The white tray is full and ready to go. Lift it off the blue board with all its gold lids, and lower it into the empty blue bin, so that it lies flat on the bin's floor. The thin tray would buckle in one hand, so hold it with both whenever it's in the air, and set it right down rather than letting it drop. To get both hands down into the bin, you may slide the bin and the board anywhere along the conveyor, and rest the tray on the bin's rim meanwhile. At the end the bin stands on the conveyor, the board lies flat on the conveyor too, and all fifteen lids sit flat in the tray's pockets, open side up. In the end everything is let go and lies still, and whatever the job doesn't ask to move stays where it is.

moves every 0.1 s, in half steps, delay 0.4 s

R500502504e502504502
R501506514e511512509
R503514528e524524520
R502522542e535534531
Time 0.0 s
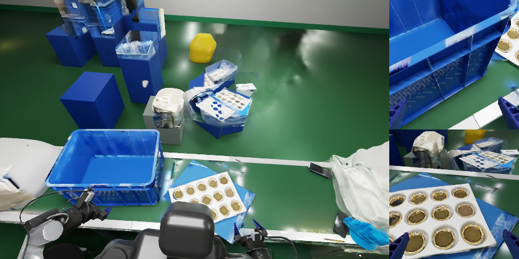C549 R574768319482527595598501518104e579705199 L395740337538561569587502451103e384697225

R500528554496500502500e545542542
R494536563494498501500e550546553
R487542568492494497500e553548565
R479548569485488495500e556544577
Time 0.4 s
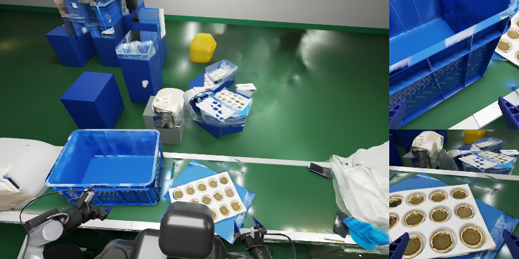C549 R574769324483527595598501518104e582708202 L395740337538561569587502451103e384697225

R473550569483484492500e559536588
R469550566481480488500e556530597
R466548558478476484500e551520601
R469542549476472482500e547508604
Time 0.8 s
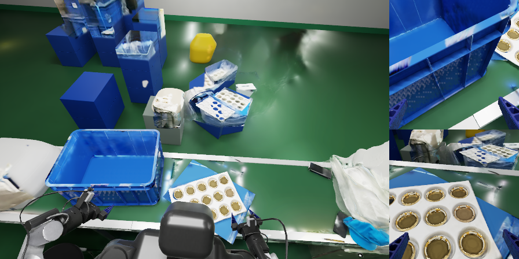C549 R573777336481533592598501520104e592717214 L395740337538561569587502451103e384697225

R474536541476470478500e541496602
R483528532475468476500e534484599
R492518523475468476500e530474591
R502506516477472476500e523466582
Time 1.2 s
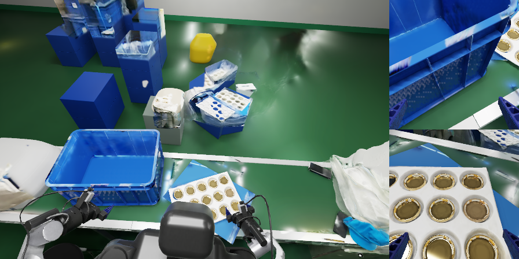C549 R566788348471549582594497535104e604722233 L395740337538561569587502451103e384697225

R507496509482474478500e517462571
R511490505484474480500e512462559
R516488502484478482500e509466549
R516486500489484487500e506470538
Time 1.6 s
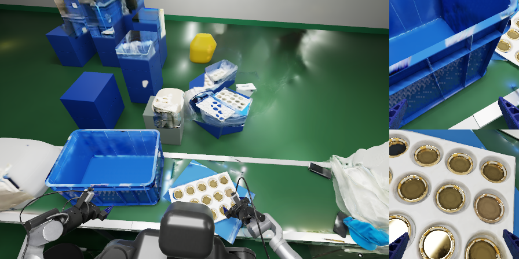C549 R563794354464569563582491557104e610719252 L395740337538561569587502451103e384697225

R512488499491490491500e504476524
R508494499493494495500e502486516
R504496502e501494506
R504500500
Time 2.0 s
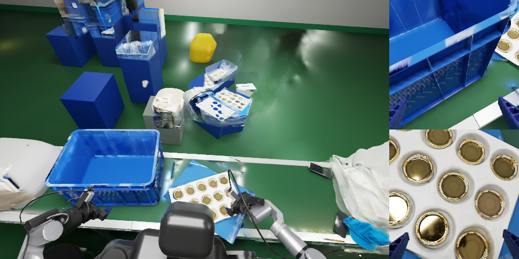C549 R565792354464580548569488571104e613712264 L395740337538561569587502451103e384697225

hold
hold
hold
R502506502e498502504
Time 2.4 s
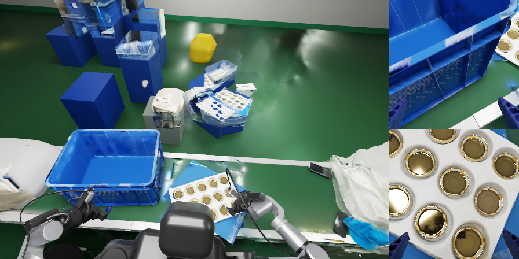C549 R566790354465583544566489574104e613709267 L395740337538561569587502451103e384697225

R503520506496498498500e496512517
R499540512490496497500e488524537
R492556517483492496500e482532558
R486564522481488492500e474532575
R482564524479484488500e465526588
R482556522478478484500e458516595
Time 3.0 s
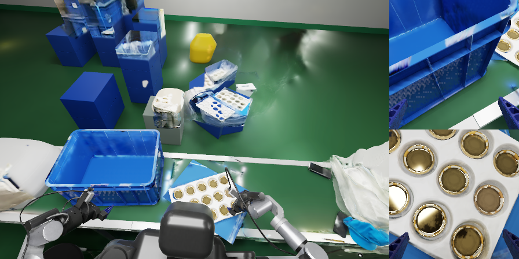C549 R567793354465584541565490575104e612711270 L395740337538561569587502451103e384697225

R491544525480476482500e453504593
R499530526482476480500e451494588
R507518527486480477500e453486575
R509506525492484481500e462484556
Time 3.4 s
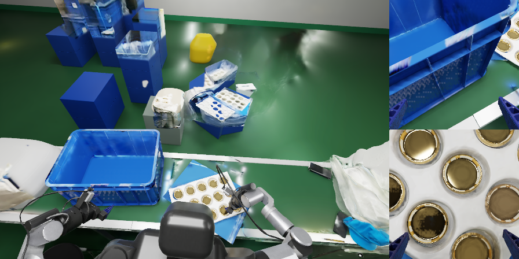C549 R564806358468591525556497582104e607716285 L395740337538561569587502451103e384697225

R508500517495490488500e477488533
R505500506498496496500e489496513
hold
hold
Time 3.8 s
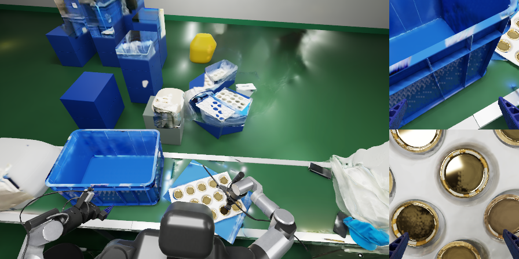C549 R564811363479597510543500590104e598715301 L395740337538561569587502451103e384697225

hold
hold
L504506500e500504500
L516524494496502496500e496518504
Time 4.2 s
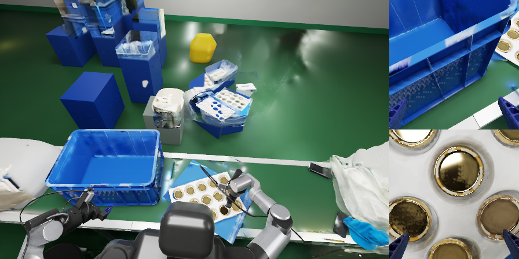C549 R565811364482598508540500592104e595714304 L395740337538561569587502451103e384697225

L533546491489504491500e493536511
L551566487483508490500e490552517
L569578485481512488500e491564525
L585584485479514488500e491574533
L597588486477516488500e492582541
L607584487477520492500e495586553
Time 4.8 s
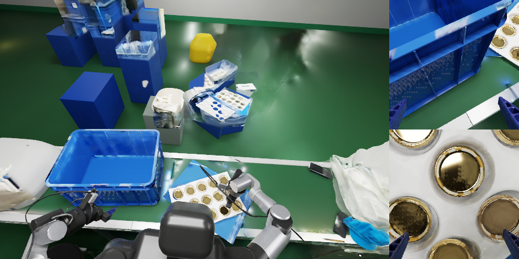C549 R565811364482598508540500592104e595714304 L399747335541564565586496449103e383702227

L611578489479522496500e500586560
L612568492482522500500e503582568
L608556495484522504500e508574574
L600544500491520507500e512568577
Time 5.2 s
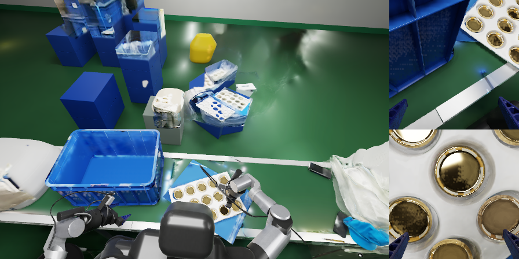C549 R565811364482598508540500592104e595714304 L416766332551571549580481443103e382717234

L589532503495518511500e514558575
L577522504497516512500e516548573
L565514509501514512500e515538567
L551508509503510510500e514528557
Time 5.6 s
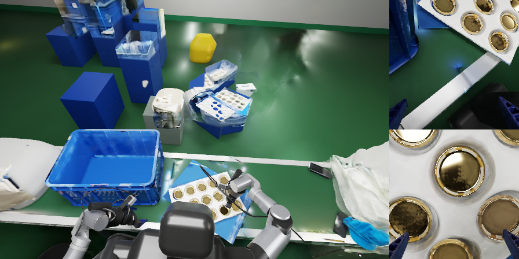C549 R565811364482598508540500592104e595714304 L436780330555577532572475436103e382733248

L537502506503508508500e512520541
L522500504500504504500e507512527
L510498503e503504512
hold
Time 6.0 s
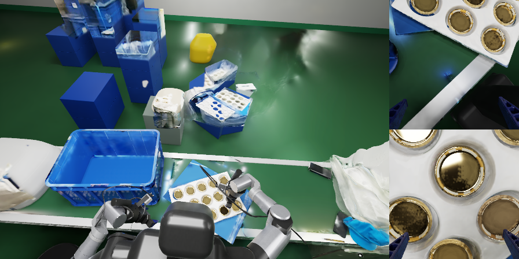C549 R565811364482598508540500592104e595714304 L450785332550583525568481430103e385742261

hold
hold
hold
L504502502e502502502
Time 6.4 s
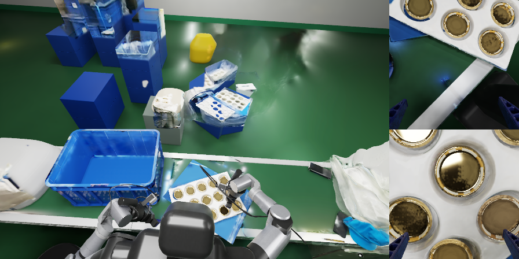C549 R565811364482598508540500592104e595714304 L454785332548584525567483428103e386744266

L513508505498498498500e505506510
L527514507494494497500e512512519
L541520512491490495500e517518532
L554526515489490495500e522522542
L564530516490490497500e529522551
L574532513490490499500e534522559
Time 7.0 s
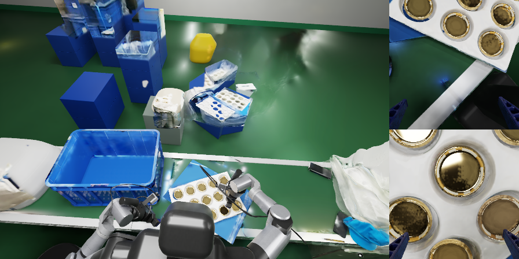C549 R565811364482598508540500592104e595714304 L456786333548584524568481429103e387745268

L581534510488490499500e539520564
L583536508490490503500e543516570
L583538506493492507500e548512571
L583538502497494508500e550506573
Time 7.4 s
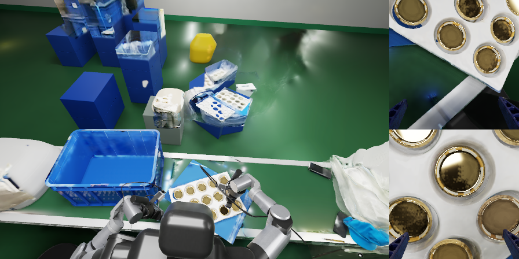C549 R565811364482598508540500592104e595714304 L467792336548585522574475437103e392749277

L575538502501494512500e550500571
L566536501505496514500e551494569
L557534504510496515500e551490565
L547530509514498515500e548486559
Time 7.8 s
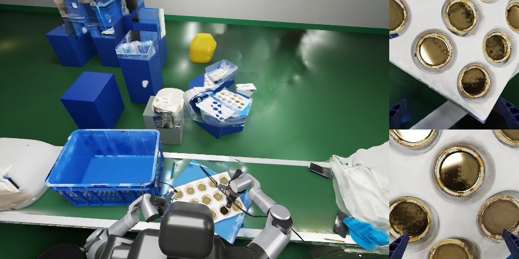C549 R565811364482598508540500592104e595714304 L483799338544588521580473446103e401752291

L539526512517498512500e546484554
L530520515517498510500e539482544
L524516514517500510500e536484538
L518512516517500508500e529484531
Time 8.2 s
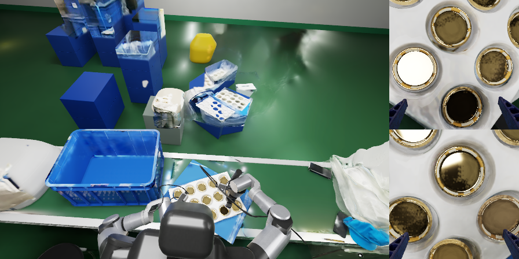C549 R565811364482598508540500592104e595714304 L496807339534590527585484449103e412751305

L511508511513502505500e520488522
L507504507506502503500e509492511
L504502502e504498504
hold
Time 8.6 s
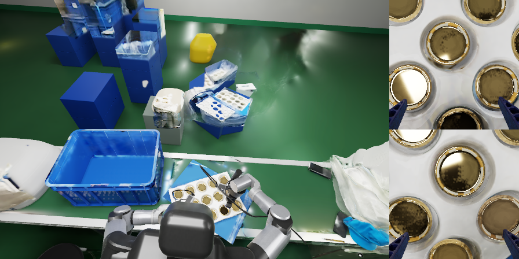C549 R565811364482598508540500592104e595714304 L502810343526588539587496450103e419748314

hold
hold
hold
R500508500500500500460 L500508500500500500460
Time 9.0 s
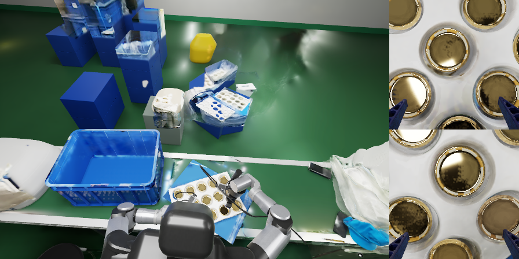C549 R565811364482598508540500592104e595714304 L503811344525587543586500449103e422746316

R500516500500500500460 L500516500500500500460
R500520498500500498473 L500520498500500500474
R502518498500500498492 L500518498500500500493
R500516500 L500516498
R502516500 L500516498
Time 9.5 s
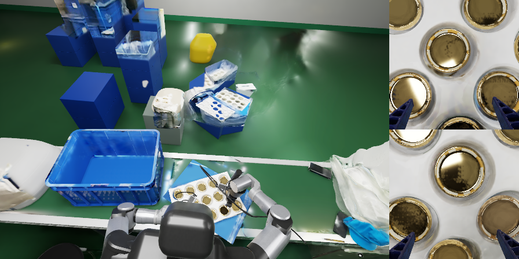C549 R565812364482598508540500592081e595715304 L503812344525587543586500449080e422747316

R500514500 L500516496
R502512500 L502512496498502498500
R500510500 L502510496
R500510500 L496510498
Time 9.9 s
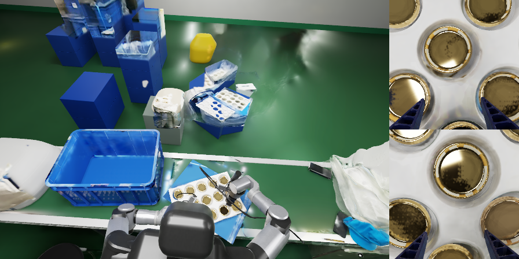C549 R565816364482598508540500592064e594716304 L503815344525587543586501449064e422747315

R500510500 L496512498
R500508502 L496510500
R500508502 L498510498
R500508502 L500508498
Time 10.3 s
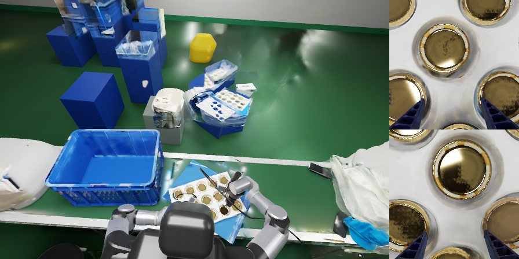C549 R565818364482598508540500592064e594717304 L504817344526587543586499449064e422748315

R500508500 L500510496
R500508500 L500508498
R500506500500500500491 L500506496500500500490
R500502500500500500491 L500502498500500500490
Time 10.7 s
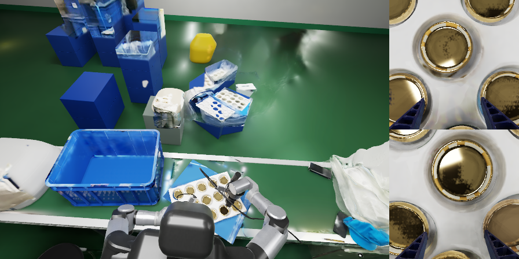C549 R565819364482598508540500592064e593718305 L503819344526587543586500449064e422748314

R500502500500500500495 L500502496500500500495
hold
hold
hold
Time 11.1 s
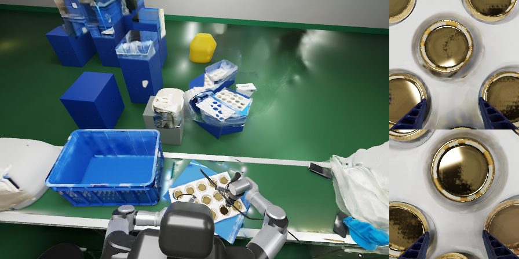C549 R565820364482598508540500592058e593719305 L503820344526586543586500449058e422748314

R498502502 L500504498
R500504502 L500506500
R500506500 L500506500
R500506500 L500506500
R500508500500500500506 L500508500500500500506
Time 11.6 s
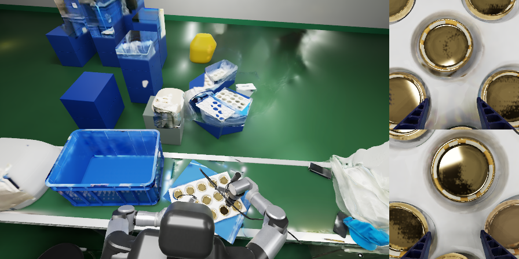C549 R565820364482598508540500592056e593719305 L503820344526587543586500449055e422749314

R500508500500500500506 L500508500500500500506
R502504498 L500504500
hold
hold
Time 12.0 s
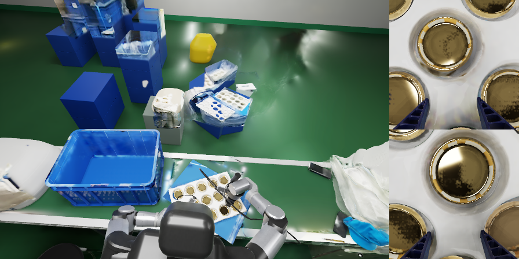C549 R565821364482598508540500592056e592719305 L503821344526587543586500449056e422749313

hold
R500502498500500500460 L500502500500500500460
R500502498500500500460 L500502500500500500460
R500502498500500500460 L500500500500500500460
R500502500500500500460 L500500500500500500460
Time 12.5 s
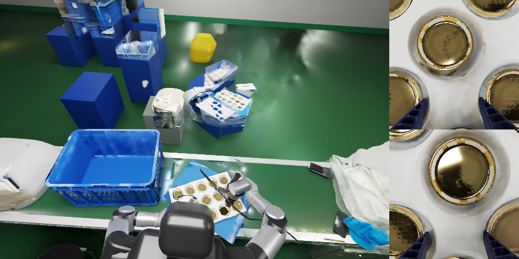C549 R565822364482598508540500592060e592720305 L503821344526586543586500449060e422749313

R500500500500500500460 L500500500500500500460
R500500498
hold
R500502500
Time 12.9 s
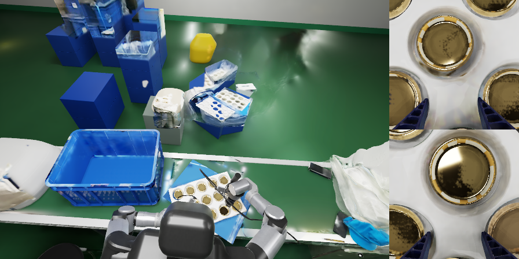C549 R565822364482598508540500592056e592720305 L503821344526586543586500449056e422749313

hold
R500488500 L500488500
R500476500 L500476500
R500468502 L500468504
R501462508 L499464510
R501462508 L499464508
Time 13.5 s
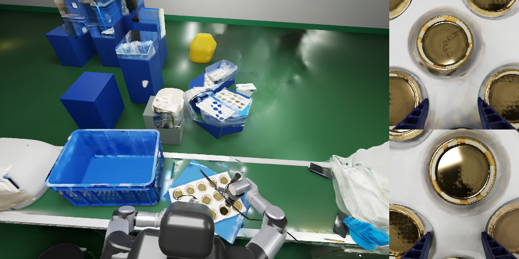C549 R565822364482598508540500592056e592720305 L503821344526587543586500449056e422749313

R501462508 L501464508
R501464508 L501464508
R499464508 L499466508
R499476508 L499478508
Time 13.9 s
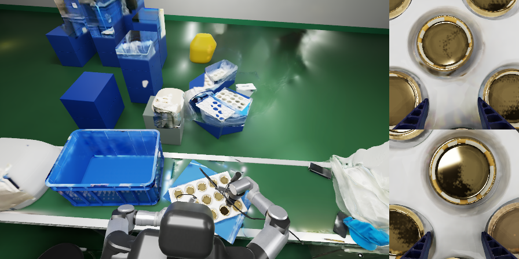C549 R565817363482598507540501592056e594717304 L503816343526587542586499448056e422748314

R501486508 L501488508
R501492506 L499492508
R501492506 L499494508
R501492508 L499494508
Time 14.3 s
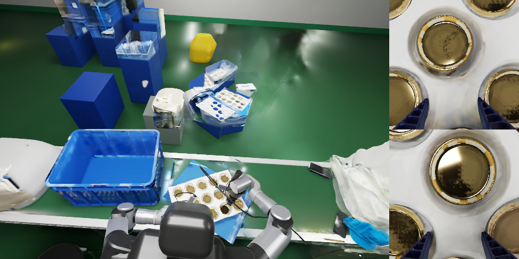C549 R565812363482598507540501592056e596714304 L503811343526587542586500448056e422747316

R501492508 L501494508
R501494506 L501496506
L500498504
L500498502
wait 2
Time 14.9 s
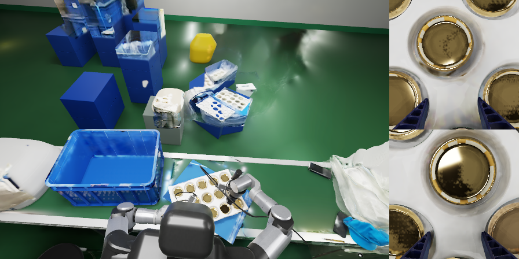C549 R565811363482598508540500592056e596713304 L503810344526587543586500448056e422746316

hold
R498490498500504500490 L496488504500502500490
R498478498 L495478509500504500490
R498472502500504500490 L495472511500504500490
R498472500500504500490 L495472511
R498480500 L495482509500504500490
R496480500500504500490 L495482509
R496476498500506500490 L493478509500504500490
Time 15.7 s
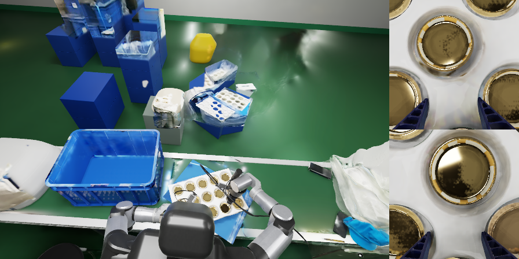C549 R565808364482598508542500591056e597712303 L503807345527587542585500447056e421745318

R496472500 L493472511500504500490
R496472500500506500490 L493472511500504500490
R498480500 L495482509
R498480500 L495482507500502500490
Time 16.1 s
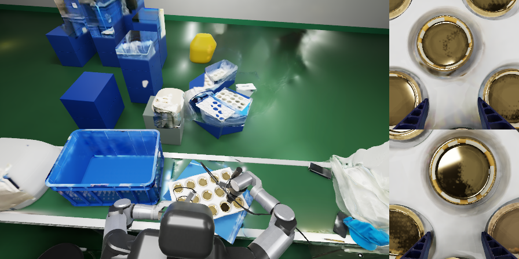C549 R564803364483598508544500590056e598710303 L502803347528587542583500444056e419742320

R496476498500504500490 L495478507498504500490
R496472500500506500490 L493472511
R496472498 L493472509500504500490
R498480498 L495482507
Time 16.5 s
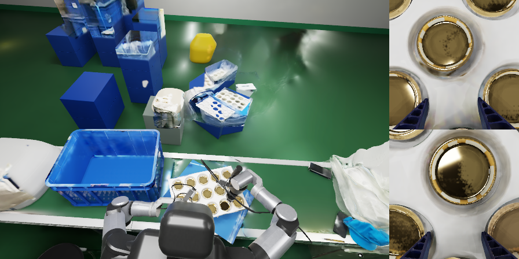C549 R564798363483598509547500588056e598707303 L501798348529587541581500442056e417739322

R498480500502504500490 L495482507500502500490
R496478496 L493478507500504500490
R496472500500504500490 L493472511500504500490
R498472500500504500490 L495472509500504500490
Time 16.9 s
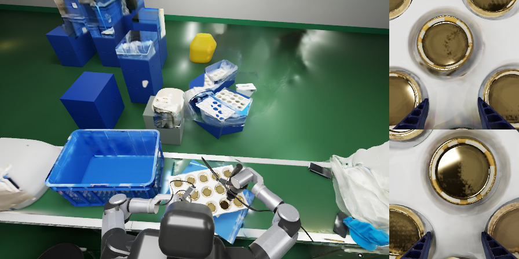C549 R563793363483598509549500587056e599704303 L500793350530587540580500440056e416736323

R498480500 L497480506
R498480498500504500490 L494482505500502500490
R496476496 L492476505500504500490
R494470499502504500490 L493472507
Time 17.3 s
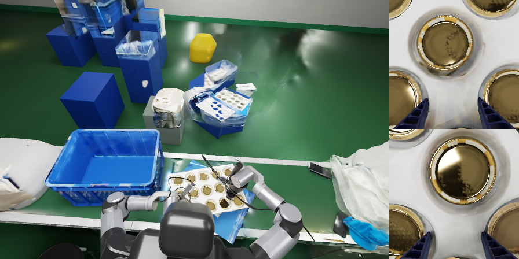C549 R562788363483598510552500586056e600702302 L499788352531587539578500438056e414733325

R494472499 L493474507500504500490
R496482498 L494482505
R498480500500502500490 L496482504
R498478496500504500490 L494476503500504500490
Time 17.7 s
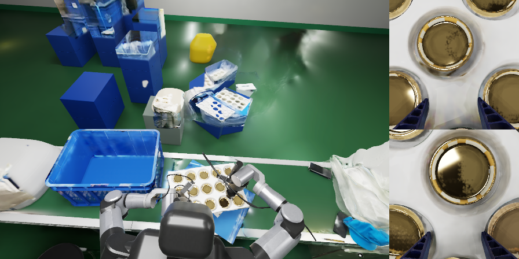C549 R562784363484598510554500584056e600700302 L498783353532587538577500436056e413730326

R496472498 L493472507
R496472498500504500490 L492472505500502500490
R498480498 L496482504e495476509
R496480498 L494482505500502500490e493474509
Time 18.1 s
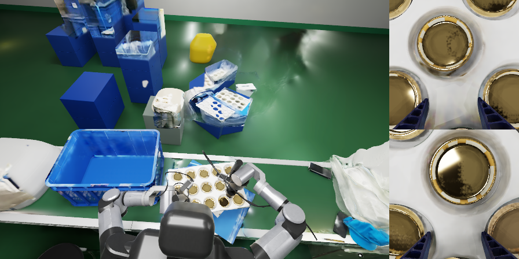C549 R561779362484598510555500583056e601698302 L497779354533587538575500434056e412728327

R496476496500504500490 L492478503
R494472499 L492472505500502500490
R494472499500504500490 L492472505500504500490
R494470499 L492472505
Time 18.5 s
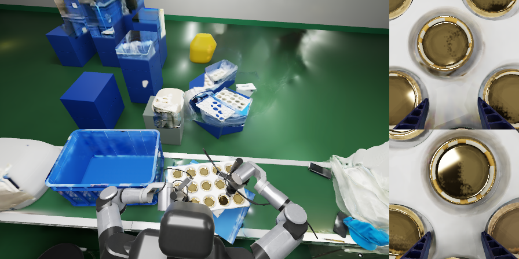C549 R560774362484598511557500582056e601696301 L496774355534586537574500433056e410724329

R496470496502504500490 L492472503500502500490
R494470497 L492472503500502502490
R494472499500504500490 L492474503500502500490
R496480500 L494482505
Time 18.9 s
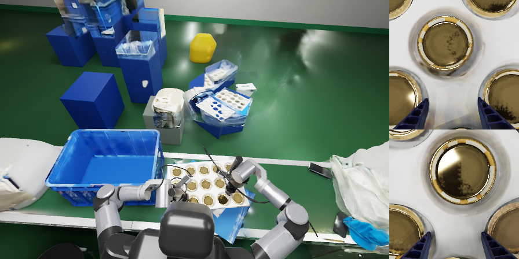C549 R559769361484598511559501581056e601693302 L494768356535587536572500431056e409720330

R496480500 L494482503498502500490e490474503
R494476497500502500490 L492478503e490468505
R494470499502504500490 L492472505500502500490
R496472496 L492474503500504500490
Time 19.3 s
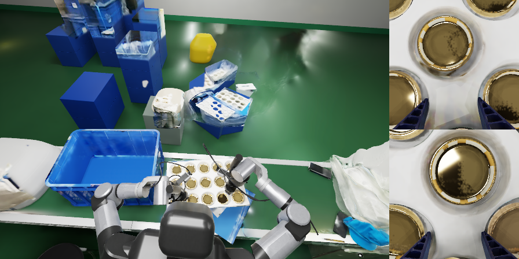C549 R558763361484598511561500580056e601691301 L493763356535586536571500430056e408716331

R494470499502504500490 L492472505
R494470499 L492474505
R494472499 L492474505500502500490
R494472499500504500490 L492472505
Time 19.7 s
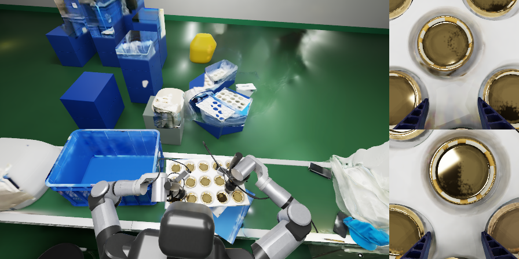C549 R556758360484598511562501578056e601689301 L492758357536587534570500428056e406711331

R496480498 L494482503
R494482501 L492482503500502500490e490476499
R490478497 L486478503e485472495
R488474499502504498490 L484476506500502502490
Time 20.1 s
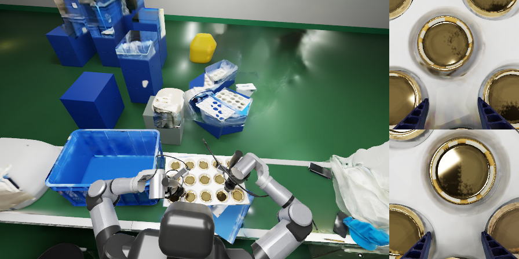C549 R555753359485598512564500577056e600687302 L490752357537587534568500427056e405708331

R488474497 L486476503
R486474499 L484476504500502500490
R486474499500502500490 L484476504
R488476497e492476503 L486476503498502500490
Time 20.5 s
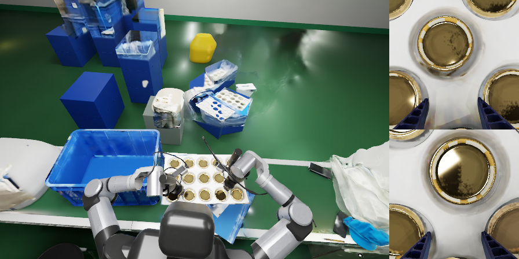C549 R553748359485598512565500576056e599685302 L489747358537587533567500426056e403703331

R488476497500504500490e492472501 L486476503
R482482500 L480484502
R476492500 L472492501e470482481
R472498499 L470498499500500500490e466486477
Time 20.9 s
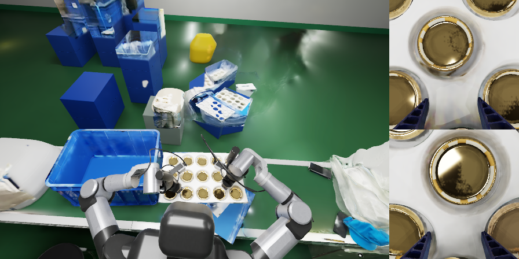C549 R551743358486598513566500575056e598683304 L486742359538587533566500425056e401700330

R474498499 L470500499
R474498499 L470500497
R472496499 L470500497
R472496499e485482510 L470500497
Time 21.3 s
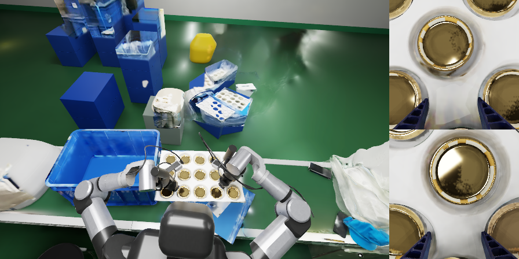C549 R546739358485598513567500574056e596679305 L482739359538587533565500424056e397697328

R474496499e485480508 L472500497
R474498499 L472502497
R472502499 L470504497
R470504501 L468506497
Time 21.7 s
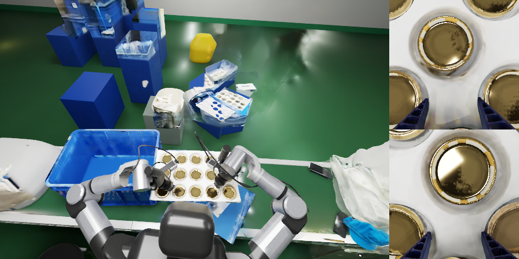C549 R541739358485598513567500574056e593679308 L477738359538586533565501424056e392696324

R472502501 L468506497
R472502501 L470504497
R472502501 L470504497
R472502501e481486510 L469506495
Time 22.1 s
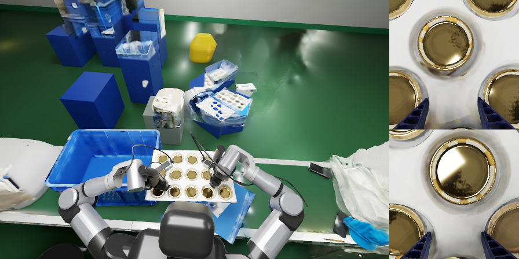C549 R535738358486598513567500574056e589676310 L470737359538586533565501424056e387694319

R472502501e481486508 L469506495
R484502502 L481504496
R484502502 L481504496
R478502500 L476504496
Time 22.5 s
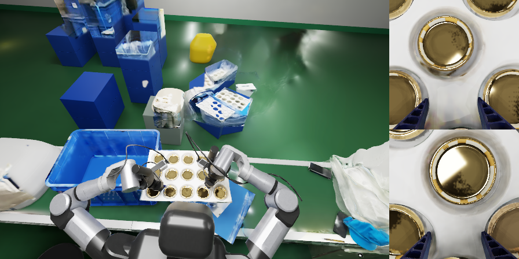C549 R528738357485598513567500574056e586676313 L464737359538586533565501424056e382692313

R472502501 L470506497
R472502503 L470506497
R472502503 L469506495
R472502503 L469506495
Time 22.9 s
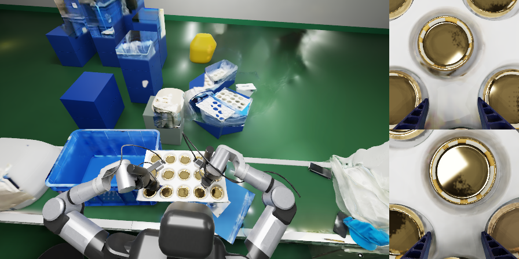C549 R524738357485598513567500574056e583674314 L459737359538586533565501424056e379690308

R472502503 L470506497
R472502503502498500490 L470504497
R484502504 L481504496
R484502502 L481504496
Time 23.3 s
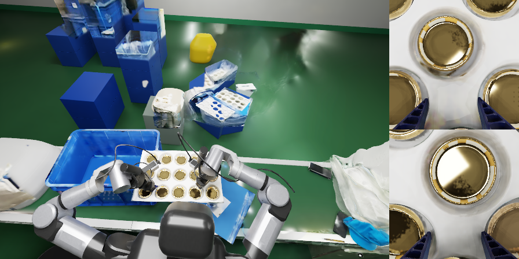C549 R519738357486598512567500574056e579674317 L454737358538586533565501424056e376687303

R476502500e479488506 L474504497
R472502501e475488509 L470506497
R472502503 L470506497
R472502501 L468506497498496500490
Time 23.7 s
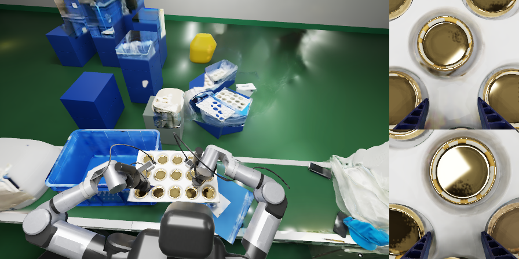C549 R513738357485598513566500575056e575674319 L449737358538586533565501424056e374680295

R470502503 L468506497
R470502503 L468504499
R470500503 L468502499
R482500502 L480502500
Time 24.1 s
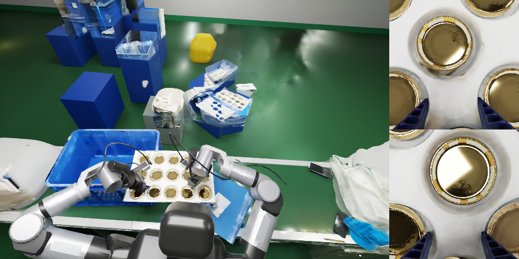C549 R508738357485598513566500575056e571672320 L443737358538586533564501424056e376667287

R482500504 L480502500
R476502502 L474502501
R472502503 L470504499
R472500503 L470504499
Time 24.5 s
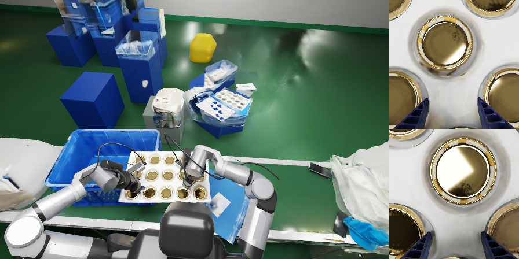C549 R502738357486598513566500575056e566672322 L437738357537587533565501424056e379659282

R470500503 L468502499
R470500503 L468502499
R470500505 L468502499
R470502503 L468502499
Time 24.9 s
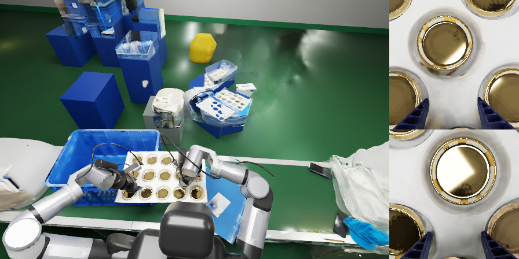C549 R497739356486598513566500575056e562672323 L433738357537587533565501424056e379658279

R482500504 L480502500
R482500504e483512506 L480502498
R476500504500500500490e477514506 L474502499
R470504503 L470504497
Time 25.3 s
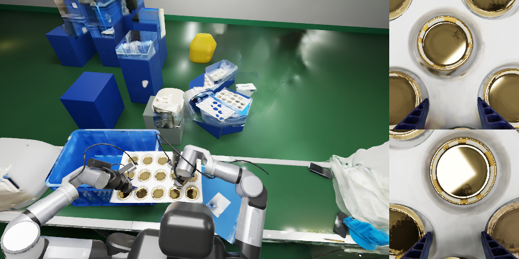C549 R491739356486598513566500575056e556672324 L427738357538587533565501424056e379657276

R472502503 L470504499
R472500503 L470502499
R474500503 L472502497
R476500502 L474502497
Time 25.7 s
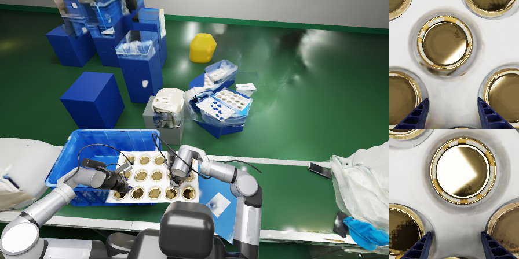C549 R487739356486598512565500576056e552674325 L422738357537587533565501424056e379657275

R478500502 L476502498
R480500504 L478504498
R486500503 L484504498
R490504503 L488508499
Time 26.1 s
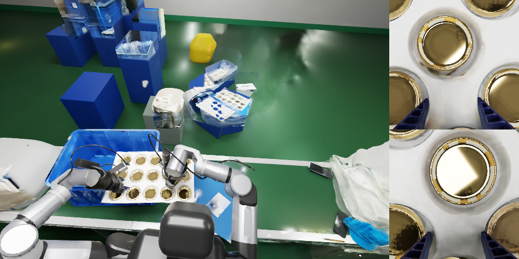C549 R481739356485598512565500576056e546674325 L416738357538587533566501425056e379657273

R490508505 L490512499
R490510505e492516505 L490514499
R492510505e494516505 L490512499
R494510503 L492512499
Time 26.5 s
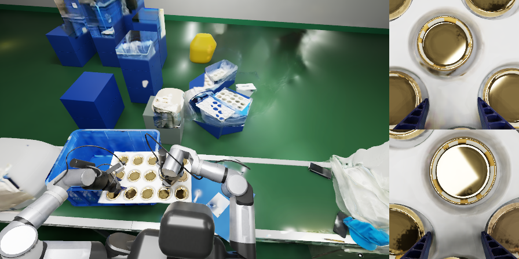C549 R478739356486598512565500576056e543674325 L413738356537587533566501425056e379657272

R494508503 L492512501
R494508503 L492512499
R494508503 L494510499
R496506504 L494510501e492512499
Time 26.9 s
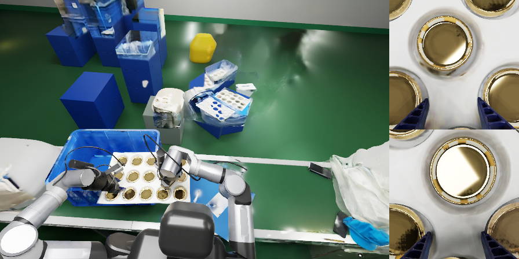C549 R476740356486598512565500576056e541676326 L411740356537587533566501425056e379657272

R496506504 L494510501e492514499
R494506503 L494508499
R494506503 L492508499
R494508505 L494508499
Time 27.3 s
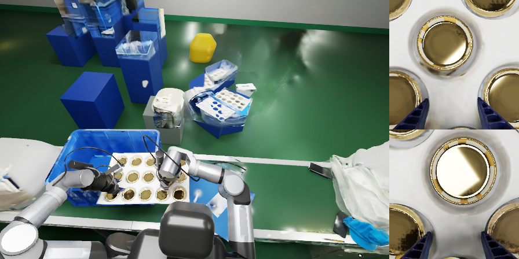C549 R475742356486598512565500576056e540677326 L410741356537587533566500425056e379658273

R496508504 L494510501
R496506504 L494510501
R496506502 L494510499
R496506502 L494510499
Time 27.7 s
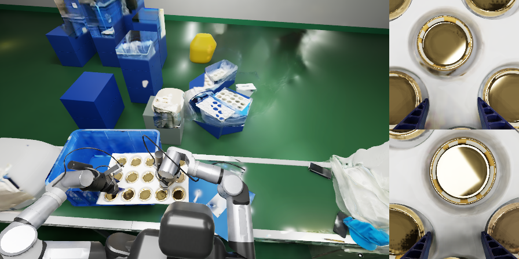C549 R474742356486598512565500576056e540677326 L409742356537587533566501425055e378659272

R494506503 L494510499
R496506502 L494508499
R498504502 L496508498e494512499
R498504502 L498508498e494512499
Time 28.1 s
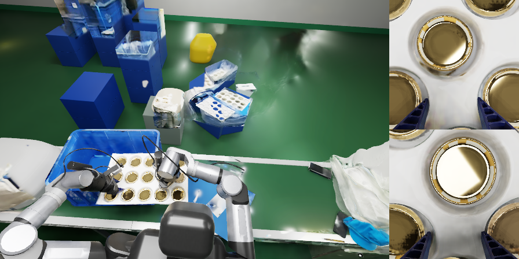C549 R473743356486598512565500576056e539677326 L409743357537587533566501425055e377660273

R500504502 L498508498
L498508496
L498508496
L498506496
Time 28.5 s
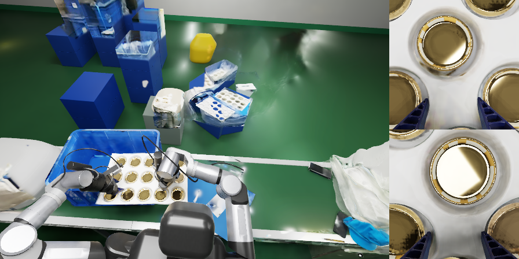C549 R473744357486598513565500576056e538678326 L408743357537586534565501424055e377660273

L498506496
L498506496
L500506496
L500506496
L500506496
L500506496
L500506496
L500502496498498500514
L500500496498498500506
L500498498
hold
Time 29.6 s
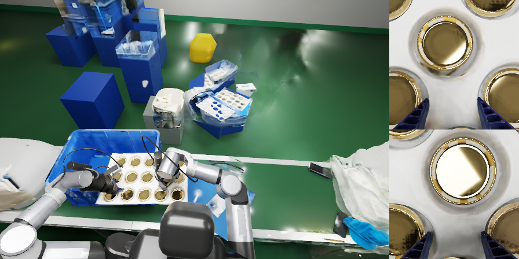C549 R473744357485598513566500575056e538678326 L408744357537586534566501425055e377661273

L502492502
L504486504
L505476506
L505468506
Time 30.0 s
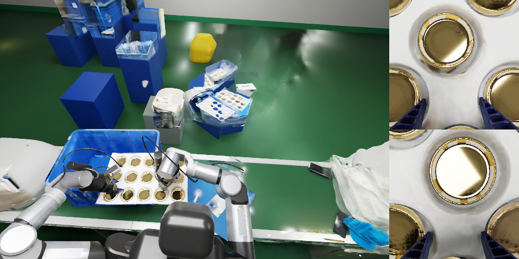C549 R473744357485598513566500575056e538678326 L408744357537587533567500426061e377661273

L503462506
L503462506
L503464506e495506494
L503476506e496508496
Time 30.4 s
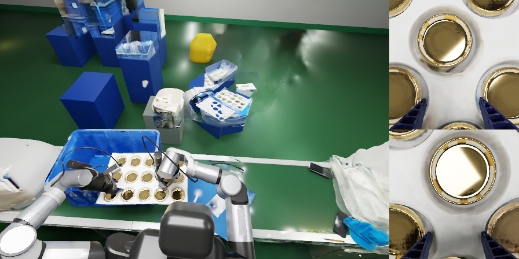C549 R473744357485598513566500575056e538678326 L408742356537587532566499425061e377661272

L503490506
L502496504
L502496504
L502496504
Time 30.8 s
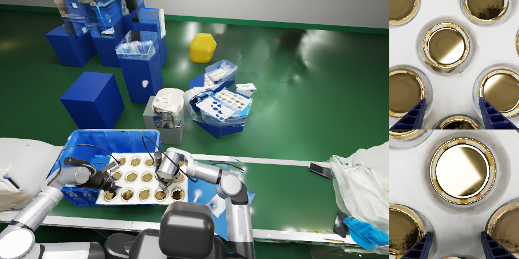C549 R473744357485598513566500575056e538678326 L408736357537587533567500425061e377661271

L502496504
L502496502
hold
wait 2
L505500514500498498500e495510511
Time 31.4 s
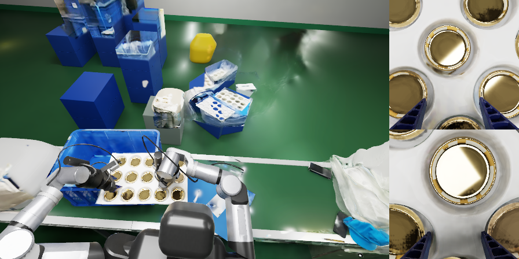C549 R473744357485598513566500575056e538678326 L408735357537587533566500425061e376662272

L521504548501494494500e484534538
L543508588505490491500e479556573
L566502614507490491500e490560600
L583490620508492495500e510548614
L581482604508494499500e525528602
L559482568506496499500e523510566
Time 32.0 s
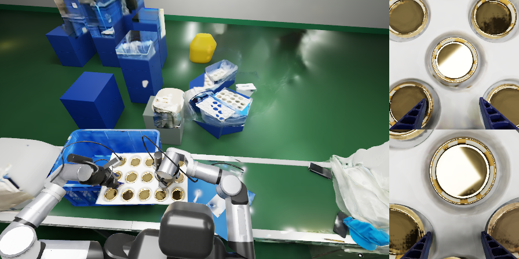C549 R473744357485598513566500575056e538678326 L411736364538586535569499428061e375666277

L523492528e511500525
L501498506
hold
hold
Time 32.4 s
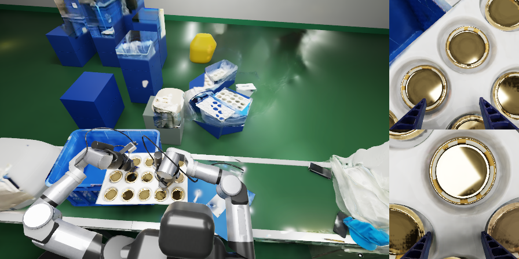C549 R473744357486598513566500575056e538678326 L426734386538583542573501432061e376674297

hold
L500502502e500500504
L505504512498494500500e505504514
L511506525498488500500e511508527
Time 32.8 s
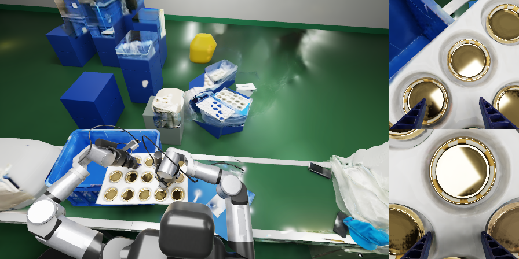C549 R473744357486598513566500575056e538678326 L428733388538582543574501432061e377674300

L516506539496484500500e518512540
L521506548494478499500e525516550
L528506555496472496500e530520555
L532508559495468494500e534522557
L536512559495466492500e540526558
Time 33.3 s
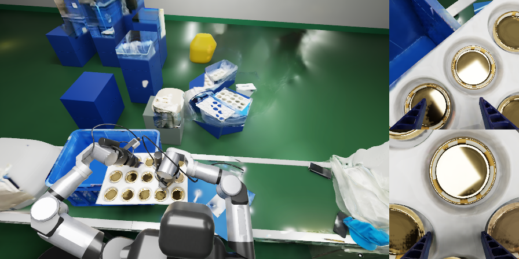C549 R473744357486598513566500575056e538678326 L429734392535583544578501437061e379675303

L540512558497464490500e544530556
L542514554495462488500e546532554
L541516548495464488500e549530549
L537516544497464488500e546530541
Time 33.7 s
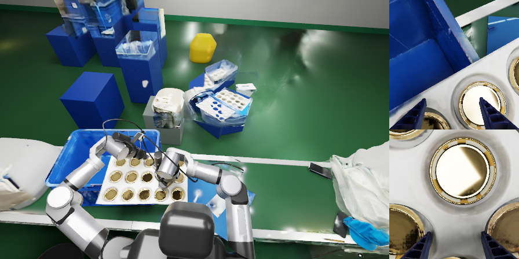C549 R473744357486598513566500575056e538678326 L435735403527584547590496456061e386679315

L534518535497468488500e542528534
L529518525495474490500e535524527
L522514518497480492500e528518519
L513508511497488494500e515510511
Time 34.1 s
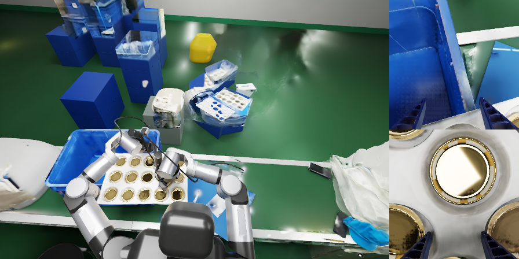C549 R473744357486598513566500575056e538678326 L443738415520583552598488482061e395685325

L504506502e506504503
hold
hold
hold
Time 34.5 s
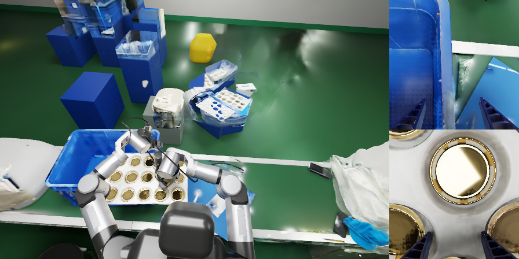C549 R473744357486598513566500575056e538678326 L448741420516583553598482499061e402689330

hold
L500512500
L500522500
L498528500
L498526500
L498526498
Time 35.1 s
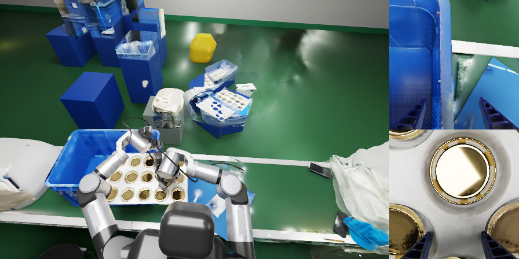C549 R473744357486598513566500575056e538678326 L449741420516583553598481500061e402690331

L500524498
L498522500
L498518500
L498518500
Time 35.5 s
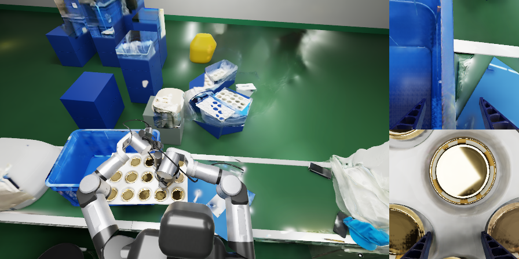C549 R473744357486598513566500575056e538678326 L449745420516583553598480501061e402692331

L498518500
L500516498
L500514498
L500514500
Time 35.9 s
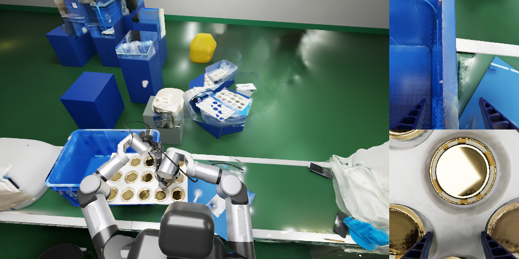C549 R473744357486598513566500575056e538678326 L448748420516583553598480501061e402693331

L498514500
L498512500
L498510500
L498510500500500502487
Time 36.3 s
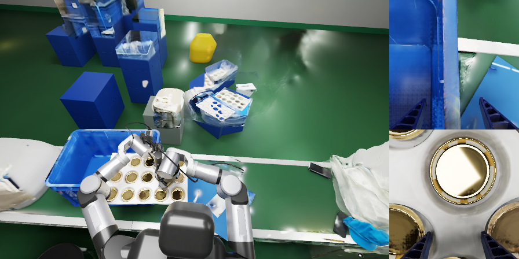C549 R473744357486598513566500575056e538678326 L449751420516583553598480500061e401694330

L498512498500500502487
L500512498500500500493
L498512500
L496510500
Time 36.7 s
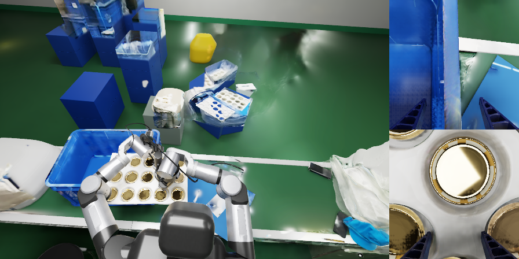C549 R473744357486598513566500575056e538678326 L449752420516583553598481500058e401695331

L498510500
L498512500
L498514498
L498514498
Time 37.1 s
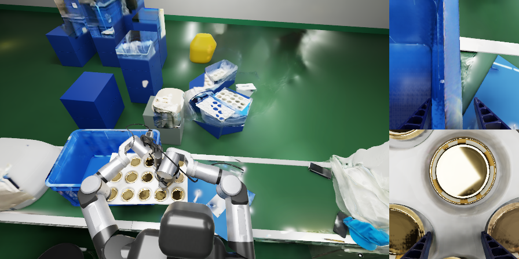C549 R473744357486598513566500575056e538678326 L449753420516583553598480500049e401695330

L498512496498500502460
L498512496498500502460
L500510496498500500465
L506506497500500498476
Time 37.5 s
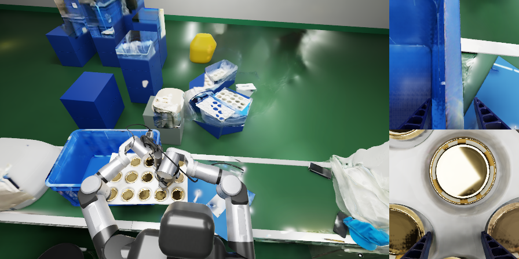C549 R473744357485598513566500575056e538678326 L449754420516583554598480500049e401696330

L506506497500500498476
L506506497498500498476
L506506497
L506506497
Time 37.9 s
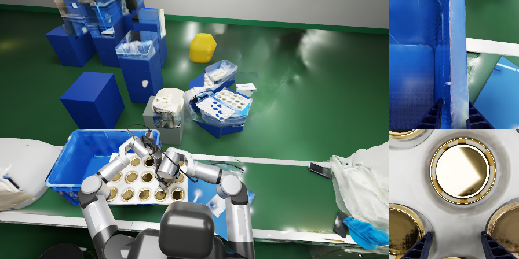C549 R473744357485598513566500575056e538678326 L447754420515583553598482501025e401696330

L506506495
L506506495
L506506497
L506506497
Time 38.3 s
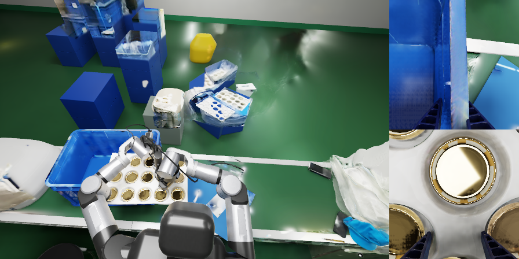C549 R473744357486598513566500575056e538678326 L447754420515583553598481501025e401696330

L506506495
L506506495
L506506497
L506506497
L506506495
L506506495
L506506497
R498498500 L506504497
L506502495
R500496500 L506500495
R500496500 L506496497
R500496500 L506494497
R498494500 L506492497
R498494500 L506490497
R498494502 L506488499
R498496502 L504488500
R498498502 L504488502
R498498502 L504488504
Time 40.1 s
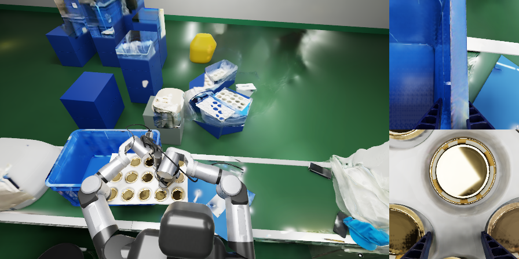C549 R473744357486598512566500575056e538678326 L448754420515584553598481501025e401695330

R498498502 L504488504
R498498502 L504488504
L504490504
L504490504
L504490504
L504490504
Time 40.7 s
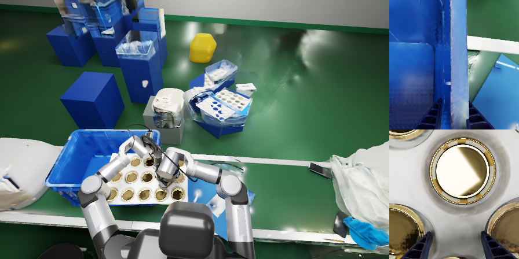C549 R473743357486598512566500576056e538677326 L448754419515584552598481501025e401695331

L504490504
L504490504
L504490504
L504490504
R500500498 L508490501
R504502496 L512490499502502500490
R507504491 L518490496502504500490
R511508489500502500490 L523490494504504498490
R514506484500504500490 L531490491504506498490
R518504482498504500490 L537490488504508498490
R520504480498504498490 L539490488502508498490
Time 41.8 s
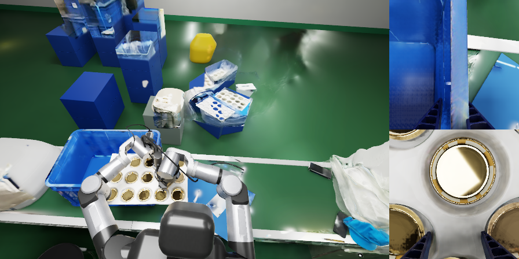C549 R473743356485598513566500575056e539677326 L448754419515584552598482501025e401695330

R520504478498506498490 L541490488502508496490
R520504480 L541488488502506496490
R522504480498504498490 L543488488504506496490
R522504480 L545490487504508498490
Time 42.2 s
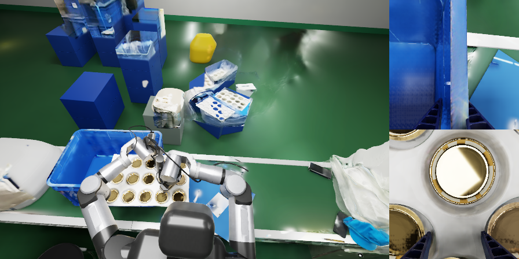C549 R475744354485598514567500574056e542677326 L451754417515584552598483499025e401695330

R522504480498504498490 L545490487502508498490
R522504480 L545490487502508498490
R520504478498504498490 L545490487502508496490
R520504478 L545490487504508496490
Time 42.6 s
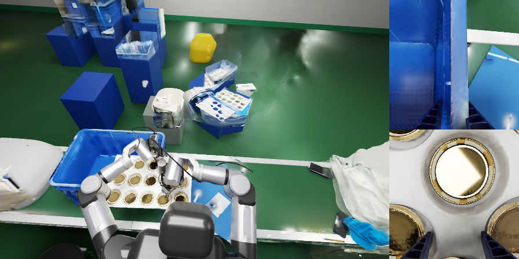C549 R478744350485598514570500571056e547676326 L456754413517584551598482497025e401695330

R522504480498502498490 L545488487504506496490
R524504479498504498490 L547488487502508498490
R522504480 L549488487502508498490
R522504480498502498490 L545488489504508496490
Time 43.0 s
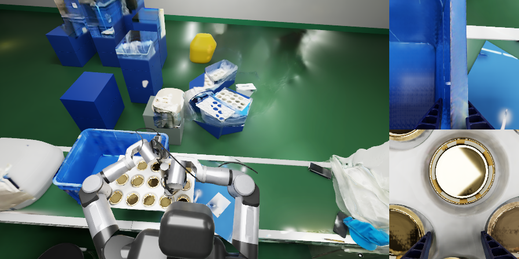C549 R482743347486598514572500569056e551676326 L461754411518584550598482494025e403695331

R522504480 L545488489504508496490
R524504479498502498490 L547488489504506496490
R524504479498504498490 L549488489502506496490
R522504480 L549490487502508496490
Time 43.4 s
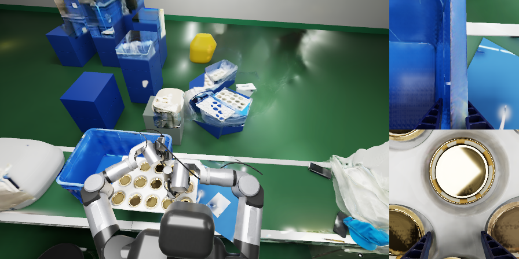C549 R485744344486598515574500567055e555675325 L466754408519585550598483491024e404695332

R522504480 L547488489504508496490
R522504482498502498490 L547488489504506498490
R524504481 L549488489504506498490
R524504481 L549488489502508496490
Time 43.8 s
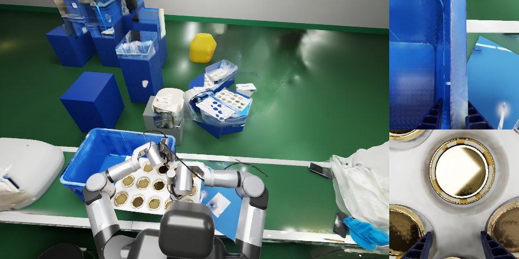C549 R489744341487598515576500565055e558675324 L471754406520584550598482489024e406695333

R524504479498502500490 L547488489502508496490
R522504480 L547488489504506496490
R524504481498502498490 L547488489504506496490
R524504481 L547488489502508496490
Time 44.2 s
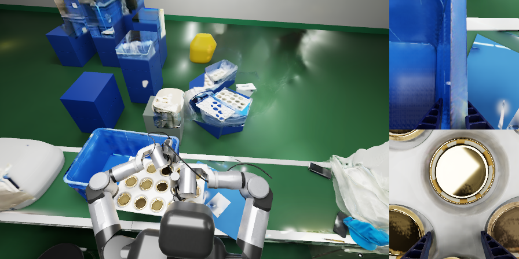C549 R494744338487598516577500564055e563674323 L477754403521584549598483487024e409695334

R526504481 L549488489502508496490
R526504481498502498490 L547488491504506496490
R524504481 L547488491504506496490
R524504483 L547488491504506496490
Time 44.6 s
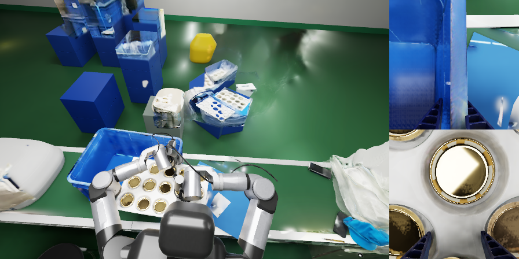C549 R498744336487598516578500562055e567674322 L483753401522584549597483485024e412695335

R526504483 L548488493504506496490
R526502483498500498490 L548488493502506496490
R526504481 L547488491502506496490
R526504481498500498490 L545488491504504496490
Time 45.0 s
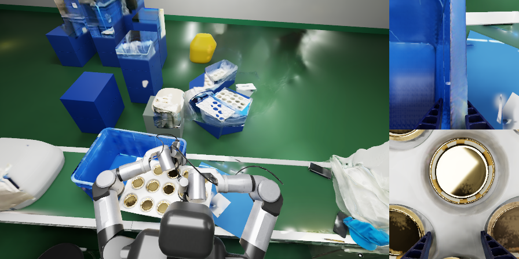C549 R502744334488598516579500561055e572674320 L488753399524584548597482483024e415695337

R528504481 L546488493504504498490
R528504483496502498490 L546486493504506498490
R528504483 L548486493502506496490
R529504485 L546488495502504496490
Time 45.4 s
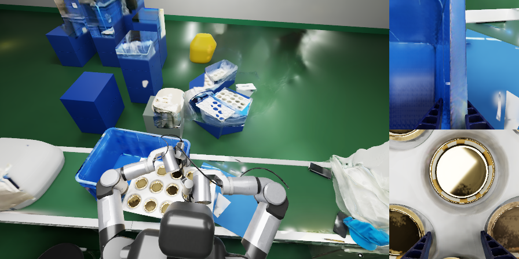C549 R507744332488598517580500560055e576673318 L494753397525584548597482482024e419695338

R526504483 L546488495504504496490
R526504483 L544486495504504496490
R529504485498500498490 L546486495504504496490
R529506485 L546486495504504496490
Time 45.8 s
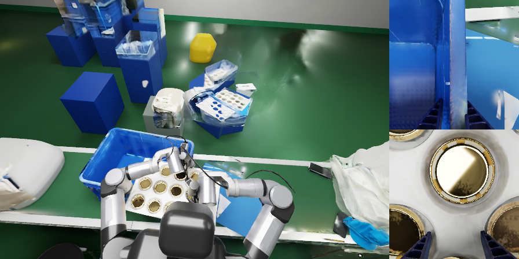C549 R512743331488598517581500559055e581673315 L500753396525585547597483480024e424695339

R529506485 L546486495504504496490
R527504485 L544486497504504496490
R529504485 L546486497504504496490
R529504485 L546486497504504496490
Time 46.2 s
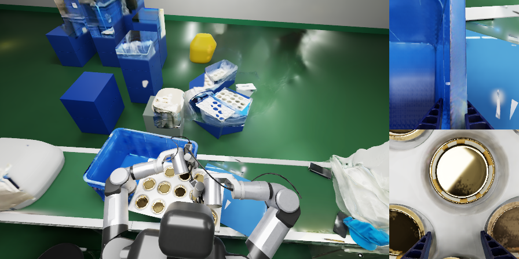C549 R517743329488598517581500558055e586673312 L506753395525585547596483480024e428695339

R531504485 L548486497504504496490
R529504485496500498490 L546486497504504496490
R529504485 L544486497504504496490
R529504487 L544486499
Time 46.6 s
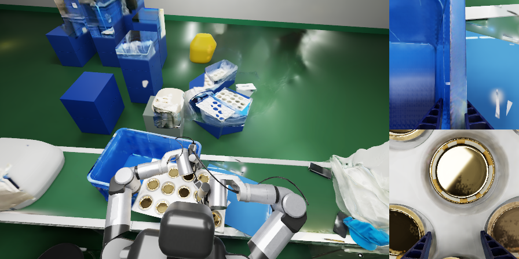C549 R522744328488598517582500558055e591673308 L512753393525585547596483479024e433695340

R531506487 L546486499
R529506487 L548486499504504496490
R529504485 L548486499504504496490
R529504485 L546486499504504496490
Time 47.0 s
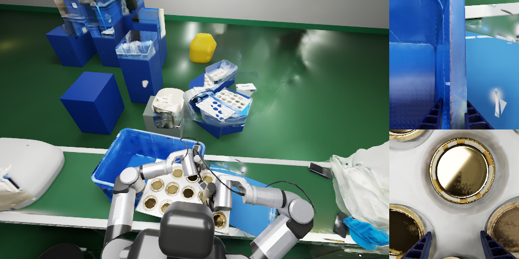C549 R528743327488598517582500557055e595673303 L517753393526585547596483478024e439695340

R529504485 L546484499504504496490
R529504487 L546484499504504496490
R529504487 L548484499503504494490
R529506485498500498490 L546484499503502494490
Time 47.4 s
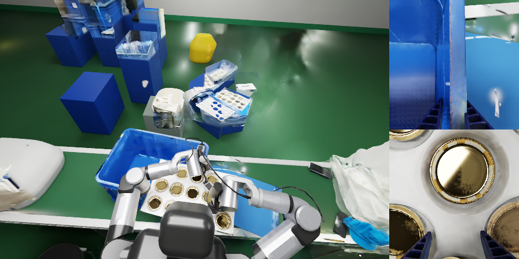C549 R533743327489598517582500557055e599673298 L522753392526585547596483478024e444695340

R527506485 L546486499504502496490
R529504487 L546486497504504496490
R529504487 L546486499504504496490
R529504487 L546486499504504496490
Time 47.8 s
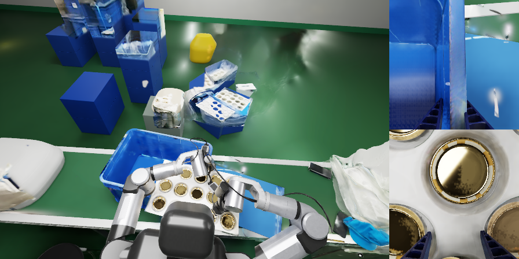C549 R540743326489598517582499557055e603673291 L529752391526585547596483478023e451695338

R529504485 L546486499504504496490
R527504485 L546486497504504496490
R515506486 L534486499504502496490
R499506490 L516490500501502494540
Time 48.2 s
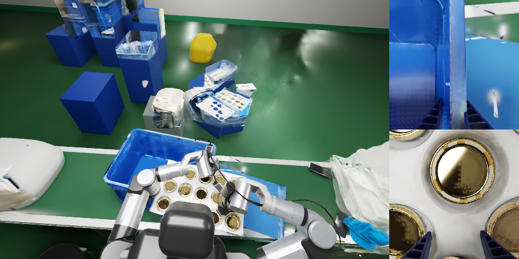C549 R545743325489598518582499557055e606673285 L535752391526585547596483478023e457694337

R489504493 L502494504501502494540
R487504493 L498492504502502498533
R489504493 L494494505500500502513
R493504493 L496488504
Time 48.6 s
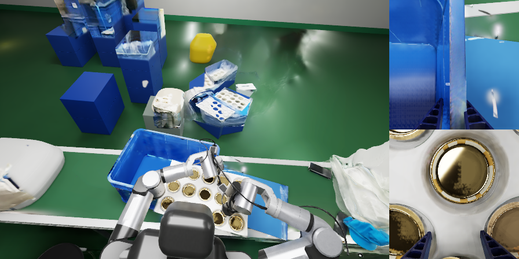C549 R549743325489598518583499556055e608672281 L540752390527584547596482477027e462694335

R493504493 L498486502e502480498
R493504493 L498490500e502482498
R495504492 L495488509
R495504492 L495494507
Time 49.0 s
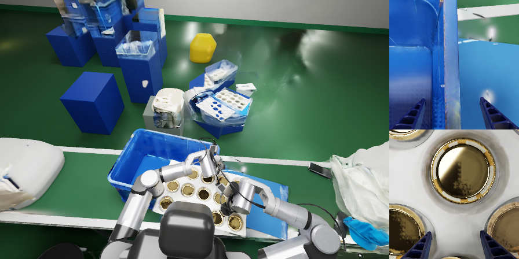C549 R548744325489598517583499556055e607672283 L541749390529583547595480476062e461693336

R495504492 L496494504
R495504492 L498494502
R495504492 L498494502
R495504492 L498496502
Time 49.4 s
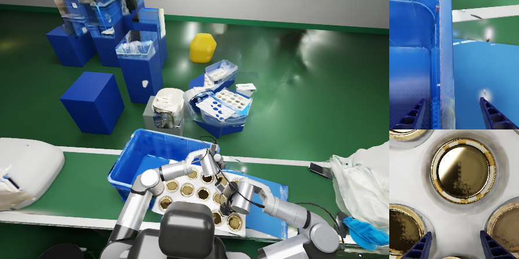C549 R547744325489598518583499556055e607673284 L541746390529583547595480476063e461690335

R495504492 L498498502
R497504492 L498498502
R497504492 L496498502
R497504492 L496496502
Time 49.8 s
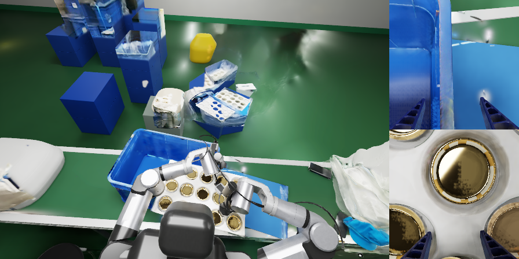C549 R546744325489598518583499556055e607673284 L542744390529583547595480476063e462689335

R497504492e500504504 L496498502e500496500
R497504494 L496498504
R497504494 L495500507
R497502494e500502502 L495502507e500504500
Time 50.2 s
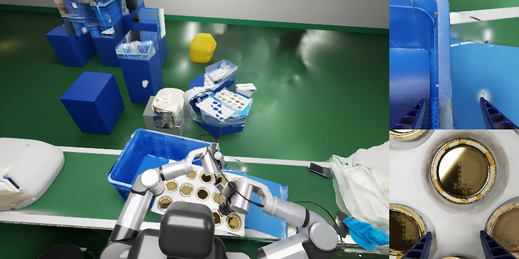C549 R546744325489598518583499556055e606673285 L542743390529583547595480476063e462688335

R498502496 L496500504
R498502496 L496500502
Re500502500 L496502502e500506500
L496500502
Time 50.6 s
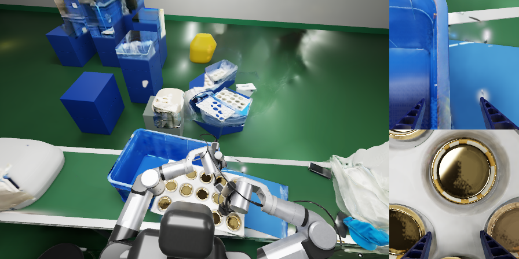C549 R546744325489598517582499557055e606673285 L542742390529583547595480476063e462688334

R498500500 L496502502
L494504505
L494506503
L496506502
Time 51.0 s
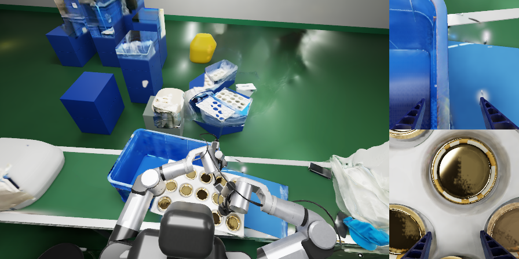C549 R545744325489598516582499557055e606673286 L542741390529583547595480476063e463688334

L496506502
L494506503
L496504502
L498504502
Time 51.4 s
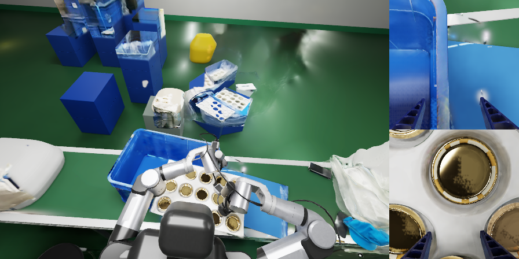C549 R545744325489598516582500557055e606673286 L542740390529583547595480476063e463688334

hold
hold
hold
hold
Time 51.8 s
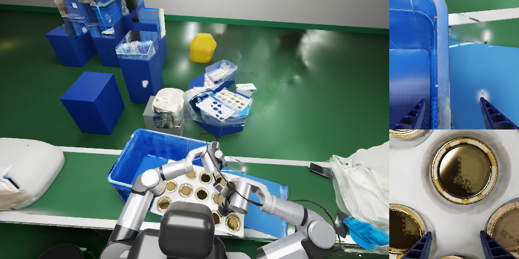C549 R545744325489598516582500557055e606673286 L542741390529583547595481476063e463688334

L496498496500502502500e494498503
L487492487498510504500e481492506
L471482477497518506500e461482512
L454476465495526511500e445474514
L440472448495534515500e433466513
L425472433494540519500e423462510
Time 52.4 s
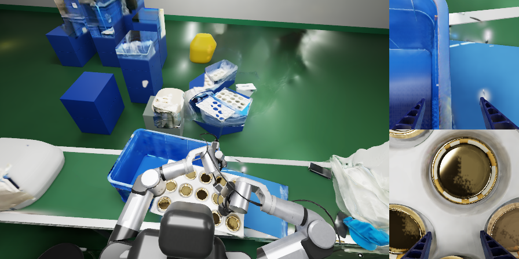C549 R545744325490598516582500557055e606673286 L541741390529584546595482474063e461688335

L407476421492544521500e414460505
L394482410492546523500e407460497
L383488403491548525500e409462491
L379494400489546525500e412466485
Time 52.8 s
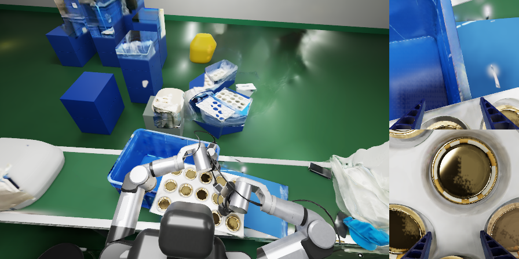C549 R545744325489598516582500557055e606673286 L530737381530588536589488455063e450683337

L380498404489542525500e417470478
L386502407488538523500e427474477
L401502422490532519500e439478476
L426502441491524515500e456484480
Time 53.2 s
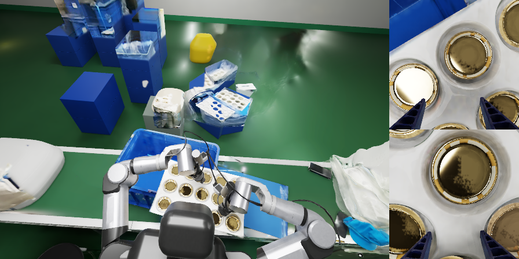C549 R545744325489598516582500557055e606673286 L508734361523595519570497428063e432675336

L456500464495512509500e475490489
L482498486e489496495
L496498496
hold
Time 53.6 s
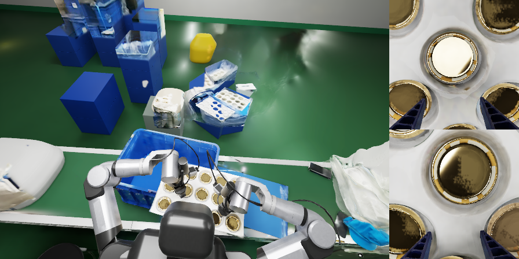C549 R545744325489598516582500557055e606673286 L486735344512599506549500413063e418671332

hold
hold
L500504500
L500512500500502500500
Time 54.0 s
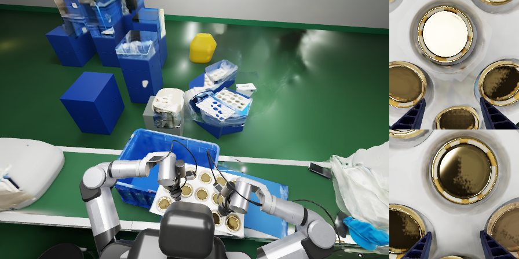C549 R545744325489598516582500557055e606673286 L482735341509600504546500411063e415670331

L500516500
L498516500
L500516500
L500514500500502500500
L500510500
L500510500
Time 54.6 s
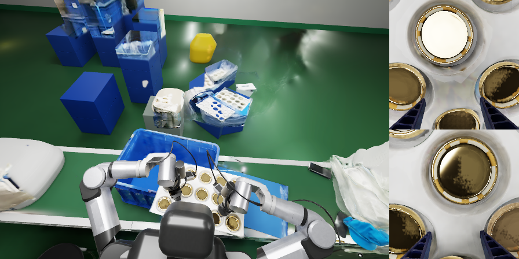C549 R545744325489598516582500557055e606673286 L482737341509599504545500411063e415670331

L500512500
L500512500e500494498
L500510500e500494498
L498506500
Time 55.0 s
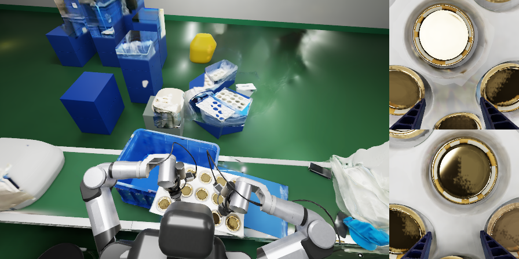C549 R545744325489598516582500557055e606673286 L482739341509599504545500410063e414671331

L500506500
L498508502
L498508502
L500506500500500500492
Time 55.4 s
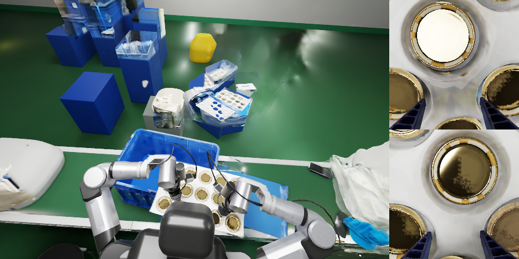C549 R545744325489598516582500557055e606673286 L482741341509599504544499410063e414671331

L500504500500500500492
L500502500500500500495
hold
hold
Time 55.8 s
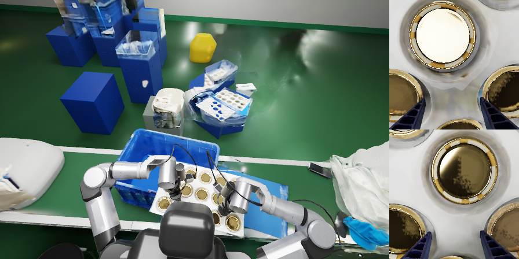C549 R545744325489598516582500557055e606673286 L482742341509599504544500410061e414671331

hold
L498504500
L498506500
L500508500
L500506502
L500506502500500502506
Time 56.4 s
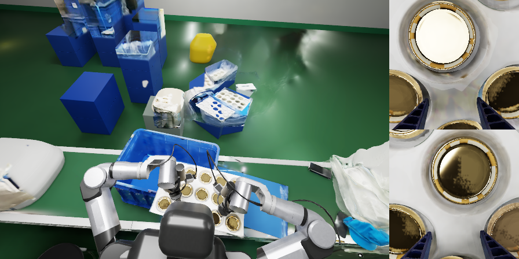C549 R545744325489598516582500557055e606673286 L482742341510599504544500410055e414671331

L500508502500500502506
L498506500
hold
hold
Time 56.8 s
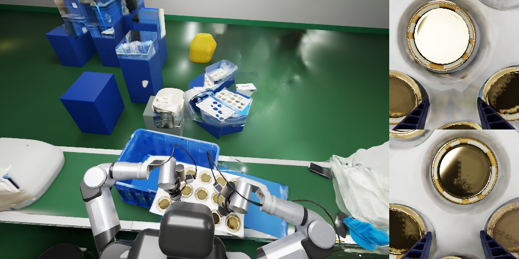C549 R545744325489598516582500557055e606673286 L482743341510599504544500410055e414672332

hold
L498502500500500500460
L498502500500500500460
L498500500500500500460
L498500500500500500460
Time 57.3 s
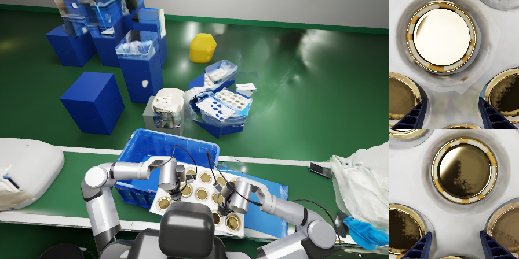C549 R545744325489598516582499557055e606673286 L482744341509599504544500410059e414672332

L500500500500500500460
hold
hold
hold
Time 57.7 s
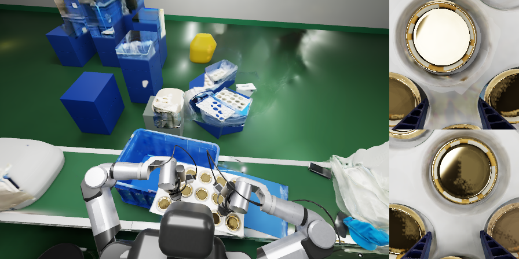C549 R545744325489598516582499557055e606673286 L482744341509599504544500410057e414672332

hold
R500488498 L500488500
R500476498 L500476500
R502470500 L500466502
R502472502 L500470504
R502484502 L502482502
R502494500 L502490502
L500494500
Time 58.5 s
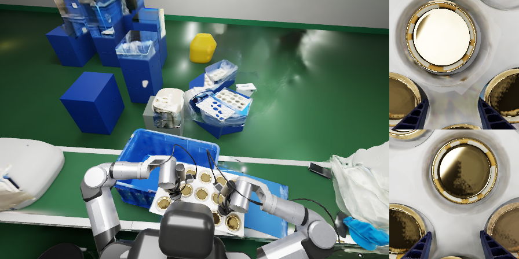C549 R545741325489598516582500557055e606673286 L482742340509600504544499410057e414671332

L500494500
L502496500
L502496500
L502496500
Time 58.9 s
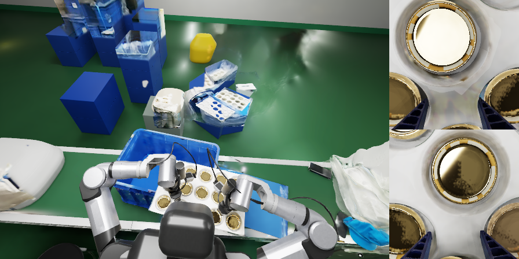C549 R545739325489598516582500557055e605672286 L482739341509599504544500410057e414670331

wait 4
R493500507 L493500509
R486500516 L484500518
R480502522 L478500522
R480502522 L478502522
R480502522 L478502522
R478502522 L478504520
R478502520 L478504520
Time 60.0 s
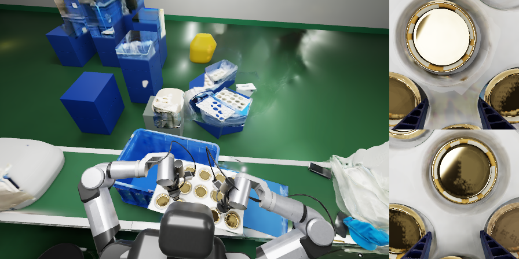C549 R543738327489598516582500557055e604672289 L480738343509599505544500410057e413670330

R482502518 L480504518
R482502520 L480502520
R480502522 L478502522
R478502522 L478504522
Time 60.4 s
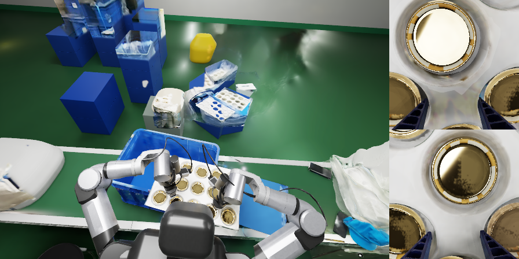C549 R539738331489598516582500557055e601673295 L476738347509599505544500410057e410671330

R480502520 L478504520
R480500522 L478504520e489494491
R478500522 L476504523e489494491
R478500522 L476502523
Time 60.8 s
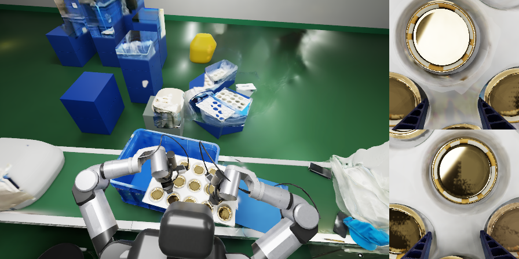C549 R535738335489598516582500557055e597674301 L472738351509599505544500410057e407671329

R482502520 L480502520
R482502520 L480504520
R480502520e479490514 L478504520
R478502522e477488514 L476504521
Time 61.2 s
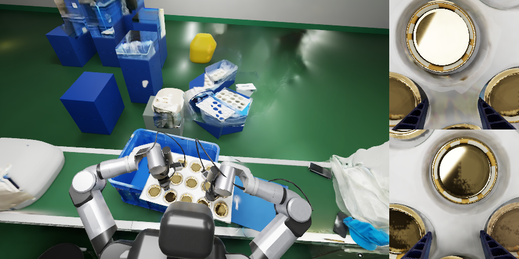C549 R531738339489598516582500557055e594674305 L468738355510599504544500410057e405671327

R478502522 L476504521
R478502522 L476504523
R478500522 L476504523
R478500522 L476504523
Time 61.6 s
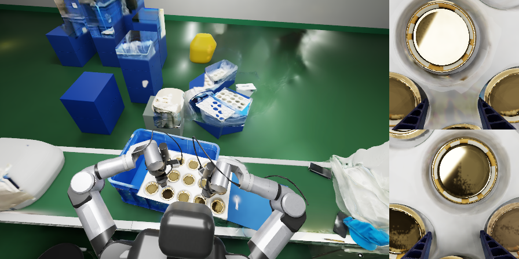C549 R527738343489598516582500557055e589674309 L464738359509599505544500410057e404672327

R480502520 L478504520
R480502520 L478504518
R480502522 L478504520
R478502524 L476504523e498494496
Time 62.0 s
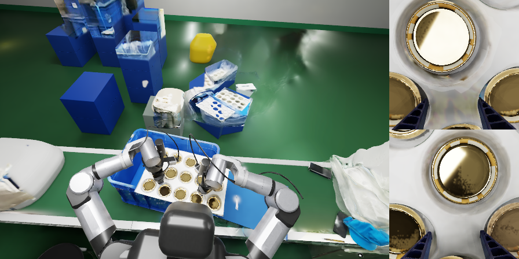C549 R523738347489598516582500557055e585673312 L460738363510599505543500410057e402672326

R478502524 L476504523e498492496
R478500524 L476502523
R480500522 L476502523
R478500522e475490509 L476504523
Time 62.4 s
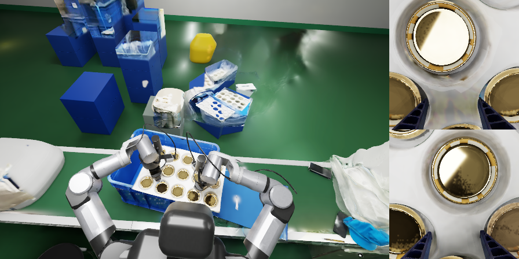C549 R519739351489598516582500557055e580674315 L456738367509599504544500410057e401673326

R480502520e477490506 L478504518
R480502520 L478504518
R478502522 L476504521
R478502524 L476506523
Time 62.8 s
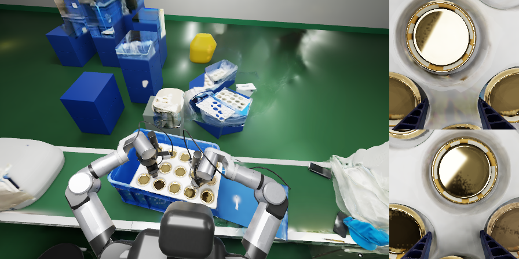C549 R515738355489598516582500557055e576674318 L452738371510599505544500410057e401672325

R480502522 L478506522
R480502522 L478506522
R478500524 L476504523
R478500522 L476504521
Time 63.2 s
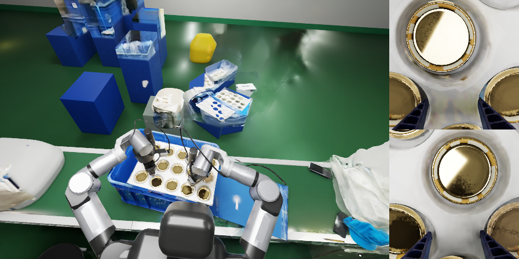C549 R511738359489598516582500557055e571673320 L448738375510599505544500410057e401673325

R482502520 L480506518
R482502520 L480506520
R480502522 L478506522e508494503
R478502524 L476506523e508494503
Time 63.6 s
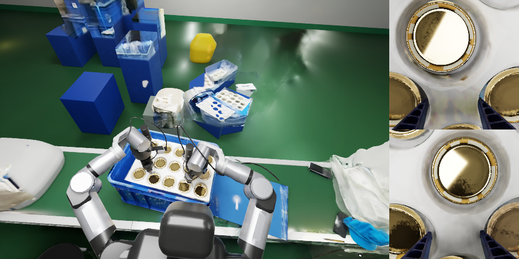C549 R506738364489598516582500557055e565673322 L443738380510599505544500410057e402673326

R478502524 L474504523
R478502524 L476504523
R478502524 L476506523
R480502522 L476508523
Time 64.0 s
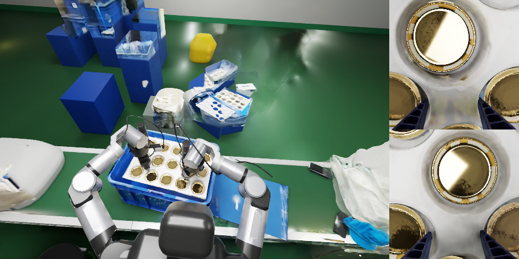C549 R502739367489598516582500557055e560674324 L440738384510599504544499410056e403673327

R482502520 L480506518
R488514515 L485518512
R493524511 L489530509
R495532507 L491536507
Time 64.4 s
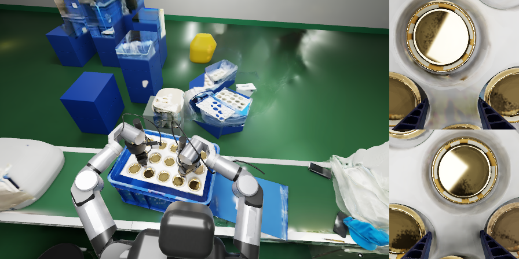C549 R498739372489598516582500557055e553675325 L435738388510599505544500410056e404674328

R493532507 L491534507
R493532507 L490534505
R495532507 L490536505
R495532507 L493536507
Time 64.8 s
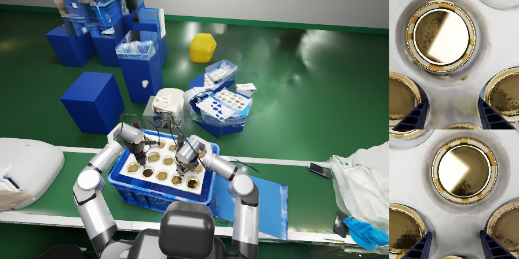C549 R496742374490598516582500557055e550676326 L433741390510599505544500410056e405675329

R494524505 L492526505
R496524502 L494526503
R498528504 L496530502
R498534500 L496536500
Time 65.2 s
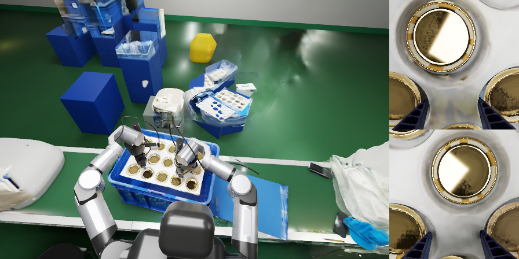C549 R495747375490598516582500557055e549679327 L432747391510599504544500410056e404678329

R498532500 L496536500
R498532500 L496536498
R498534500 L496536498
R498534500 L496536498
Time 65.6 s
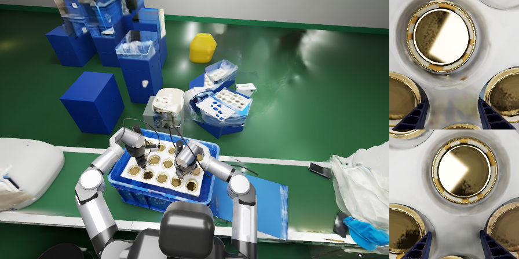C549 R495752375489598516582500557055e549682327 L432752392510599505544500410056e404680330

R498530502 L496532500
R498530502 L496532500
R498532502 L496534500
R498532500 L496536498
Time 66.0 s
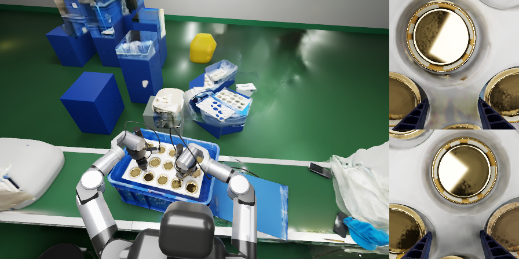C549 R495758375489598516582500557055e550684328 L432758392510599505544500410056e403682330

R498532500 L496536498
R498534500 L496536498
R498534500 L496536498
R498534500 L496536498
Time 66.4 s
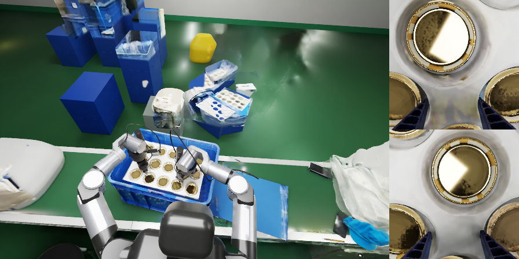C549 R495764376489598516582500557055e550687328 L432763392510599505544500410056e403684330

R498528500 L496532498
R498528500 L498532498
R498532502 L496534500
R498534500 L496536498
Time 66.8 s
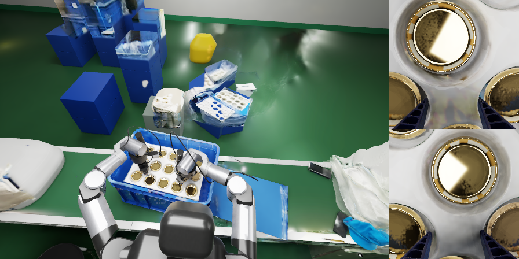C549 R495770376489598516582500557055e550690328 L432769392510599505544500410056e403687331

R498532500 L496536500
R498532502 L498536500
R498534500 L496536500
R498532500 L496534498
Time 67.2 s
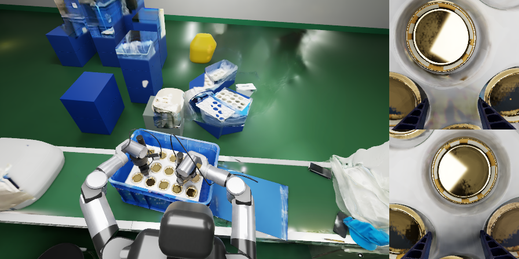C549 R495775375490598516582500557055e549693329 L432775392510599505544500410056e403689331

R498528500 L496530498
R498530502 L496532500
R498532502 L496534500
R498532500 L496536498
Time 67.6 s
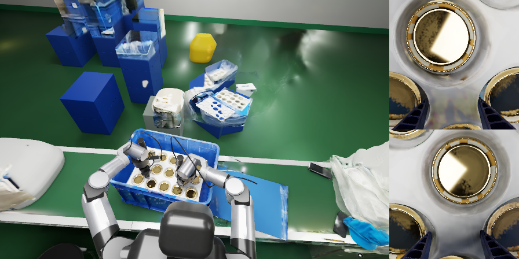C549 R495781375490598516582499557055e549696329 L432781392510599504544500410056e404692332

R498532500 L496534500
R498532502 L496536500
R498532502 L496536498
R498532500 L496534498
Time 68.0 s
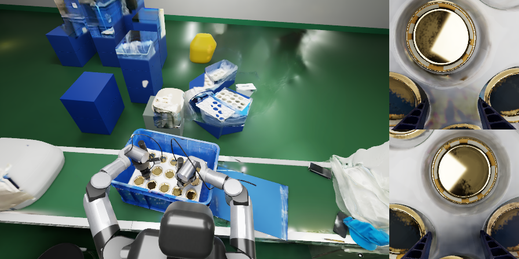C549 R495787375490598516582499557055e548699329 L432786392510599504544500410056e405695332

R496528500 L496530498
R498530502 L496532500
R498532502 L496534500
R498532500 L496536498
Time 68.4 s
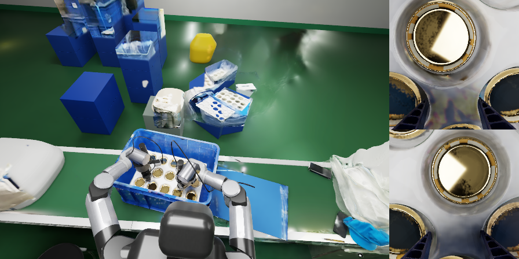C549 R495793375490598516582499557055e547703328 L432792392510599504544500410056e406698333

R498532500 L496534498
R498532500 L496534498
R496532500 L496534498
R498532502 L496534498
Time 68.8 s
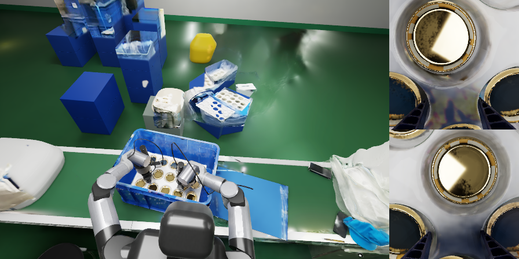C549 R495798376490598516582499557055e546706328 L432798392510599504544500410056e407702333

R498528502 L496532498
R498526500 L498528500
R498524500 L496526500
R498522502 L496526498
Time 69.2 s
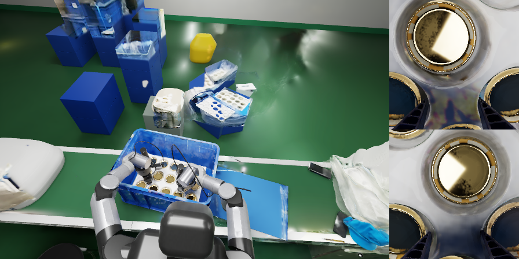C549 R495804375490598516582500557055e544710327 L432804392510599504544500410056e409705334

R498520502 L496524498
R498518500 L496522498
R498518500 L496520498
R498516502 L496518500
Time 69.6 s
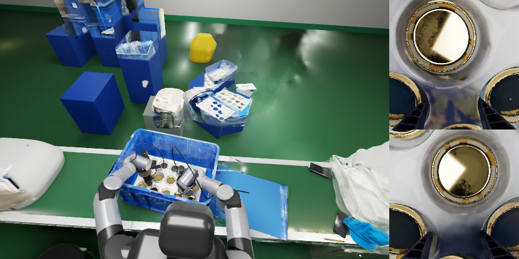C549 R495809375490598516582500557055e543712326 L432809392509599504544500410056e411708334

R498514502 L496516500
R498512502 L498516500
R498512502 L498514498
R498510502 L496514500
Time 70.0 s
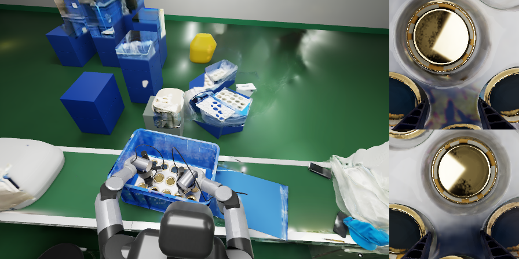C549 R495812375490598516582500557055e542714326 L432812392510599504544500410056e412710334

R498510502 L496512500
R498510500 L496512498
R498510500 L496512498
R498510502 L498512500
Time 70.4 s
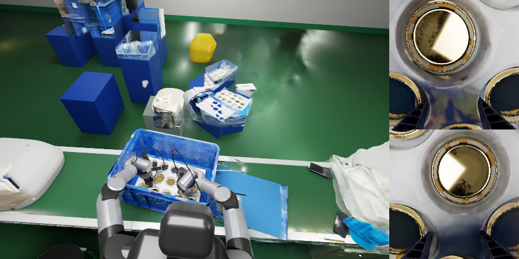C549 R495814375490598516582500557055e540716325 L432814392510599504544500410056e413712334

R498508502 L498512500
R498508500 L498510498
R498508500 L496510498
R498508502 L496512500
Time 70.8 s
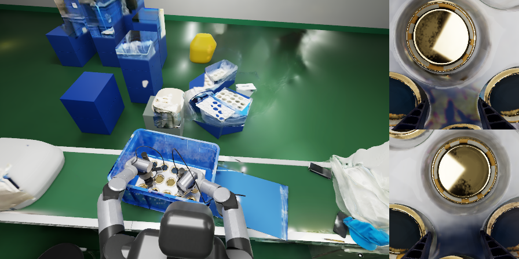C549 R495816375490598516582500557055e540717325 L432816392509599504544500410056e414713334

R498510502 L498512500
R498510502 L496512500
R496508500 L496510498
R498506500 L498508498
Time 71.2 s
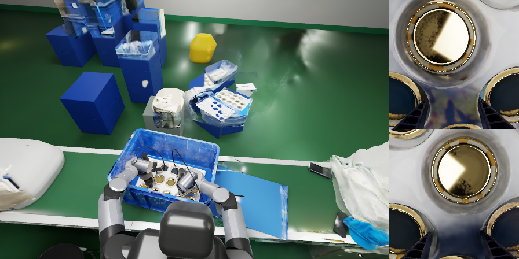C549 R495817375490598516582500557055e539717325 L432817392509599504544500410056e415714334

R498506500 L498506498
R498506500 L498506498
R498506500 L498506498
R498506500 L498506498
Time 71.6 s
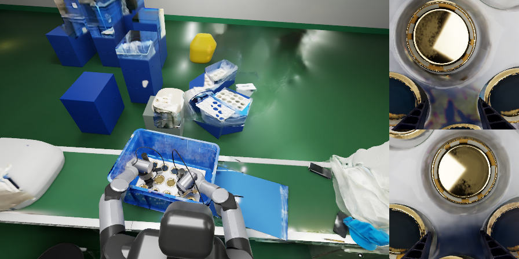C549 R495818376490598516582499557055e538718324 L432818392510599504544500410056e416715334

R498506500 L498504498
R498506500 L498504498
R498506500
R498504500
R498504500
R498504500
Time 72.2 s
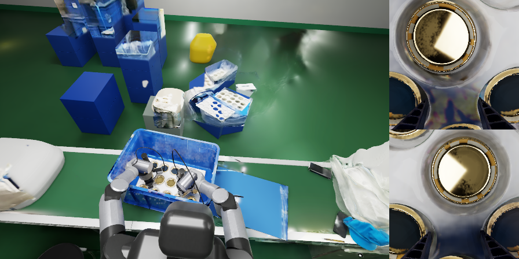C549 R495818376490598516582499557055e538718324 L432818392510599505544500410056e416716334

R498504500
R498504500
R498504500
R498502500500500502514 L498500500500498500514
R498498500500500502507 L498498500500498500505
R498496502500500502505 L498496500
R496496502 L500494502
R496492504 L503490506
R497486506 L505486508
R496476504 L509474509
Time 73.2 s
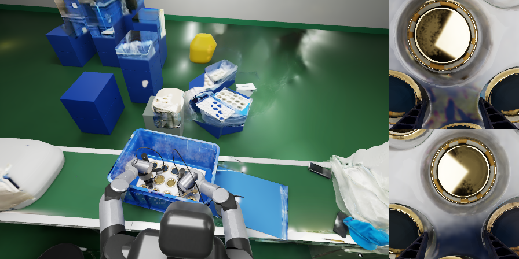C549 R495818376489598516582500557062e539718324 L431819392509599505545500411060e416716334

R494470503 L509464509
R492468501 L507462509
R492468499 L507464507
R492468499 L507464507
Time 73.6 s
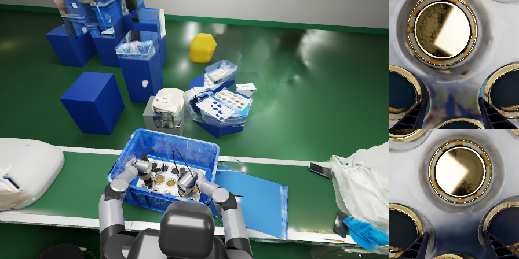C549 R495816376490598516583500556061e539717325 L431818391509600504545499411060e415715334

R492468499 L507464507
R492468499 L507464507
R492472501 L507466507
R492472499 L509464507
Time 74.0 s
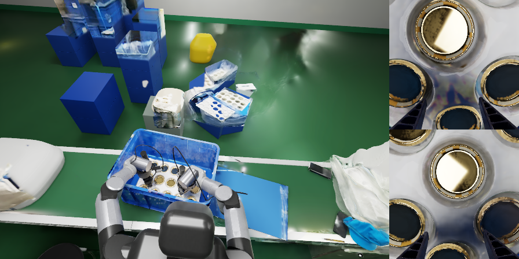C549 R496810376490598516583500556061e542714326 L431812391509600504545499411060e412710334

R494468499 L507464507
R492468501 L507462507
R492468501 L507462505
R494468499 L509462507
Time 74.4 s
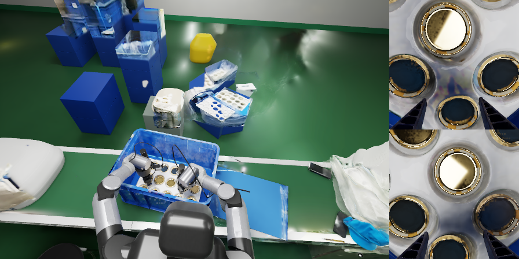C549 R495805376490598516583500556061e544710327 L431806391509600504545499411060e410707334

R494468499 L509464507
R492468499 L509462507
R492470501 L509464507
R492470501 L511464509
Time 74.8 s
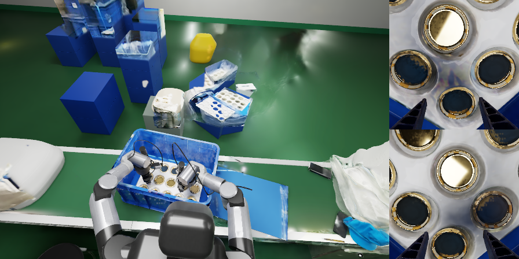C549 R495799376490598516583500556061e545707328 L430800391509600504545499411060e408703333

R494470499 L513462507
R494468499 L511460507
R494468499 L511462507
R492468501 L511462507
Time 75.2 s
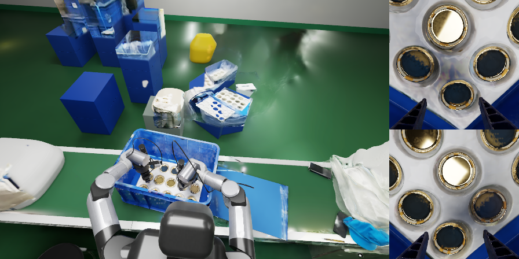C549 R495793376490598516582500557061e547703328 L430794391508600504545500411060e406699333

R492468501 L511460507
R494468499 L511460507
R494470499 L511464507
R494470499 L511464507
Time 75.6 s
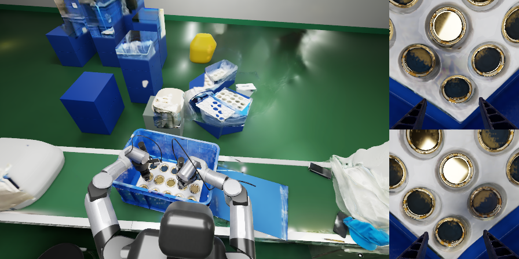C549 R495787376490598516583500556061e548700329 L430788391508600504545500411060e405696333

R494468499 L509462507
R494468501 L511460507
R492468501 L511460507
R494468499 L511460507
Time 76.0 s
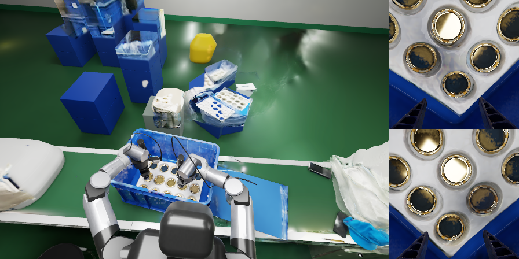C549 R495781376490598516583500556061e549697329 L430783391508600504545500411060e404693332

R494468499 L509460507
R494468499 L511462505
R494470501 L511464505
R494470501 L511464505
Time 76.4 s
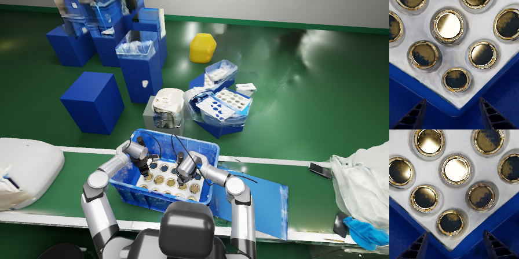C549 R495775376490598516583500556061e549694329 L430777392508600504545499411060e404690332

R494470501 L509462507
R494468501 L509460507
R496468500 L509460507
R496468500 L509460505
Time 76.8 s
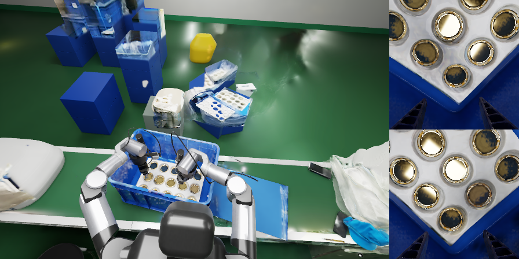C549 R495770376490598516583500556061e550690328 L430771392508600504545500411060e404688331

R494468501 L509460505
R494468501 L509460505
R496470502 L511464507
R496470502 L509464507
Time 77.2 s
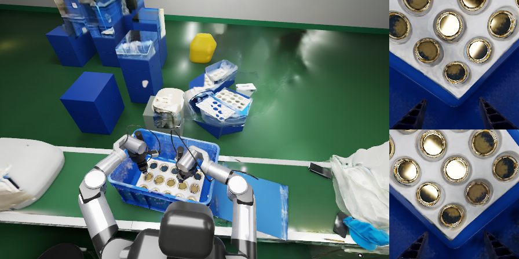C549 R495764376490598516583500556061e550687328 L430765392508600504545499411060e404685331

R494468501 L509462505
R494468501 L509460505
R496468502 L509460505
R496468502 L509460505
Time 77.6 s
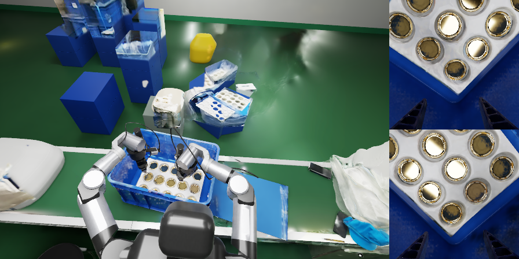C549 R495758376490598515582500557061e549685328 L430759392508600504545499411060e404683330

R496468500 L509460505
R494468501 L509460505
R496470502 L509462505
R494482501 L509474505
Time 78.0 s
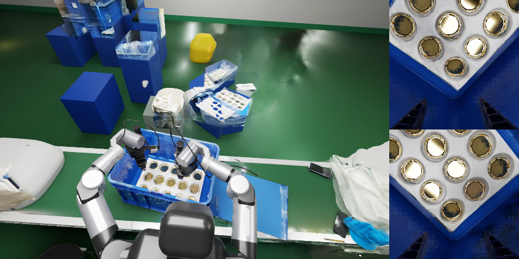C549 R495753376490598515582500557061e549682327 L430754392508600503545499411060e404681330

R494492501 L509486505
R496496500 L508492503
R496498498 L508492503
R494498499 L510492503
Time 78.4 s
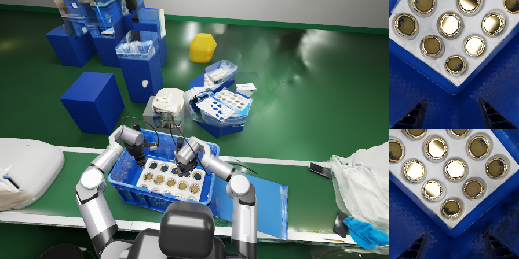C549 R495747376490598516582500557061e548679327 L430748392508600504545500411060e405678330

R494498499 L510492503
R496498498 L506494503
L504496502
L502498502
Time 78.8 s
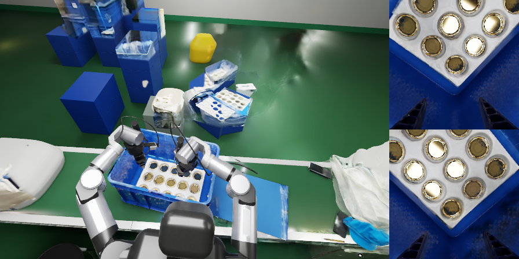C549 R495746376489598516583500556061e548679327 L430747392508600504545500411060e405678330

hold
hold
hold
hold
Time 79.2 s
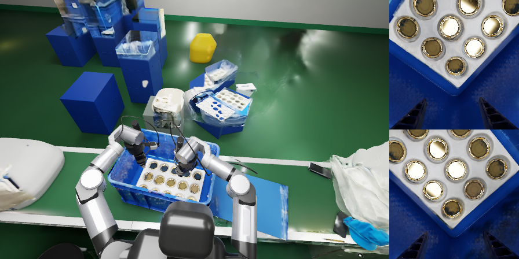C549 R495746376489598516582500557061e548679327 L431746392509599504545500411060e405678330

hold
hold
hold
hold
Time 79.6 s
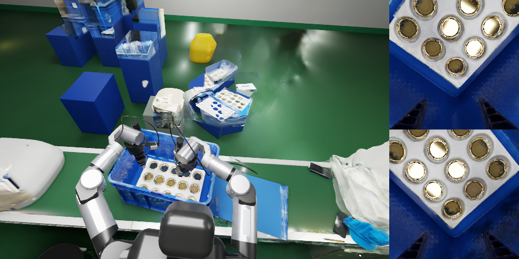C549 R495746376489598516582500557061e548679327 L431746392509599505545500411060e405678330

hold
hold
hold
hold
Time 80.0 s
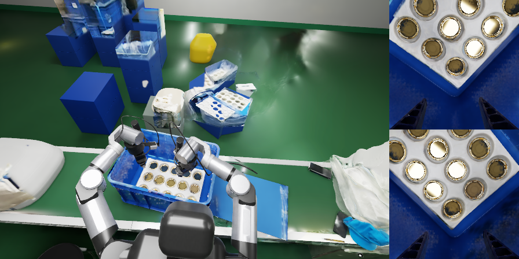C549 R495746376489598516582500557061e548679327 L431746392509599505545500411060e405678330

hold
hold
hold
hold
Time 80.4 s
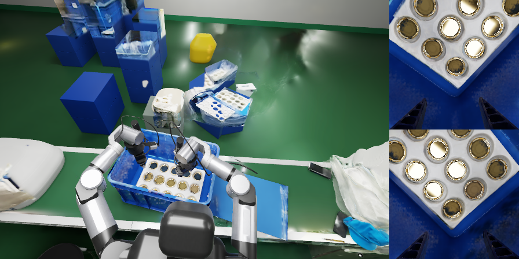C549 R495746376489598516582500557061e548679327 L431746392509599505545500411060e405678330

done
